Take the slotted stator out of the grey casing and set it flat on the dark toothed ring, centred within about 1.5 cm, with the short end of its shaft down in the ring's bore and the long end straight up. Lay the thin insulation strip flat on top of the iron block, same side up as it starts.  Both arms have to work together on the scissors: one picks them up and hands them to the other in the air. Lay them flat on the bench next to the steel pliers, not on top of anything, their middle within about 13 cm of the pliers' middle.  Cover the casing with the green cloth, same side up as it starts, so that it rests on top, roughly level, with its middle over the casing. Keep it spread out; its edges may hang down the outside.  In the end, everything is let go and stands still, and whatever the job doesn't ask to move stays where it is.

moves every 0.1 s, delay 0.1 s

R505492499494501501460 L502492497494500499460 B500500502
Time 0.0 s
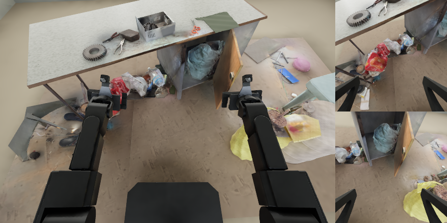C560 R576632349509555583599488497099e581606232 L440631350491554584598518499099e434605232

R508487496488502503460 L505486494488501498460
R517465502487503504470 L509467496486502497466
R526453505484504504490 L508457497482502497486
R530448506484504504500 L506450499483502498500
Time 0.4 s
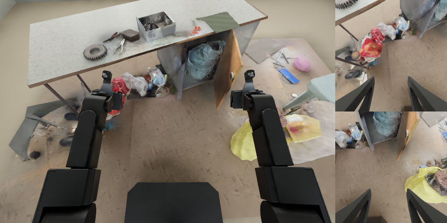C560 R578630344507575565600493497054e583605236 L444628344496575566599512493051e433605236

R527451504483504504500 L505452498482501498500
R526456502482504504500 L506457495481501497500
R525458503482504504500 L507458496481502497500
R522467504486503503500 L504467498486502499500
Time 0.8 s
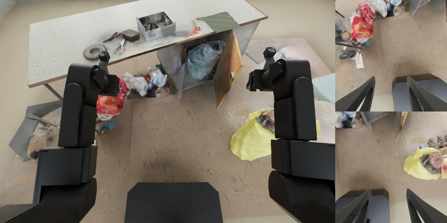C560 R584612344499591541600504493054e593596250 L450612341506591542599498488050e428598250

R537480493483499490500e602402531 L487481486482503509500e394387561
R524491496492500492500 L486495485486502509500e444426536
R496502500 L492499493495503507500
R491511496497499501500 L504504496
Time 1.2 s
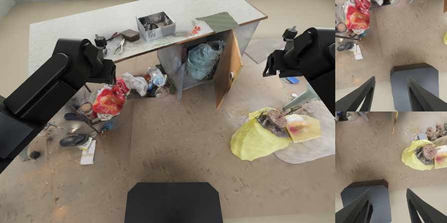C560 R595601345503596528600499491054e624569261 L448603340504596528599500487050e397569268

R493510497 L503505496
R495508498 L502504496
R495507499 L502504496
R497507498 L502503497
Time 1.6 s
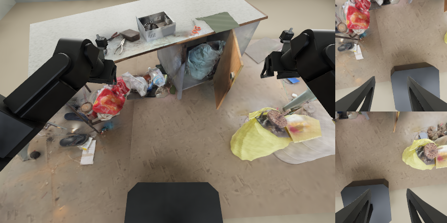C560 R593602344503596527600500492054e624569261 L448603340504596527599500486050e397569268

R499505498 L501503498
R500504498 L500502499
hold
hold
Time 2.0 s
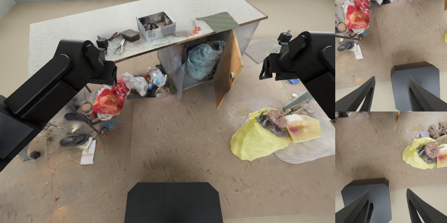C560 R593604344502596526600500491054e623570262 L448604339504596527599500486050e397569268

hold
B505499501
B510499502
B515498503
B518497503
B520497503
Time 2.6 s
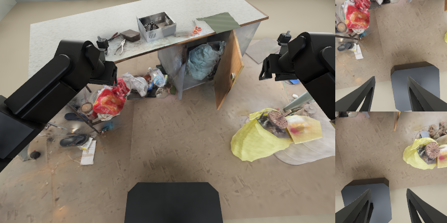C560 R593604344502597526600500491054e623570262 L448604340504596527599500486050e397569269

B520496503
B520496503
B520496504
B520496504
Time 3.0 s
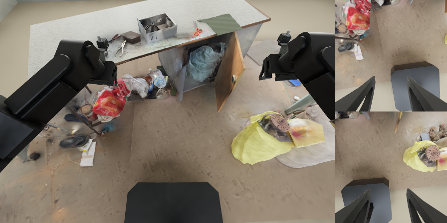C560 R593605341502597526600500491054e624571259 L449605337504596527599500486050e397569266

B520496504
B520496503
B520496503
B520496503
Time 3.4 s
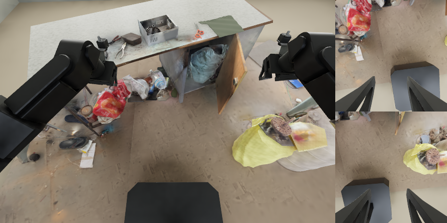C560 R585603345502597526600500491054e616569262 L441603341504596527599500485050e390568270

B520496503
B520496504
B520497504
B520497503
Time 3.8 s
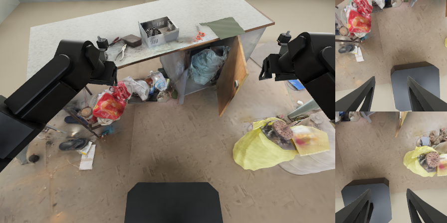C560 R589603347502597526600500493054e621569265 L445603341504596527599500487050e395568269

B520497503
B520496503
B520496503
B520496504
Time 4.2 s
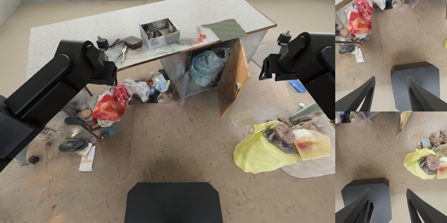C559 R590605348502597526600500493054e622571266 L446605341503596527599500487050e396570269

B520496504
B520496504
B520496503
B520496503
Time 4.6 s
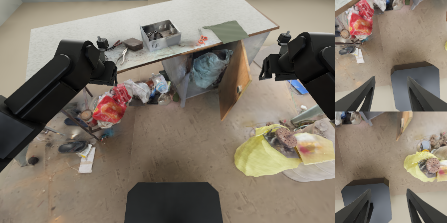C560 R587606349502597526600500492054e618572267 L443606344504596527599500486050e392571272

B520496503
B520496503
B520496504
B521496504
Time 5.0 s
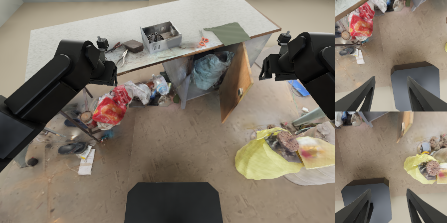C560 R590602345503597526600500491054e620568262 L446602342504596527599500485050e394567271

B521496503
B521496503
B520496503
B520496503
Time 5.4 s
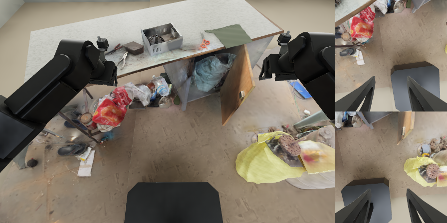C561 R592607343503597526600500491054e621573261 L447607340504596527599500485050e396572270

B520496504
B520496504
B520496504
B520497503
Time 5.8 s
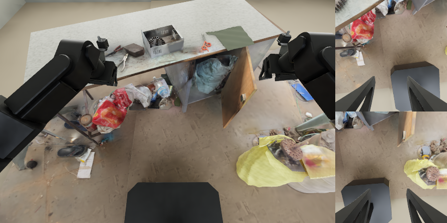C560 R590606343502597526600500492054e620572261 L445606338504596527599500486050e394571267

B520497503
B520497503
B520496503
B520496504
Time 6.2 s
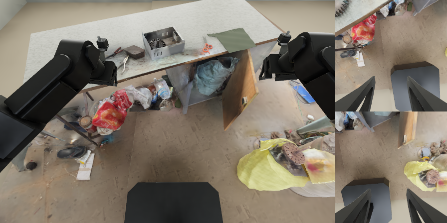C560 R591606348502597526600500493054e623572267 L447606342504596527599500487050e397571271

B520496504
B520496503
B520496503
B520496503
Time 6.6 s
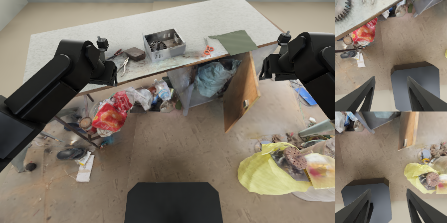C559 R589602347502597526600500493054e621567266 L445601342504596527599500487050e395566270

B520496503
B520496504
B520496504
B520496504
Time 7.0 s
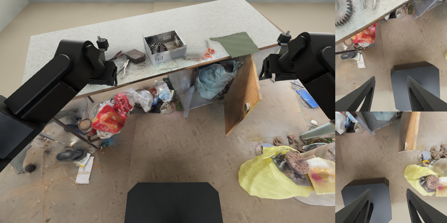C560 R589604344502597526600500491054e620570262 L445604340504596527599500486050e394569269

B520496503
B520496503
B520496503
B520496503
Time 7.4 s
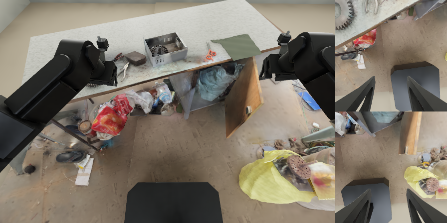C560 R588606344502597526600500492054e619572262 L444606339504596527599500486050e393571268

B520496504
B520496504
B520496504
B520496503
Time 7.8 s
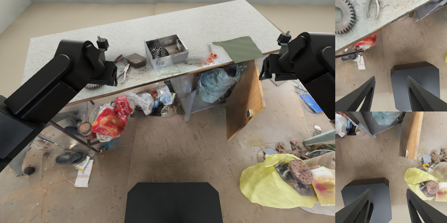C560 R594605342502597526600500493054e626571260 L450605335504596527599500487050e400569263

B520496503
B520496503
B520496504
B520496503
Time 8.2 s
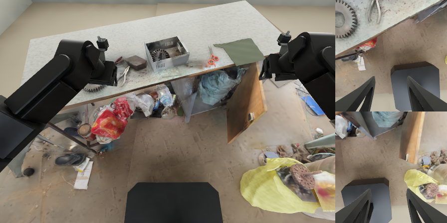C560 R591607343502597526600500492054e622573261 L447607339504596527599500486050e396572267

B520496503
B520496504
B520496503
B520496504
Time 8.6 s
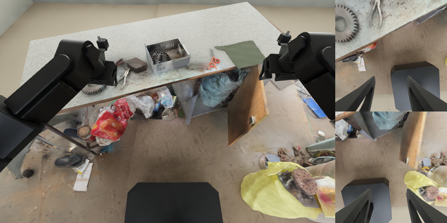C560 R590604343502597526600500491054e621570261 L446604339504596527599500486050e395569268

B520496504
B520496503
B520496503
B520496503
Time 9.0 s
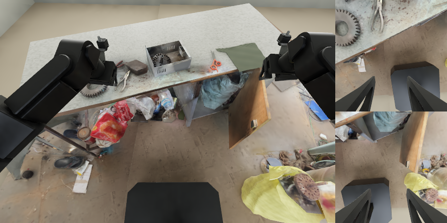C561 R595606345502597526600500492054e626571263 L451605340504596527599500486050e400570269

B520496503
B520497504
B520497504
B520496503
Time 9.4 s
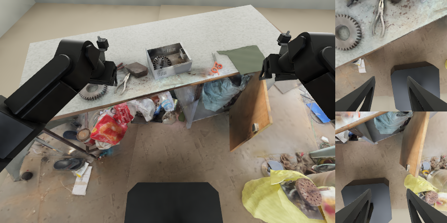C560 R590605348502597526600500492054e621571266 L445605342504596527599500486050e395570271

B520496503
B520496503
B520496504
B520496504
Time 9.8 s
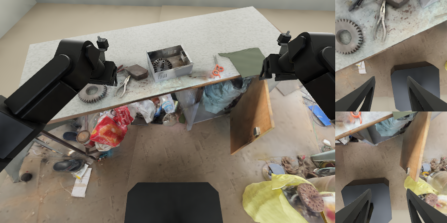C560 R593605345502597526600500493054e625571263 L449605338504596527599500487050e398570267

B520496503
B520496503
B520496503
B520496504
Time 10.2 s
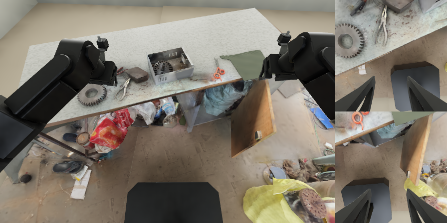C560 R592608348502597526600500492054e623574266 L448608343504596527599500486050e397573272

B520496504
B520496504
B520496503
B520496503
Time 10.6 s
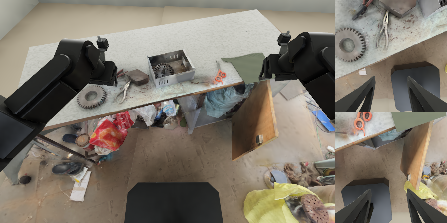C560 R592604347502597526600500493054e624570265 L448604340504596527599500487050e398569268

B520496503
B520497503
B520497504
B520497504
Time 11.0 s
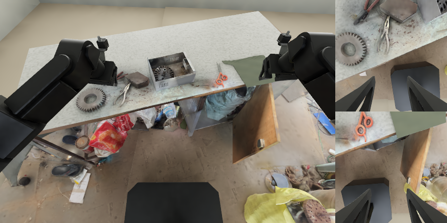C560 R591606343502597526600500492054e622572261 L447606338504596527599500486050e396571267

B520497504
B520497503
B520497503
B520497503
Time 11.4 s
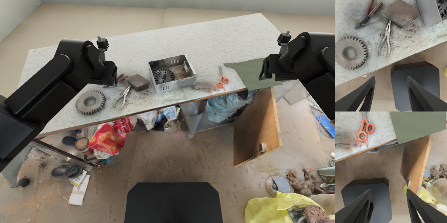C561 R593606342503597526600500491054e623572260 L448606339504596527599500485050e397571268

B520497503
B520497503
B520497504
B520497504
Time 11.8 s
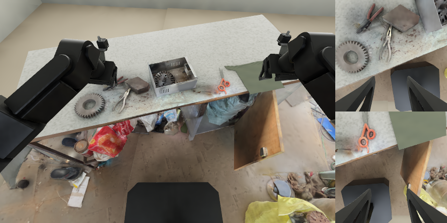C560 R589605346502597526600500492054e620571264 L445605341504596527599500486050e394570269

B520497503
B520497503
B520498503
B520498503
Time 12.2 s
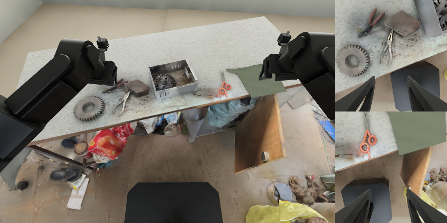C560 R586606343502597526600500492054e617572261 L442606337504596527599500486050e391571266

B520498504
B520498504
B520498504
B520498503
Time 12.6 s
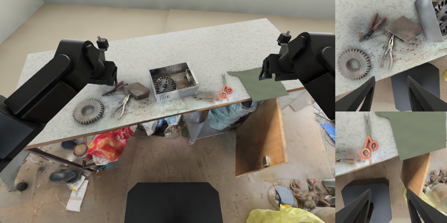C561 R593605347502597526600500493054e625571265 L449605341504596527599500487050e399570269

B520498503
B520498503
B520498503
B521498504
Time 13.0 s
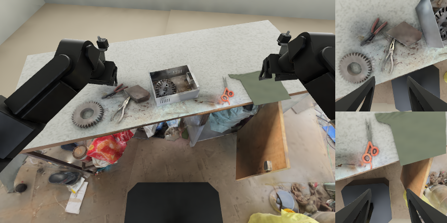C560 R594600342502597526600500492054e625566260 L450600337504596527599500486050e398565266

B521499504
B521499504
B521499503
B520498503
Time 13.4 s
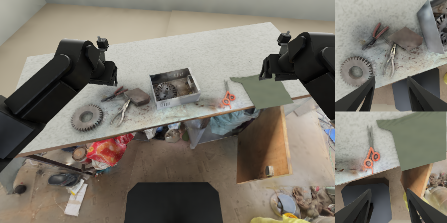C560 R586603347502597526600500492054e617569265 L442603342504596527599500486050e391568271

B520498503
B520498503
B520498503
B520498504
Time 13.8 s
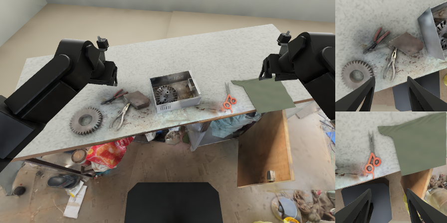C560 R590606346502597526600500493054e622572264 L446606339504596527599500487050e396571267

B520498504
B520499503
B520499503
B521499503
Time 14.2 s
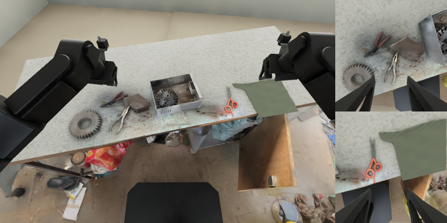C560 R590602343502597526600500492054e620568261 L446602339504596527599500486050e394567268

B521498504
B521498504
B521498503
B520498503
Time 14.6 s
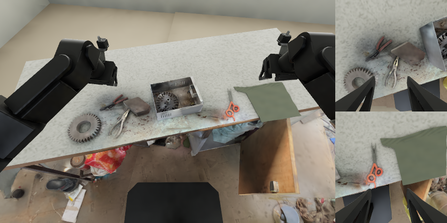C560 R590604345502597526600500492054e621570263 L446604340504596527599500486050e395569269

B520498503
B520498503
B520498504
B520499504
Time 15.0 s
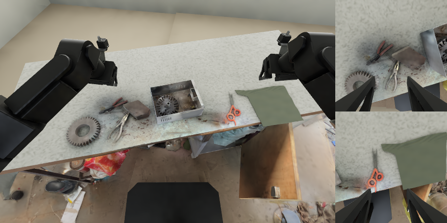C560 R591606343502597526600500491054e622572261 L447606339504596527599500485050e396571268

B520499504
B521499503
B521498503
B521498503
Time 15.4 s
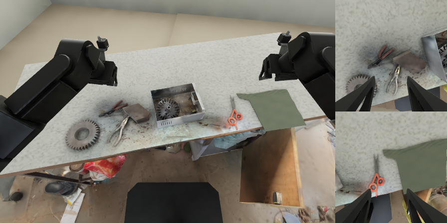C560 R591603339503597526600500491054e620569257 L446603336504596527599500485050e394568266

B521498503
B520498503
B520498504
B520498504
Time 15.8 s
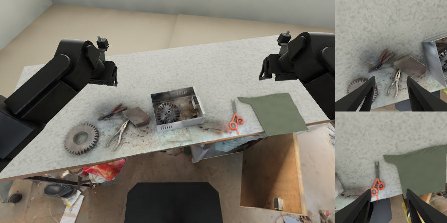C560 R591604344502597526600500492054e621570262 L446604339504596527599500486050e395569268

B520498504
B515499502
B511500501
B506501501
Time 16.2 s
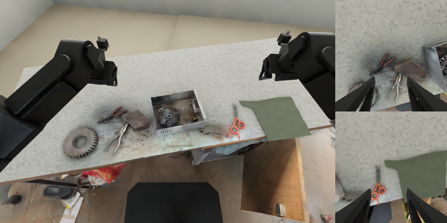C560 R592603340502597526600500491054e622568257 L447602336504596527599500485050e396567265

hold
hold
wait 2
L512504495503498501500
L524508490506496501500
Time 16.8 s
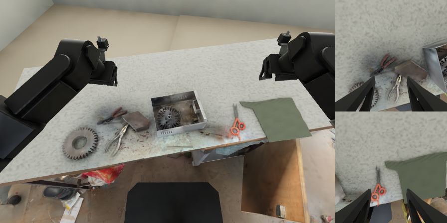C560 R590606343502597526600500492054e621572260 L445605338502596528599501488050e396571267

L550517479507498499500
L561523473509497499500e529521510
L567523470509497498500e534520513
L561519472510498502500
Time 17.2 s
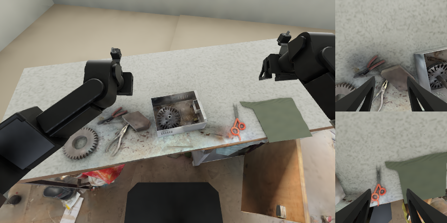C560 R590606343502597526600500492054e621572260 L461612332497591541600503500050e405579268

L564519474510497499500
L563527468508497499500
L558529470507496500500
L555527473507495501500
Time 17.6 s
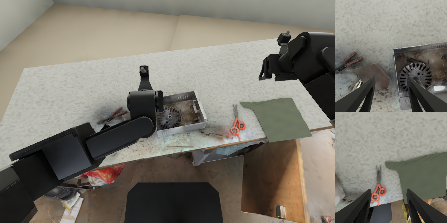C560 R590606343502597526600500492054e621572260 L483617324493581558600503509050e423590270

L544523478505496501500
L534521481502497501500e543529464
L515513491501498502500e524521469
L504513491496497498500
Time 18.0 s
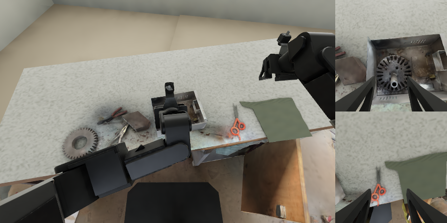C560 R590606343502597526600500492054e621572260 L500623317489575566599503514050e441599264

L498501502
L497499503
L497499503
L497499503
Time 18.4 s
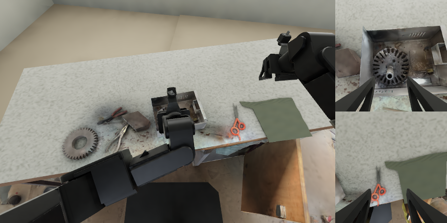C560 R590606343502597526600500492054e621572260 L501624316489576564599502514050e444602259

L497499503
L498500502
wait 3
L498509503
L497517505
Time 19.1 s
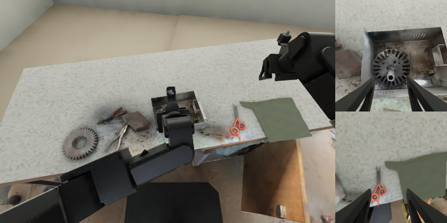C560 R590606343502597526600500492054e621572260 L501625316489576564599502514050e443602259

L495518505499499502500e505508483
L497516502e507510479
L500517495498498499500
L508512492
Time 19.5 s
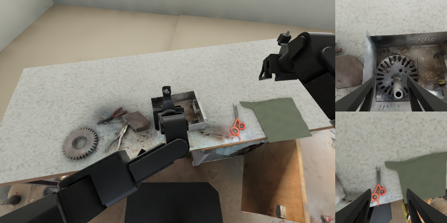C560 R590606343502597526600500492054e621572260 L497630321486575565599504516050e443603256

L506508495
L506509496
L505510496
L506511495e509506488
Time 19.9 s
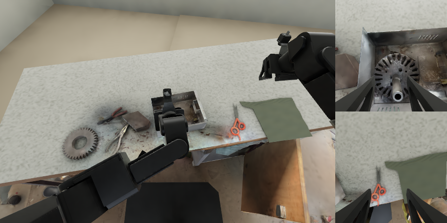C560 R590606343502597526600500492054e621572260 L497633321487574565599504516050e443604255

L506511495e509506488
L506510493497499499500
L506506494
L506502495
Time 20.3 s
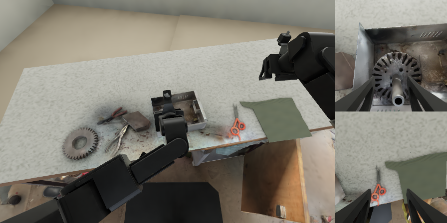C560 R590606343502597526600500492054e621572260 L497635322487575564599504516050e444605253

L506501496
L506501496
L506501496
L505501496
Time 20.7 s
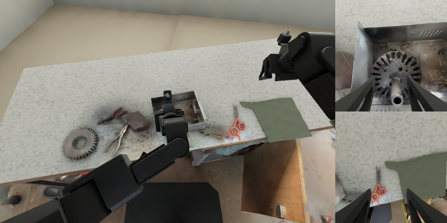C560 R590606343502597526600500492054e621572260 L498636321487576564599504516050e445605253

L503502496
L501502498
hold
hold
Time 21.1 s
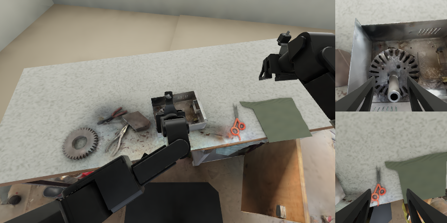C560 R590606343502597526600500492054e621572260 L498636320487576563599503516050e445605252

hold
L500500500500500500460
L500500499500500500460
L500500500500500500465
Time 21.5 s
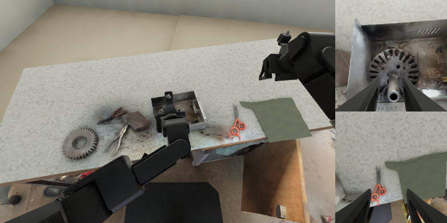C560 R590606343502597526600500492054e621572260 L499636320487576563599503515025e446605252

L500500500500500500485
L499500500500500500486
L499500500500500500486
hold
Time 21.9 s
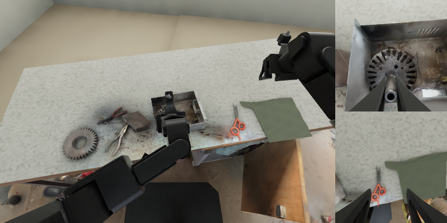C560 R590606343502597526600500492054e621572260 L499636320488576563599503515015e446605253

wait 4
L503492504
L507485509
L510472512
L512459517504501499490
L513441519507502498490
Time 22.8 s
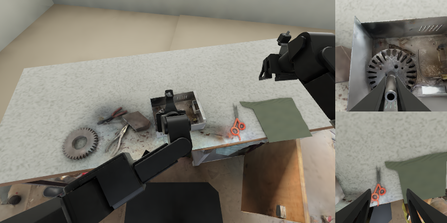C560 R590606343502597526600500492054e621572260 L498634320485580558598507517015e447604255

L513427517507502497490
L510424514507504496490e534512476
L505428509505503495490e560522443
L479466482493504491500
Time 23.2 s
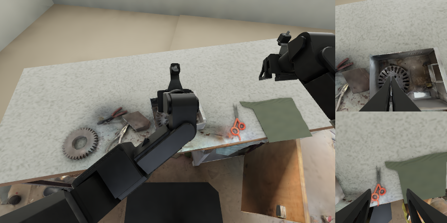C560 R590606343502597526600500492054e621572260 L500608326485575565599510511001e451604255

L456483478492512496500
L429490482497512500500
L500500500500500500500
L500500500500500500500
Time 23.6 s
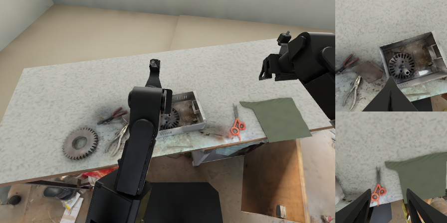C560 R590606343502597526600500492054e621572260 L485604319494581558600509498000e460610233

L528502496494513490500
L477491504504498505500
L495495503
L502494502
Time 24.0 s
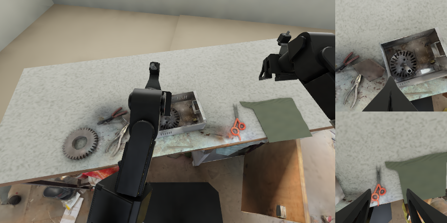C560 R590606343502597526600500492054e621572260 L488606317500584555600505492000e460610231

L502494502
L502495502e496500505
L501496503
L502496503
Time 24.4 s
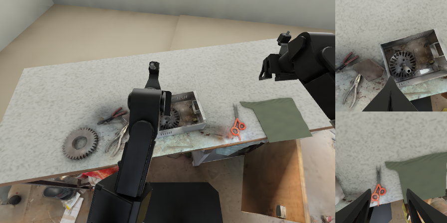C560 R590606343502597526600500492054e621572260 L489605318501583555600504492000e460610232

L500498501
hold
hold
hold
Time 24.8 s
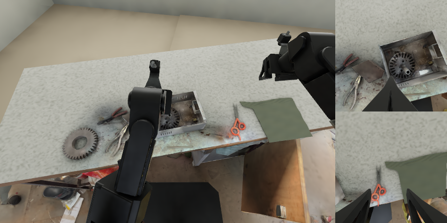C560 R590606343502597526600500492054e621572260 L489604318501583556600504492000e460610232

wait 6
L505508500501500502540
L511517500502501504540
L517531496500501506540
L520541492499501506520
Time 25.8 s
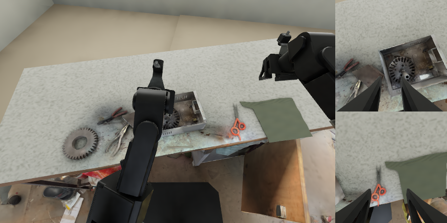C560 R590606343502597526600500492054e621572260 L491605320499579562599508492036e460610232

L523543490498502506507e500501489
L524541491498502506500e499500495
L520534494499503507500
L511532493498501506500
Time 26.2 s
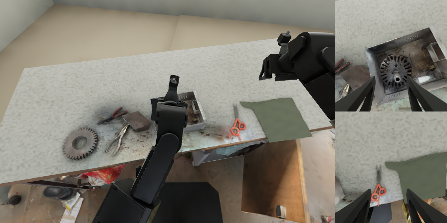C560 R590606343502597526600500492054e621572260 L499617319494577564598515491049e461611229

L507522493498501503500
L504514493497501502500e497500500
L502507495e497500502
L501506497
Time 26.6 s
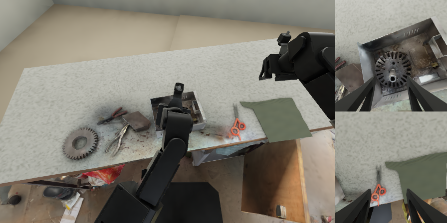C560 R590606343502597526600500492054e621572260 L501623318492577564598518490049e461611228

L500505499
L500505499
L500503499
hold
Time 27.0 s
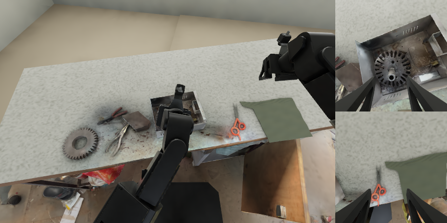C560 R590606343502597526600500492054e621572260 L501624318492577563598519490049e460611228

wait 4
L499510502499500500491
L497517504499500500491
L495521504499499500495
L493517504e486499510
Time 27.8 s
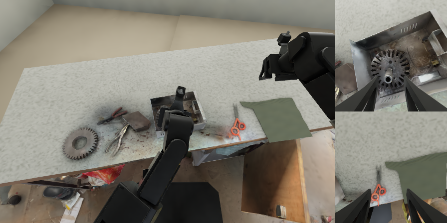C560 R590606343502597526600500492054e621572260 L502628318493577563598518489040e460611229

L493515503e483499513
L496507505500502503500
L500504504
L502503504
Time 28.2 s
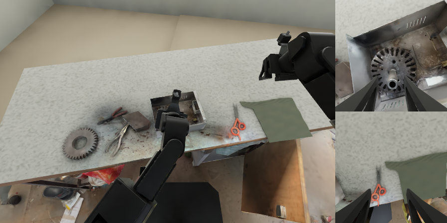C560 R590606343502597526600500492054e621572260 L499633319491578562598519490040e456610231

L501505505e491499512
L500505505e489498514
L497504507502502502500
L498504503
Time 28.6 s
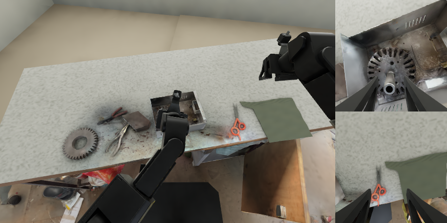C560 R590606343502597526600500492054e621572260 L500635320492578562598518490040e454610234

L500502501
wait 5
L499499502
L499499502
hold
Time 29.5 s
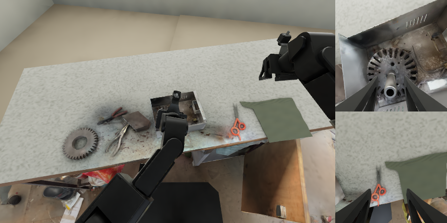C560 R590606343502597526600500492054e621572260 L499636321492578562598519490040e453610234

hold
hold
L500500500500500500460
L500500500500500500460
L500500500500500500476
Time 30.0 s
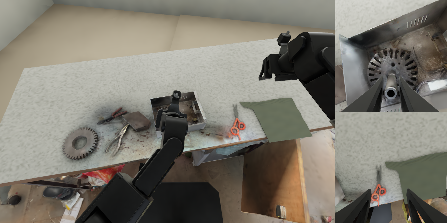C560 R590606343502597526600500492054e621572260 L499636321492578562598519490020e453610235

L500500500500500500486
L500500500500500500486
L500500500500500500486
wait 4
L503493503
L506487506
L509478509
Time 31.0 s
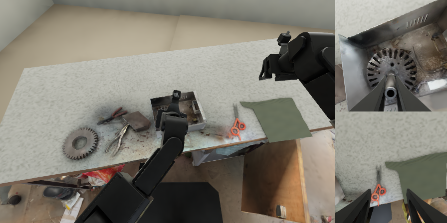C560 R590606343502597526600500492054e621572260 L499636321491579561598519490015e453610236

L510471511
L513455513504502499490e501495524
L513440514506504498490e499494527
L510431516509506498490
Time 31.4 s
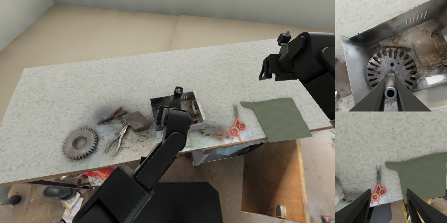C560 R590606343502597526600500492054e621572260 L501631321489583555597521487015e453609240

L505434512507504497490
L499439507506505499490
L495439505506506499490
L475452498506508500490e515508471
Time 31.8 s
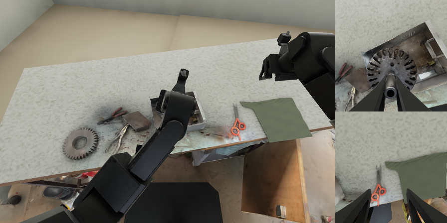C560 R590606343502597526600500492054e621572260 L501613323492582557594526477015e452607246

L459468487502504494490
L448487479500507498490
L439494481500504499490
L438495484500504499490
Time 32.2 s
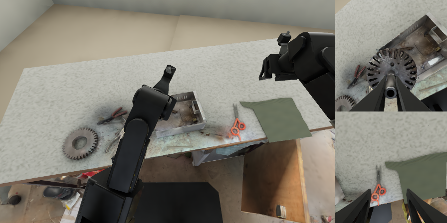C560 R590606343502597526600500492054e621572260 L487607317501583555590524463015e452610233

L442499483499505498490
L464494490
L463498490499502502490
L458500486496505497490
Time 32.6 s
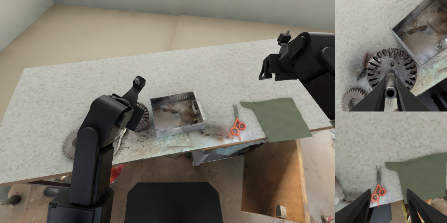C560 R590606343502596526600500492054e621572260 L470610311508586550587518455015e438608223

L441507482494507503490e415469484
L439510481493505501490e422463480
L444513481493507501490
L445512483493505499490
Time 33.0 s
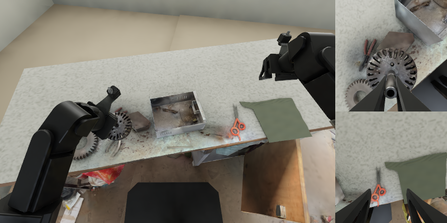C560 R590606343502596526600500491054e621572260 L451616303516591539581510442015e409597218

L447512484493504500490e444452486
L447511485493504501490e444446492
L458508487494505503490
L473506491496503500490
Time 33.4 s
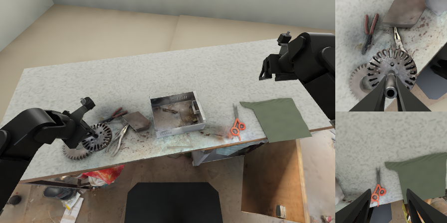C560 R590606343503597526600500491054e621572260 L431622297520594527576502435015e389581213

L491499497e489485499
L494495500e492489500
R499498501 L497493501
L503494501
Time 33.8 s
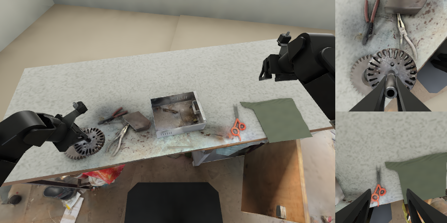C560 R590606343503597526600500491054e621572260 L426624295521595523575499434015e384575212

L503494501
R500498500 L503494501
R500498500 L503494501
R500498500 L503494501
R500498500 L502495501
R500498500 L500497501
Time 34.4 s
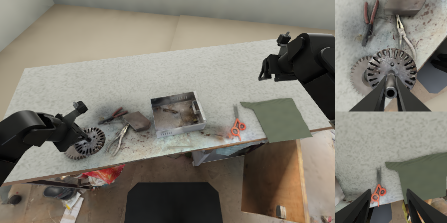C560 R590606343502597526600500491054e621572260 L427623295522595524574500433015e384575212

R500498500 L499497501
R500498500 L500498500
R500498500
R500498500
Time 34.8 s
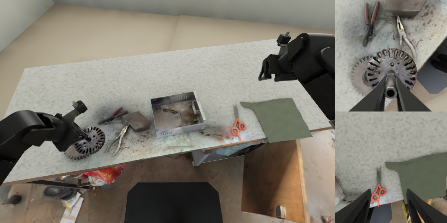C560 R590606343502597526600500491054e621572260 L427623295522594524574500433015e384574212

R500498500
R500498500
R500498500 L487501502
R500498500 L475503504
R500498500 L458508504498498502490
R500498500 L448510505498497503490
R500498500 L455516504498497502490
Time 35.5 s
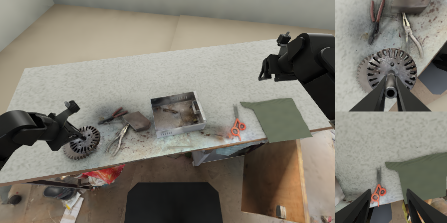C560 R590606343502597526600500491054e621572260 L419624297524594526573500432015e382571212

R500498500 L464522502497498502490
L480524500497499502490
L489521501
R501498500 L498514503
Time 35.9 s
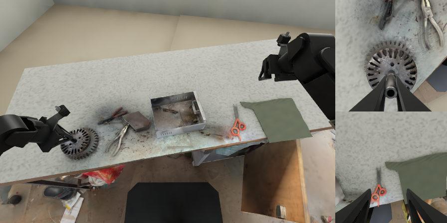C560 R590606343502597526600500491054e621572260 L408632297522595524574500433015e380569213

L500512503
R501498500 L500507502
R501498500 L499502502
L499500503
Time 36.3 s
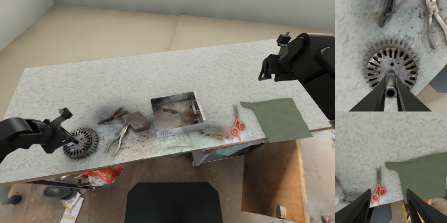C560 R590606343502597526600500491054e621572260 L408636297522595524575500433015e381571213

L499500503
L499500503
L499500503
R500498501
hold
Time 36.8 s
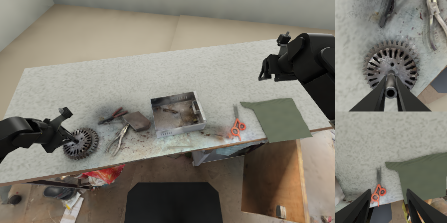C560 R590606343502597526600500491054e621572260 L408636298522595524575500433015e381571214

R500498500
hold
R500498500
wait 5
L500498500501500500515
L500498500500499500515
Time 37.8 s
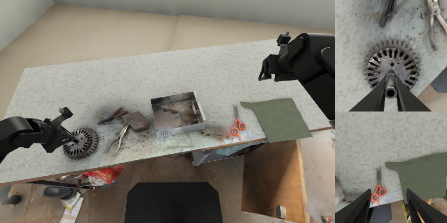C560 R590606343502597526600500491054e621572260 L408636298522595524575500433015e381571214

L500498499500499499513
L500500497
L499502496
L500502496
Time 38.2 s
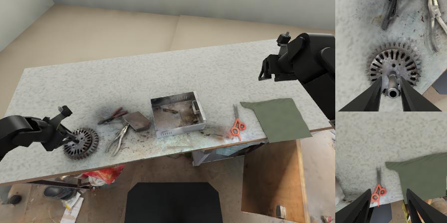C560 R590606343502597526600500491054e621572260 L408635299522594526575501433028e381570214

L499502497
L500489496
L500476497
L503463499500502502500
L505456501501503503500
L529468501502509503500
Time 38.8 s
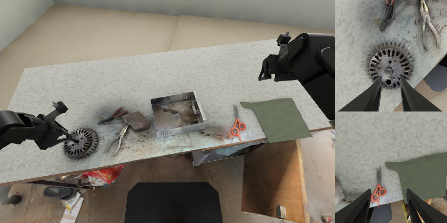C560 R590606343502597526600500491054e621572260 L409626298522595523575498434028e380568214

L549482497500513504500
L565490498500515503500
L571491501501515502500
L570492500500515502500e510513538
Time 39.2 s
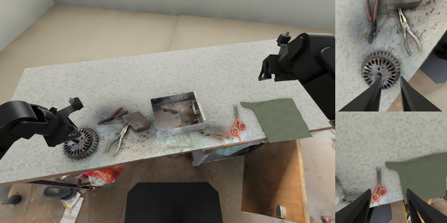C560 R590606343502597526600500491054e621572260 L425620296518597518565502424028e381570219

L569492501501516502500e510510544
L564495498500517505500
L565499499500515503500
L572505497499515500500e529519548
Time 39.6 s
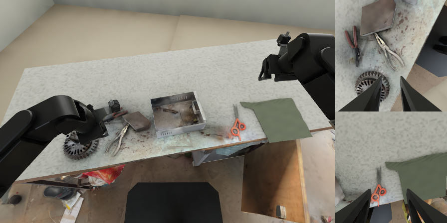C560 R590606343502597526600500491054e621572260 L450619296514598513549505413028e387577234

L566507498499514502500e522502558
L558511499500516505500
L559516499499515504500
L562522496497513503500e542506551
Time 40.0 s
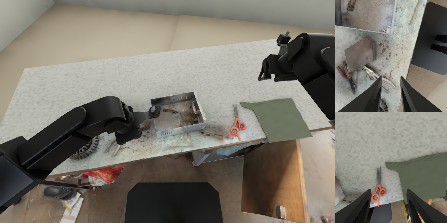C560 R590606343502597526600500491054e621572260 L475622295514599509532505405028e399582254

L555523499499513506500e544503549
L554522501499513506500
L557524499498513505500
L548529500499511505500e548500532
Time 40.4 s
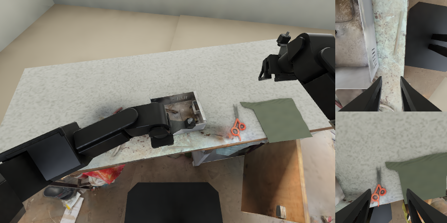C560 R590606343502597526600500491054e621572260 L499631294510599504514503401028e416586270

L536533502499508505500e540493530
L514533504500505505500
L501532503500501504500
L497519500
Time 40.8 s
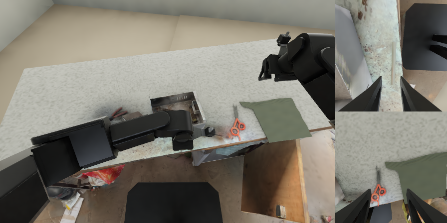C560 R590606343502597526600500491054e621572260 L512642294508600503504503400028e430587279

L499509498e503496505
L502503496e502495505
L500501498
L500498504
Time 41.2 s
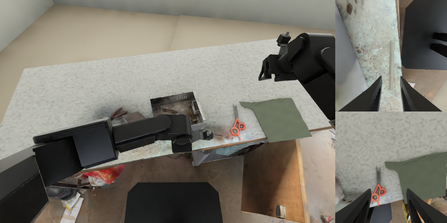C560 R590606343502597526600500491054e621572260 L511646293506600502504502400028e431587279

L500498503
hold
hold
hold
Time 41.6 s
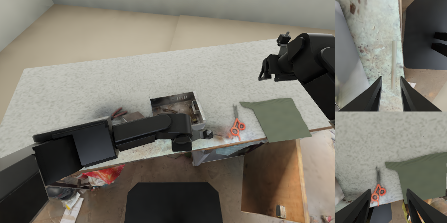C560 R590606343502597526600500491054e621572260 L511646294505600503503503400028e431586280

hold
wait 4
L501506499
L502511497500502499500
L500513495
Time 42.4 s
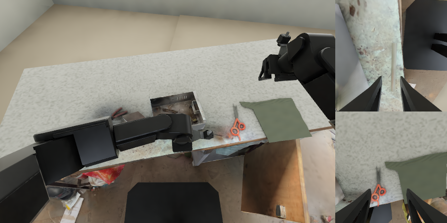C560 R590606343502597526600500491054e621572260 L512647294507600502503502400028e432586280

L498509496e501495505
L498508497e502493507
L497506500
L497506503
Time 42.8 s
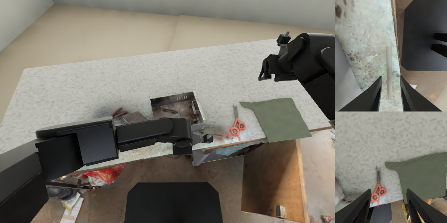C560 R590606343502597526600500491054e621572260 L512651293507600502501502400028e433585281

L498508500
L499508499
L499506498
L499503498e501496504
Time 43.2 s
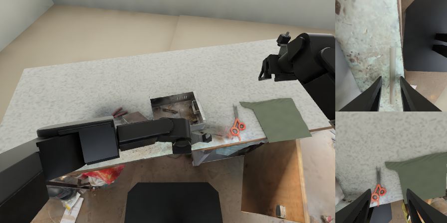C560 R590606343502597526600500491054e621572260 L512654294507600502502502400028e433585282

L499502497e501496504
L498502497
L498502497
L498502497
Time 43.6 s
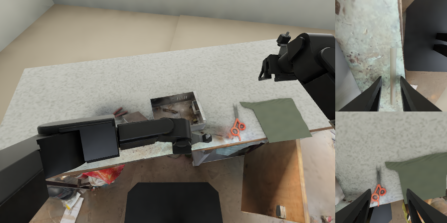C560 R590606343502597526600500491054e621572260 L512654294506600503502503400029e434584283

L498501498
L498501498
L499501498
L498501498
L498501498
L498501498
L498501498
L499501498
L499501498
L499501498
L498501498500500500472
L499501498500500500472
L498501501500500501486
L497500501500500501494
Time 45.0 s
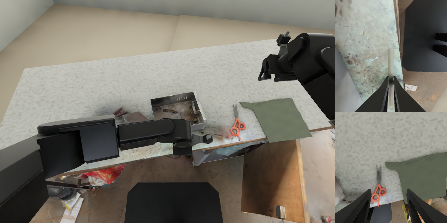C560 R590606343502597526600500491054e621572260 L513654293507600502501502400007e434584283

L497500502500499501494
L498500502500499501494
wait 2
L498501501
hold
L497486501
L496473502500500500494
L492453507500503497494
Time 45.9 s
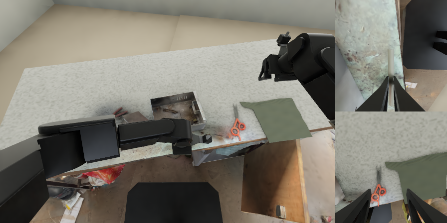C560 R590606343502597526600500491054e621572260 L511653293503600502502502400007e433583284

L488438515502505496494
L481433525504506496494e469454526
L477437522502507496494e468447526
L464451526503510498494
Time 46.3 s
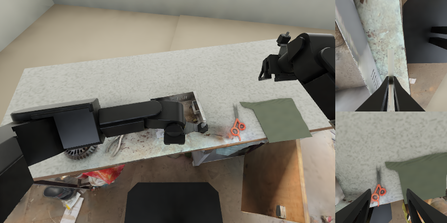C560 R590606343502597526600500491054e621572260 L503634298505600500497500400007e423573288

L457465525501511498494
L450479529501509500494e464451505
L449485534502508500494e469453503
L445495535501508502494
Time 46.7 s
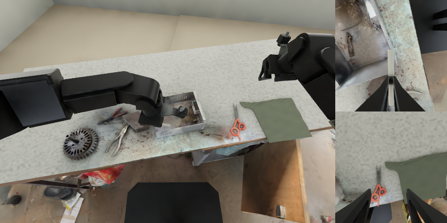C560 R590606343502597526600500491054e621572260 L486623308507600500481501402007e410555292

L446505532499507501494
L460526524499505502494
L474539519501501502494
L490540504
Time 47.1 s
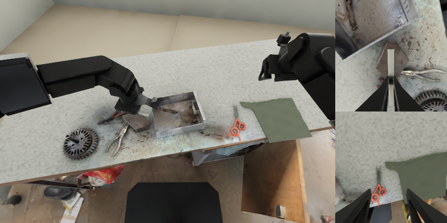C560 R590606343502597526600500491054e621572260 L467629321506600501472502404007e404548291

L503538491497501499494
L509524492498502499494
L508514495
L507505497e504507499
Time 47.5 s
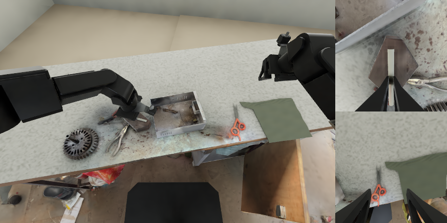C560 R590606343502597526600500491054e621572260 L464642322505600499472501404007e406554291

L507501495e502505498
L509498496499502497494
L509496498500502497494
L508496498
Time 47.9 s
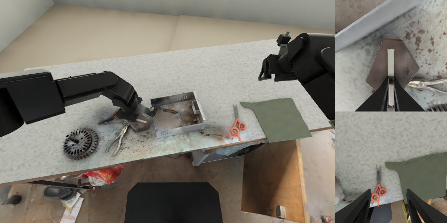C560 R590606343502597526600500491054e621572260 L464644321505600498472500404007e407555291

L508496498
L507497498
L505498498
L503498498
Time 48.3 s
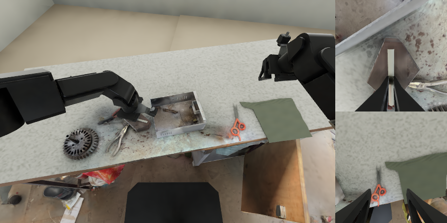C560 R590606343502597526600500491054e621572260 L465644321506600499471500404007e407555291

L501499499
hold
hold
hold
R499502500500500500478 L500499500500500501540
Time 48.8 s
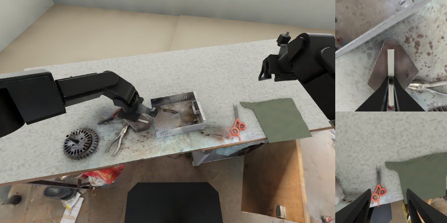C560 R590606343502597526600500491054e621572260 L466643321506600499471501404007e407555291

R498505499499500500478 L499499500500500501540
R496511498498500501490e504491504 L502486499500499499534
R494516497497500501500e505489506 L503473499501498499514
R499518496495500498500 L513464500507493494500
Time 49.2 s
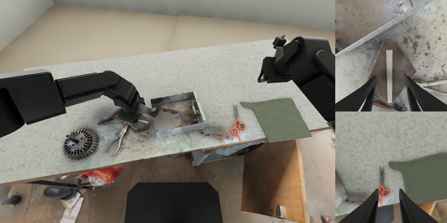C560 R587611342500597525600502492031e621572261 L467641319506600498471500404048e406555290

R504513500497502499500 L517461502513486491500
R500518499496502500500 L523464493513485488500
R495523497495502500500e499492510 L528472482511486487500
R491526496495501501500e498492512 L527475482512486488500
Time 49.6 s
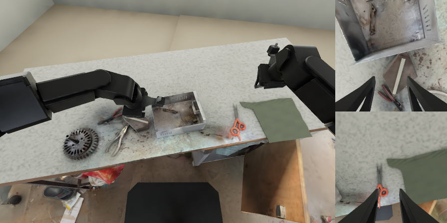C560 R587617341501598520600501490032e620571262 L476628321517597518494519402049e400556284

R495521497495500498500 L527472487513486488500
R497519500495502500500 L526474487512486488500
R493521500496501501500 L527478487512486488500
R488523499496501502500e492499512 L529484486512486488500e515537480
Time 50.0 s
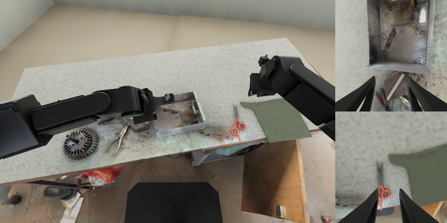C560 R585627339502599513599499489032e619570265 L485618319524587543523538410049e399566276

R487524496495501502500e492498512 L535486484512486487500e524543480
R494522498495500498500 L534492483510485487500
R492520501496502500500 L532495486510486488500
R489520500496501501500 L531499488510486488500
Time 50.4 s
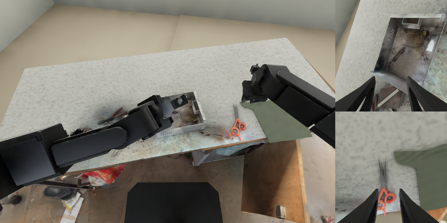C560 R582636337501600507599500488032e616571268 L497613316525571566550549429049e408582268

R490519499496501501500 L530504487510485488500
R493517498496501501500e492499509 L528509488509484489500
R493515498496501501500e494497509 L528512487508485491500
R497509501 L523511490506489494500
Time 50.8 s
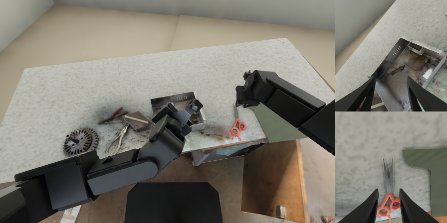C560 R579644336500600502599500487032e613573270 L508610313518550584574549455049e424597259

R495505503 L517511491503493496500
R494503502 L506508496502496499500
R494501501 L503508497e505503494
R495500501 L500504500
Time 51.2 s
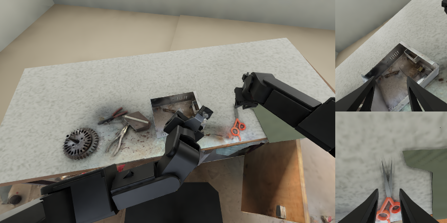C560 R579646336501600501599499487032e612573271 L513612310513544589581546465049e434603252

R495500501 L500502500
R495500501
R495500501 L499502501
R496500501
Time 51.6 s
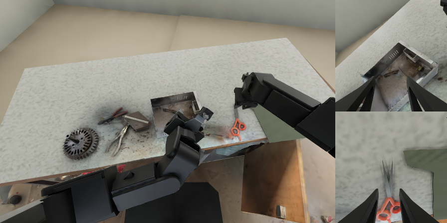C560 R578646336501600501599499487032e611573271 L513612310513545589581546465049e434603252

R499499502
R500498501
R500498502
R499498501
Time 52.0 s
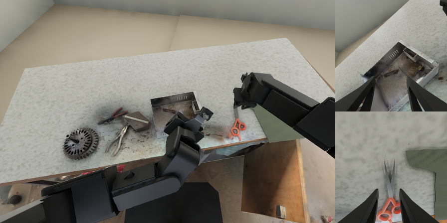C560 R578646336500600501599500487032e611574272 L513613310513545588581547465049e434603252

R499498501
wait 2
R500505500499500501500
R501510499
R504512499
R504508498
R503508497
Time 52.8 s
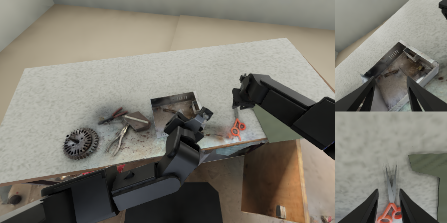C560 R578649337499600501599501487032e610574272 L513613310513545588581547465049e434603252

R501509497
R500510496
R501510496e498499502
R502510496e499498502
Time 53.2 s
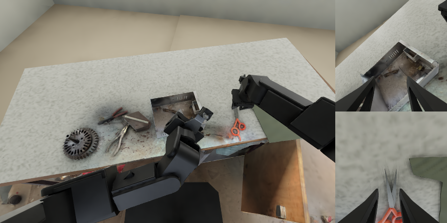C560 R577651337499600501599501487032e609575273 L513613310513545588581547465049e434603252

R505507496
R504501499
hold
hold
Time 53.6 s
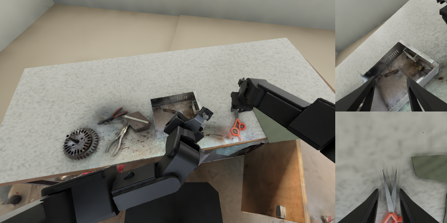C560 R578654336499600500599501487032e608575273 L513613310513545588581547465049e434603252

hold
R501499500500500500469
R501499500500500500469
R502499500500501500483
R502499500500501500493
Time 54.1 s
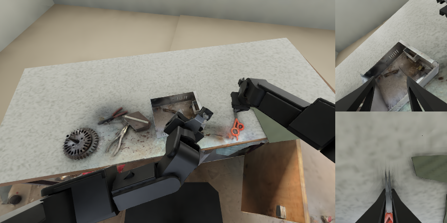C560 R578654336499600500599501487009e608575273 L513613310513545588581547465049e434603252

R501499500500500500493
R501499500500500500493
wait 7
R499488500
R497477500500501501493
R479463506507502507493
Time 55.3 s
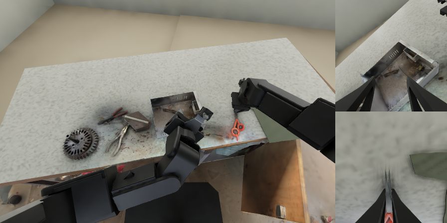C560 R578653335499600498599500485009e609575273 L513613310513545588581547465049e434603252

R469454510513505512493
R460454507515505516493
R456461500514505517493
R456464497512506516493
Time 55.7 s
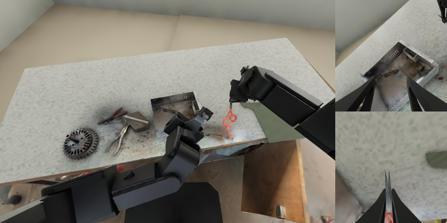C560 R566637340484598515595519477009e611576269 L513613310513545588581547465049e434603252

R453461500513506517493
R445460503512505515493
R440465500509505513493
R439470501507504509493
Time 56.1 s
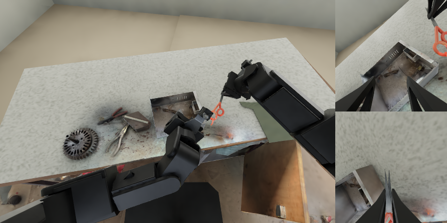C560 R552624341470590532587540469009e607582265 L513613310513545588581547465049e434603252

R442473501505505506493
R453478502504503503493
R460479503504500502493
R479483504504500501493
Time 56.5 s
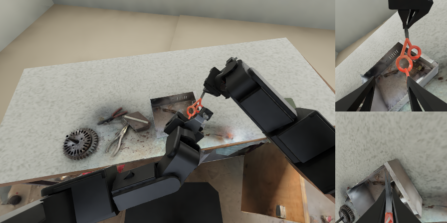C560 R534619341468587538581546463009e595588269 L513613310513545588581547465049e434603252

R489489502503499501493
R494493500
R495493500
R495493500
R494493500
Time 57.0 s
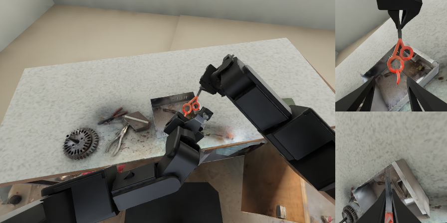C560 R532617342468586539581547464009e593588271 L513613310513545588581547465049e434603252

R494494500
R495495500
R498497500
R500497501
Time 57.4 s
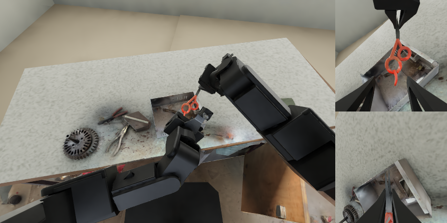C560 R530616342467586540581547465009e592588271 L513613310513545588581547465049e434603252

R500498500
R500498501
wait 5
L502504507500499500500
L504508513500498499500
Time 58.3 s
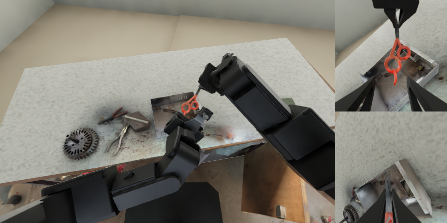C560 R530615342467585540581548465009e592588271 L513613311513545589581547465049e435603252

L505510514500497499500
L505505514
L503502511
L501500510
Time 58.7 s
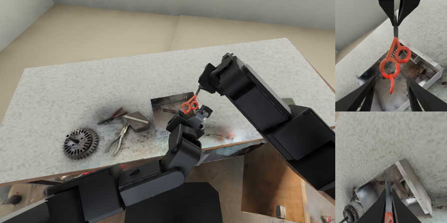C560 R530615342467585540581548465009e592588271 L514617315511545589582546467049e437604252

L503500509
L503500510
L503499510
L502499510
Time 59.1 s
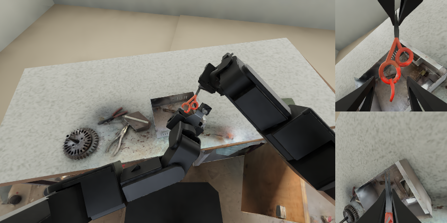C560 R530615342467585540581548465009e592588271 L515619317511545589582546467049e437603254

L503498507
L503498504
L503496503
L502496503
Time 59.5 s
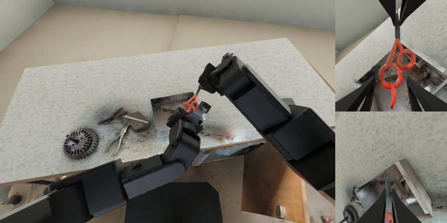C560 R530615342467585540581548465009e592588271 L515619319510545589582547467049e438603255

L502496503
L502496503
L502497502
L501498500
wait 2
L501499500500499500460
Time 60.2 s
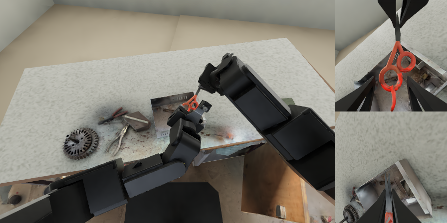C560 R530615342467585540581548465009e592588271 L515619319511544589582546467049e438603255

L501499500500499500460
L501499500500500500466
L500499500500500500467
L500499500500500500467
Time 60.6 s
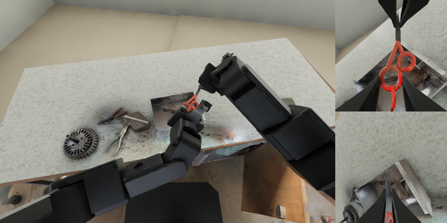C560 R530615342467585541581547465009e592588271 L515619320510545589583546467035e439603255

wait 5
R500499500500500500527
R500499500500500500527
R500499499500500500520
hold
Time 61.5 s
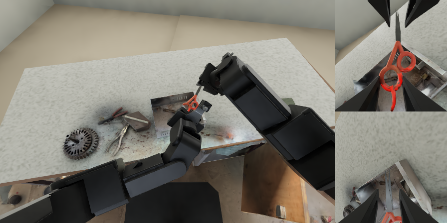C560 R530615342467585541581547465032e592588271 L515619320510545589583546467035e439603255

hold
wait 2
R507490493500498500500
R513480487500497500500
R531485485504488497500 L488497493497504499490
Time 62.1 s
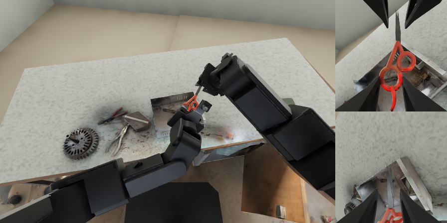C560 R529614340465585539581548466033e595587270 L515619320510545589583546467035e437603255

R548497486507480494500 L476496487494509498490
R559512483505480492500 L453490480493514497490
R555520478503480493500 L443489475490517497490
R553520479503480493500 L441483474491517496490
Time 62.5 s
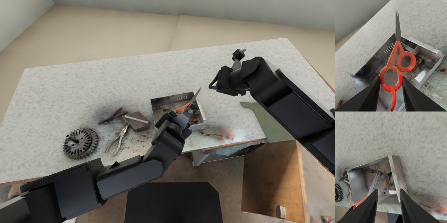C560 R542611335458583536589545499033e612579263 L505621313526556579577537448035e421597253

R556519482503481493500 L444480476491517495490
R561521484503482492500 L444483475491517497490
R561522484503482492500e530472473 L441485477492517498490
R560522483502482492500e525473478 L442491476491516498490
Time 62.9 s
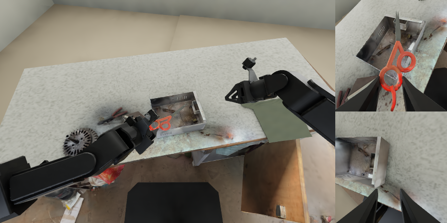C560 R557616327452583527585538536033e627569252 L484618300550565557562519424034e389575248

R559522483503482492500 L441494478491515499490e455429479
R562521484503482491500 L445506479491514500490
R563523482502482490500 L445520484492512501490
R561521484503482491500 L458539489492507502490
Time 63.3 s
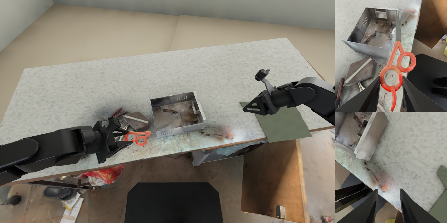C560 R574623320450585517570528566033e634560247 L466617289567567533540505408034e373551242

R560518486503482491500 L469549498495502504490
R561514489505482491500 L486553497497501503490
R559513488505482492500 L497553497
R559513486504482492500 L500546495
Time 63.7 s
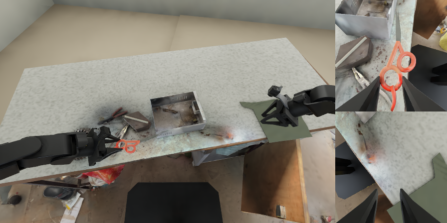C560 R591630312453588507544516588033e637555247 L457633290567569527535502406034e373552243

R558511488504482493500 L497542492496500501490
R556506491505482494500 L495525492497500501490
R551504492506482495500 L495512493498499502490e502505495
R548505487505481495500 L498504492
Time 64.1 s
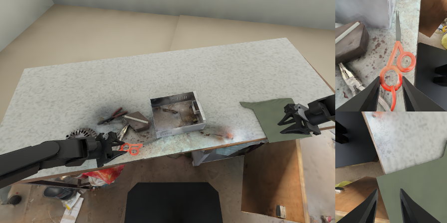C560 R610638306459591500513506599033e637552248 L457645290567570527536501407034e377560245

R550509480504480493500 L500502493
R536516484501487494500 L501500496
R523522488499496495500 L501500496
R516514495499500497500 L501500496
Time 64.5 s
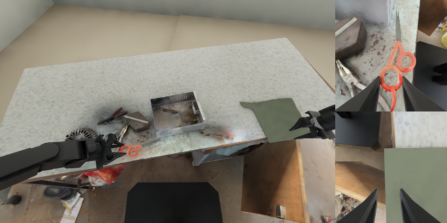C560 R624643302465594497489499599033e639547250 L456646289566570526536501407034e377560244

R506506496 L500500497
R503502499 L501499499
R504499500
R505499500
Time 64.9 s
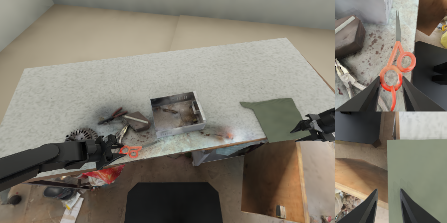C560 R626646301466594496489500599033e638548251 L456646288566570526536500407034e377560243

R505499500
R504499500
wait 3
R504506499500499499500 L499504501500501500490
R506514498 L499509501
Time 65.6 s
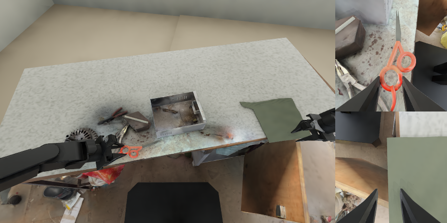C560 R627646301466594496489500599033e638548252 L457646288567570526536500407034e377561243

R504516498 L497513504499501501490
R501513499 L494514503
R500510499 L493511504
R501509499 L494509504
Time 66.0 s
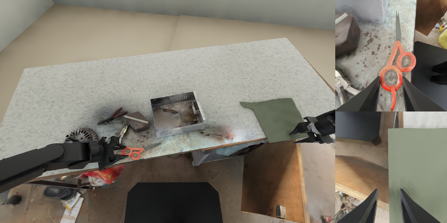C560 R628651301467594496488500599033e636551253 L457650288568570524534499406034e379563244

R500506498 L496506502
R499503498 L496503502
R499502498 L496501502
R499502498 L496501502
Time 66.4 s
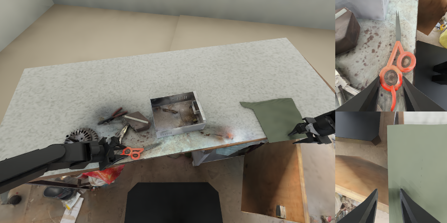C560 R629653301467594496489500599033e635552254 L457651288568570524534499406034e379564244

R499502498 L496501502
R499501498 L496501502
R499501498 L496501503
R499501498 L497500503
L498500501
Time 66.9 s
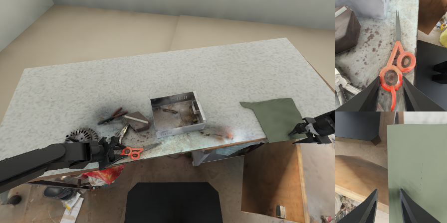C560 R629653301467594496489500599033e635552254 L457652288567570524534499406034e379564245

hold
hold
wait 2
R499499500501500500467 L500499501500500500514
R499499500501500500467 L500499501500500500514
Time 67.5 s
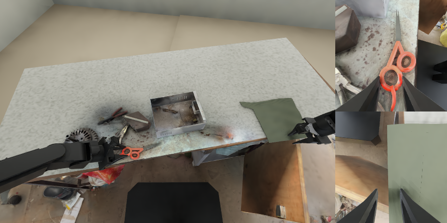C560 R629653301467594496488500599026e635552254 L456652288567570524534499406034e380564245

R498498499500500501482 L500499500500500500513
R500499498500500501493
R500499499500500501493
R500499499500500500493
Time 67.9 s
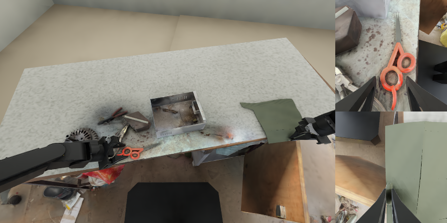C560 R628653301467594497488499599008e635552254 L456652289567570524534500406047e380564245

hold
hold
R501498500
R501498500 L499486500
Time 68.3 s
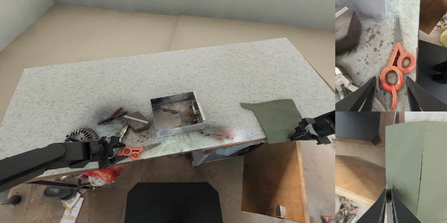C560 R628654301467594496488500599008e635552254 L456652289567570524534500406047e379563245

R501498500 L498473501500499500500
R501498500 L489461512501490499500
R501498500 L476458525501482500500
L469462529501479501500
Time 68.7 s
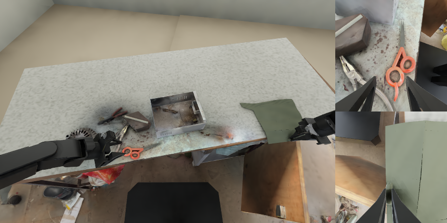C560 R628654301467594496488500599008e635552254 L453643292564571530544499410047e376558243

L468469525500478501500
L469471524500478500500
L468470526500477500500
L468470527500477501500
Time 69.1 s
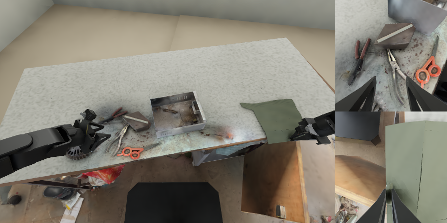C560 R628654301467594496488500599008e635552254 L439632304548573549572499431047e372549239

L470469527500478501500
L478474520500484500500
L485479515501489500500
L493487509501494500500e499499495
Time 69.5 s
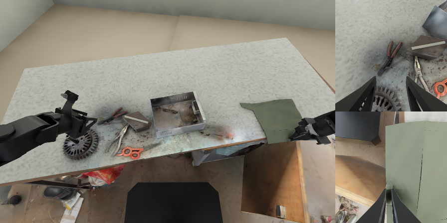C560 R628654301467594496488500599008e635552254 L427624314531574559589499455047e370545237

L500491504
L502496499
L502498497
L502497498
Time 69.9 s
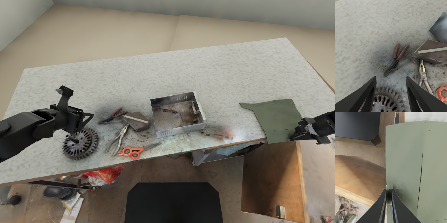C560 R628654301467594496488500599008e635552254 L425621316528574561591500458047e370545236

L502498499
L501498500
L500498500
hold
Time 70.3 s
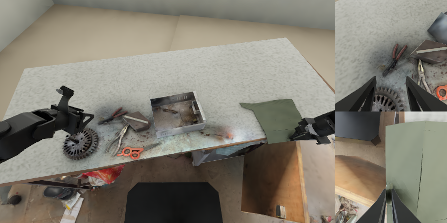C560 R628654301467594496488500599008e635552254 L425621315529574561591500458047e369545236

hold
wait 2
R494492505500505500493
R488485509500509500493
R478487517502515501493
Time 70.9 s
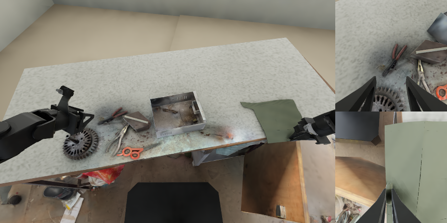C560 R627653302468595497493501600008e635552253 L425621315529574561591500458047e369545236

R476493520501520501493
R474498519501521501493
R466501522502522503493
R464502519501521503493
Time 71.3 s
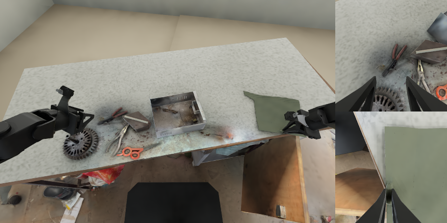C560 R619649309470595508523499597008e635557249 L425621315529574561591500458047e369545236

R466502520501521502493
R467500521502522503493
R465500520501522503493e481533487
R466500518501521502493e479533488
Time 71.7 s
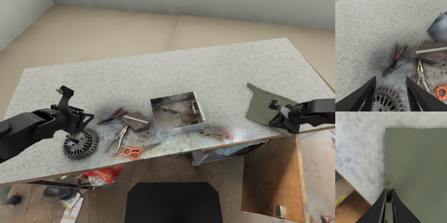C560 R608650317475595518554498584008e630568244 L425621315529574561591500458047e369545236

R461499520502521504493
R462498519501520503493
R464498520502521503493
R459497520502520503493
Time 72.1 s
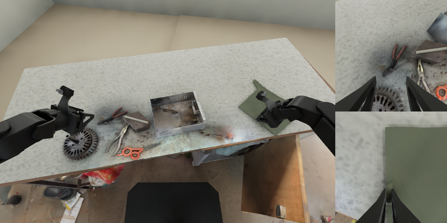C560 R598650325483595526579497561008e621580241 L425621315529574561591500458047e369545236

R457496519501520503493
R449490519502517503493
R445485518502514502493
R442480518502511503493
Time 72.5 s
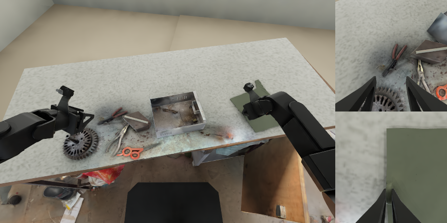C560 R582649332491595530594498535008e609591243 L425621315529574561591500458047e370545236

R443477518503508503493
R450468518503505504493
R453460517502503505493
R464453515502502507493
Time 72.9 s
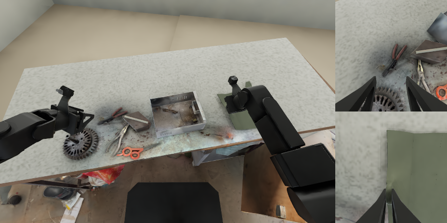C560 R564642335492595530598501522008e595599246 L425621315529574561591500458047e370545236

R468449512502500509493
R473448509502500510493
R473448509502500511493e501491521
R463460506502500511493e498492520
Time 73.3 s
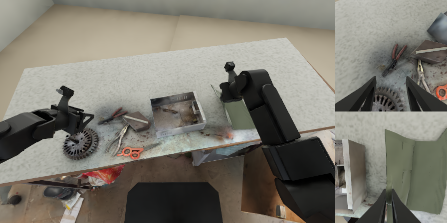C560 R552626336481594528597513520008e590599251 L425621315529574561591500458047e370545236

R459472501502498507493
R455487494499499508493
R446493493499498510493e481502509
R445496491499497510493e484500510
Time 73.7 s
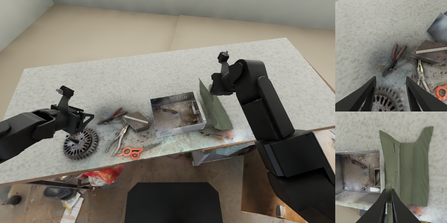C560 R538618336470591528595525518008e586599256 L425621315529574561591500458047e370545236

R454497492499497507493
R453494495500499508493
R450495493500499508493e480501509
R454499492499498507493e486498510
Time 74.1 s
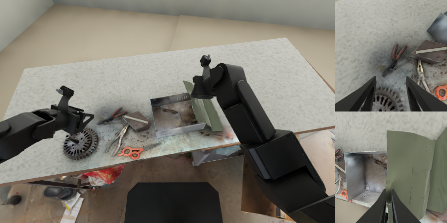C560 R520618332460588526591536518008e579601257 L425621315529574561591500458047e370545236

R461500492499497505493
R465497497499499505493
R463499495499499505493
R478502497499499503493e493497508
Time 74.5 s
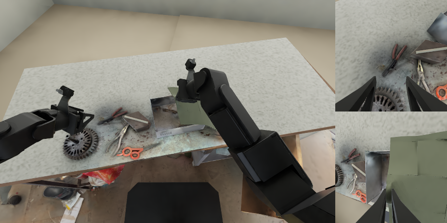C560 R506617329453584525588543519008e573602259 L425621315529574561591500458047e370545236

R491502499e502495508
R500502502
R506500506
R506501506
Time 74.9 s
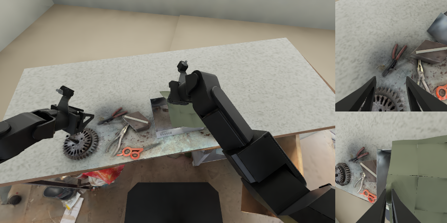C560 R500617327449583524586547520008e571602260 L425621315529574561591500458047e370545236

R506502505
R504501504
R502500502
hold
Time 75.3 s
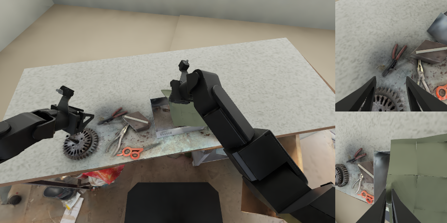C560 R501618328451584524587546520008e571601260 L425621315529574561591500458047e370545236

hold
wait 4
R490500498
R480501496500500502493
R471501494499500503493
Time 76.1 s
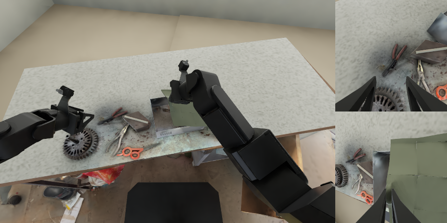C560 R501619329451584524587545519008e571601261 L425621315529574561591500458047e370545236

R465500492499500504493e483499506
R462501490499498505493e484498507
R467501491499497503493
R474505495499500503493
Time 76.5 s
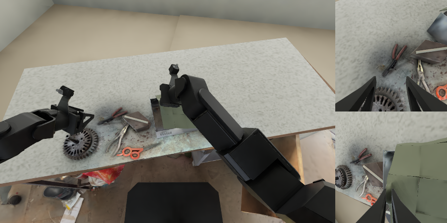C560 R492621327449583525586547519008e567601262 L425621315529574561591500458047e370545236

R477509494
R485514493e494500499
R488515493e497500499
R492515493
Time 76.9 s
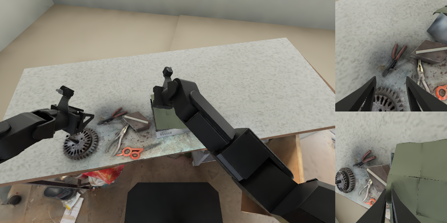C560 R485624327447581526585549519008e564601263 L425621315529574561591500458047e370545236

R493514495
R494509494
R496505492497499501493
R495502492
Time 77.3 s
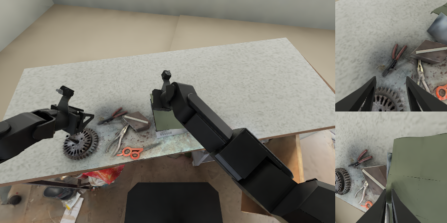C560 R485628328448582526586548519008e564601263 L425621315529574561591500458047e370545236

R495501493
R494501494
R494501494
R496501494
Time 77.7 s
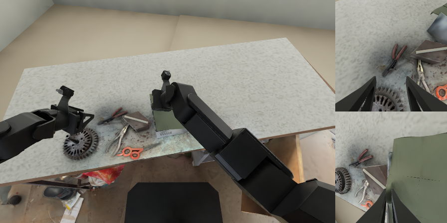C560 R485628327448582525585548520008e564601263 L425621315529574561591500458047e370545236

R496500496
R496498498
R496497499
R497498500
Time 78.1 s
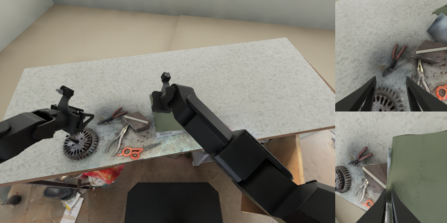C560 R485629326448582524585549519008e564602262 L425621315529574561591500458047e370545236

R498498500
R498498500
R499498500
R500498500
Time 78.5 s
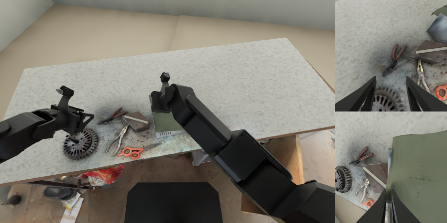C560 R484629326447582524585549519008e563602262 L425621315529574561591500458047e370545236

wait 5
R501494500
R502489500
R502483502
R502479504
R502479505503500500493
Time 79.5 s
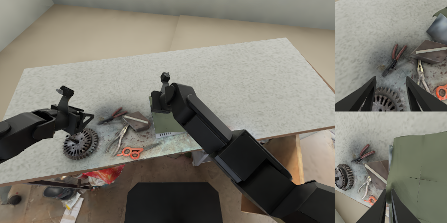C560 R484627324447582521585550517008e563602262 L425621315529574561591500458047e370545236

R503479507504500500493
R503483508504500499493e507492512
R503488508504500499493e507493511
R502491506504499499493
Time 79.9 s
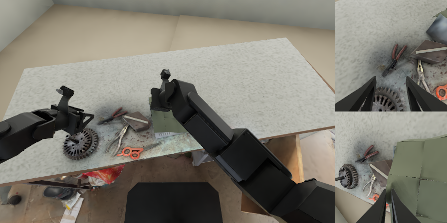C560 R483623324446581522584551517008e563601263 L425621315529574561591500458047e370545236

R505495504
R505496504
R506497504
R505497504
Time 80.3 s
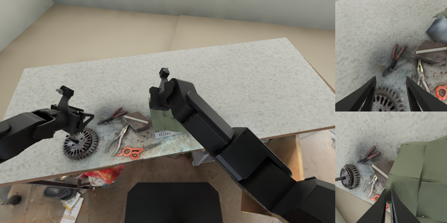C560 R483622324446581523584551518008e563601264 L425621315529574561591500458047e370545236

R504497504
R501497502
R501498501
hold
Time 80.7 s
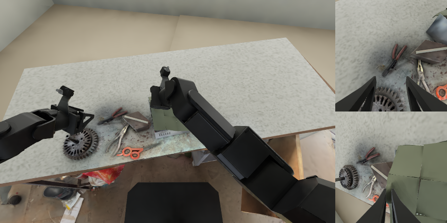C560 R484621325446581523584550519008e564600265 L425621315529574561591500458047e370545236

hold
hold
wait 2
R500501503499502500493
R499502505499504500493
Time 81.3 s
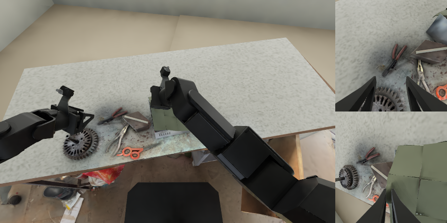C560 R484621325447581524584550519008e564600265 L425621315529574561591500458047e370545236

R497505504499503500493
R496509503499502500493
R497512501
R496513499
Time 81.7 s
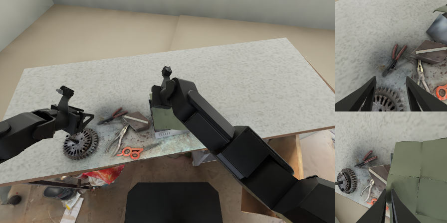C560 R485623327448581526585549516008e564600265 L425621315529574561591500458047e370545236

R496509497e498500499
R496506497e498499500
R496505496
R496504497
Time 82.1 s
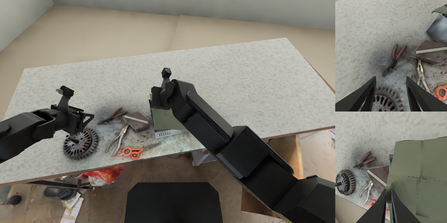C560 R484624327448581527585550516008e564600265 L425621315529574561591500458047e370545236

R496504497
R496504497
R498503498
R498501498
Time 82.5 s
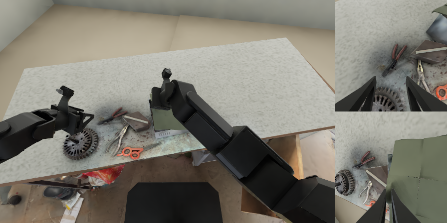C560 R485625327448581526586549515008e564600265 L425621315529574561591500458047e370545236

R497500498
R497499498
R497498499
R498498500
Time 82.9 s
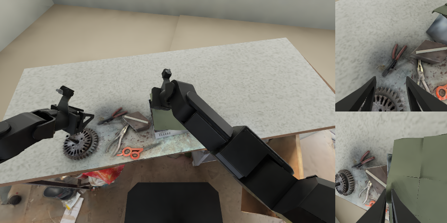C560 R485625327448582526586549515008e564600265 L425621315529574561591500458047e370545236

R499498500
R500499500
hold
R500495500
R500490500
R498489498
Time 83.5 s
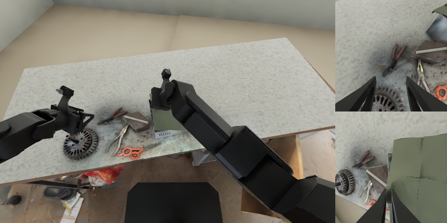C560 R484626327449582525586549514008e564600265 L425621315529574561591500458047e370545236

R496487498
R495488498
R496490500
R499493502
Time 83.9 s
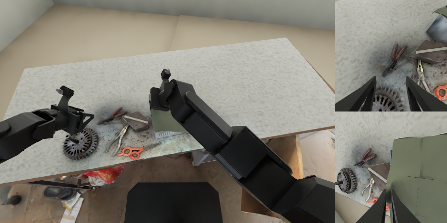C560 R484624326448582524585550513008e564600265 L425621315529574561591500458047e370545236

R500493502
R500494502
R500496502
R501497502
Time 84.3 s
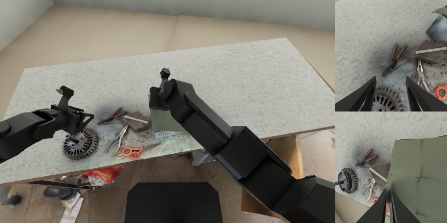C560 R483623326448582525585550514008e563600265 L425621315529574561591500458047e370545236

R501498501
hold
hold
hold
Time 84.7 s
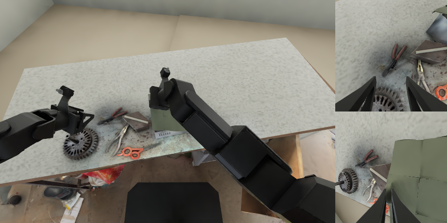C560 R483623326448581525585550515008e563600265 L425621315529574561591500458047e370545236

hold
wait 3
R500502500
R499505500
R499508499
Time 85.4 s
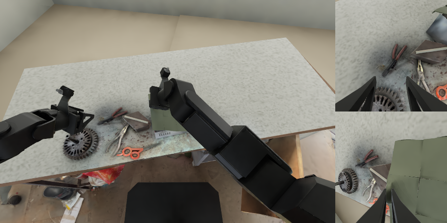C560 R483623326448581526585550515008e563600265 L425621315529574561591500458047e370545236

R499510498
R499511497
R500509496
R499507496
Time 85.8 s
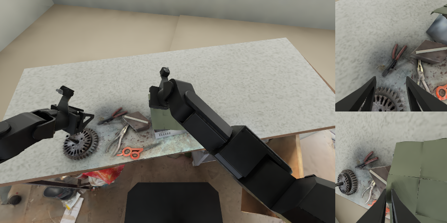C560 R483623327448581527585550516008e563600265 L425621315529574561591500458047e370545236

R499506496
R499506496
R499506496
R499505497
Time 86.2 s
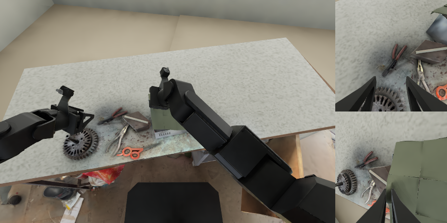C560 R483623327448581527585550516008e563600265 L425621315529574561591500458047e370545236

R499503497
R498502497
R498501497
R499500498
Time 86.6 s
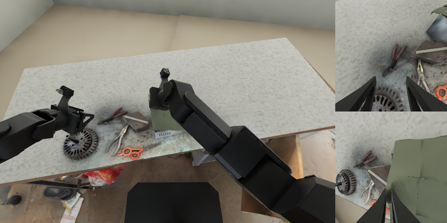C560 R483624327448581526586549515008e563600265 L425621315529574561591500458047e370545236

hold
hold
hold
hold
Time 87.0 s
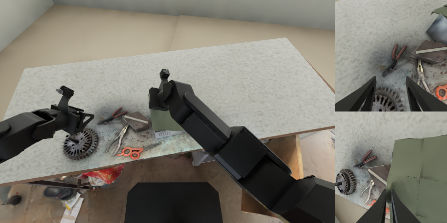C560 R483625326448581526586550515008e563600265 L425621315529574561591500458047e370545236

hold
R500499500500500500517
R500499500500500500517
R500499500500500500514
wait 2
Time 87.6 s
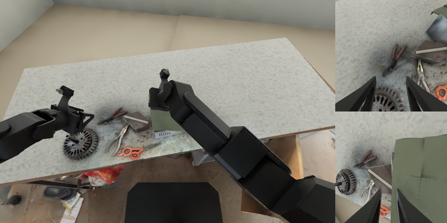C560 R483625326448581526586550515023e563600265 L425621315529574561591500458047e370545236

hold
hold
R505490498
R509481495
R516470497503500500500
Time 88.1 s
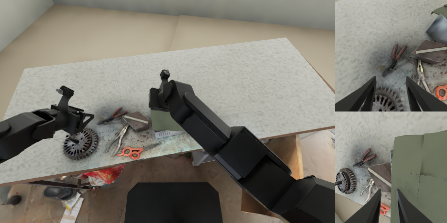C560 R483624325448582524585550514023e564600265 L425621315529574561591500458047e370545236

R522466498505499499500
R540472504508497496500
R551476509511495494500
R560479514513494492500e562478509
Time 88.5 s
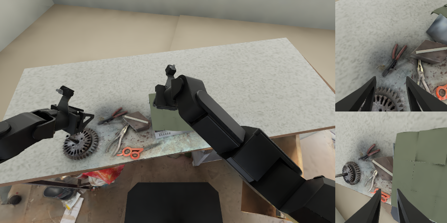C560 R491615321448582524585549519023e571599265 L425621315529574561591500458047e370545236

R562478515514493492500e564474506
R562480514515493492500
R557482511513493494500
R547484510509496494500
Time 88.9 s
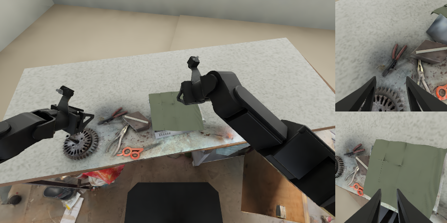C560 R512610325452582531586537536023e592592265 L425621315529574561591500458047e370545236

R539487509507498495500
R519489505505498498500e520485500
R512491505503501498500e512489503
R506492504503500498500
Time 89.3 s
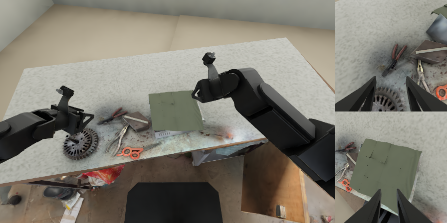C560 R523608326454582534586531541023e603587262 L425621315529574561591500458047e370545236

R504491504503499499500
R505492504
R505492504
R504494503
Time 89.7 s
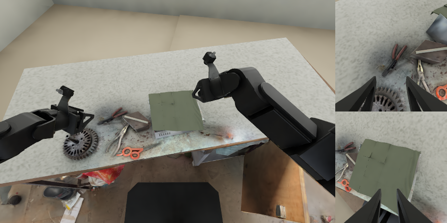C560 R523608327454582535586530541023e603586263 L425621315529574561591500458047e370545236

R502497501
R501498500
R501499501
R501499501
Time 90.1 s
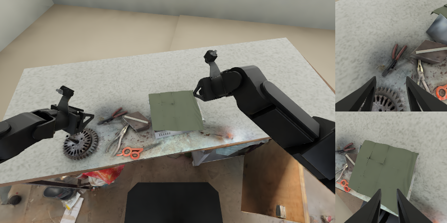C560 R524607327455582536586529542023e604586263 L425621315529574561591500458047e370545236

hold
hold
hold
hold
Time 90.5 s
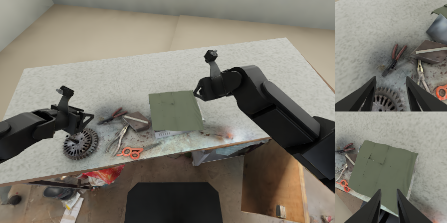C560 R524607327455582536586529542023e604586263 L425621315529574561591500458047e370545236

hold
hold
hold
hold
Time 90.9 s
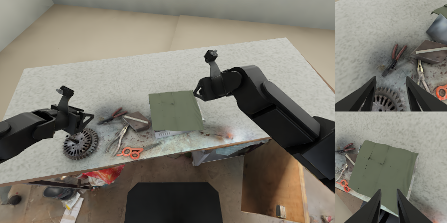C560 R524607327455582536586529542023e604586263 L425621315529574561591500458047e370545236

hold
hold
hold
hold
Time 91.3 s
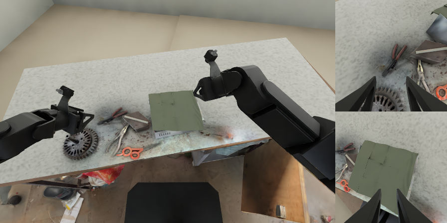C560 R524607327455582536586529542023e604586263 L425621315529574561591500458047e370545236

done
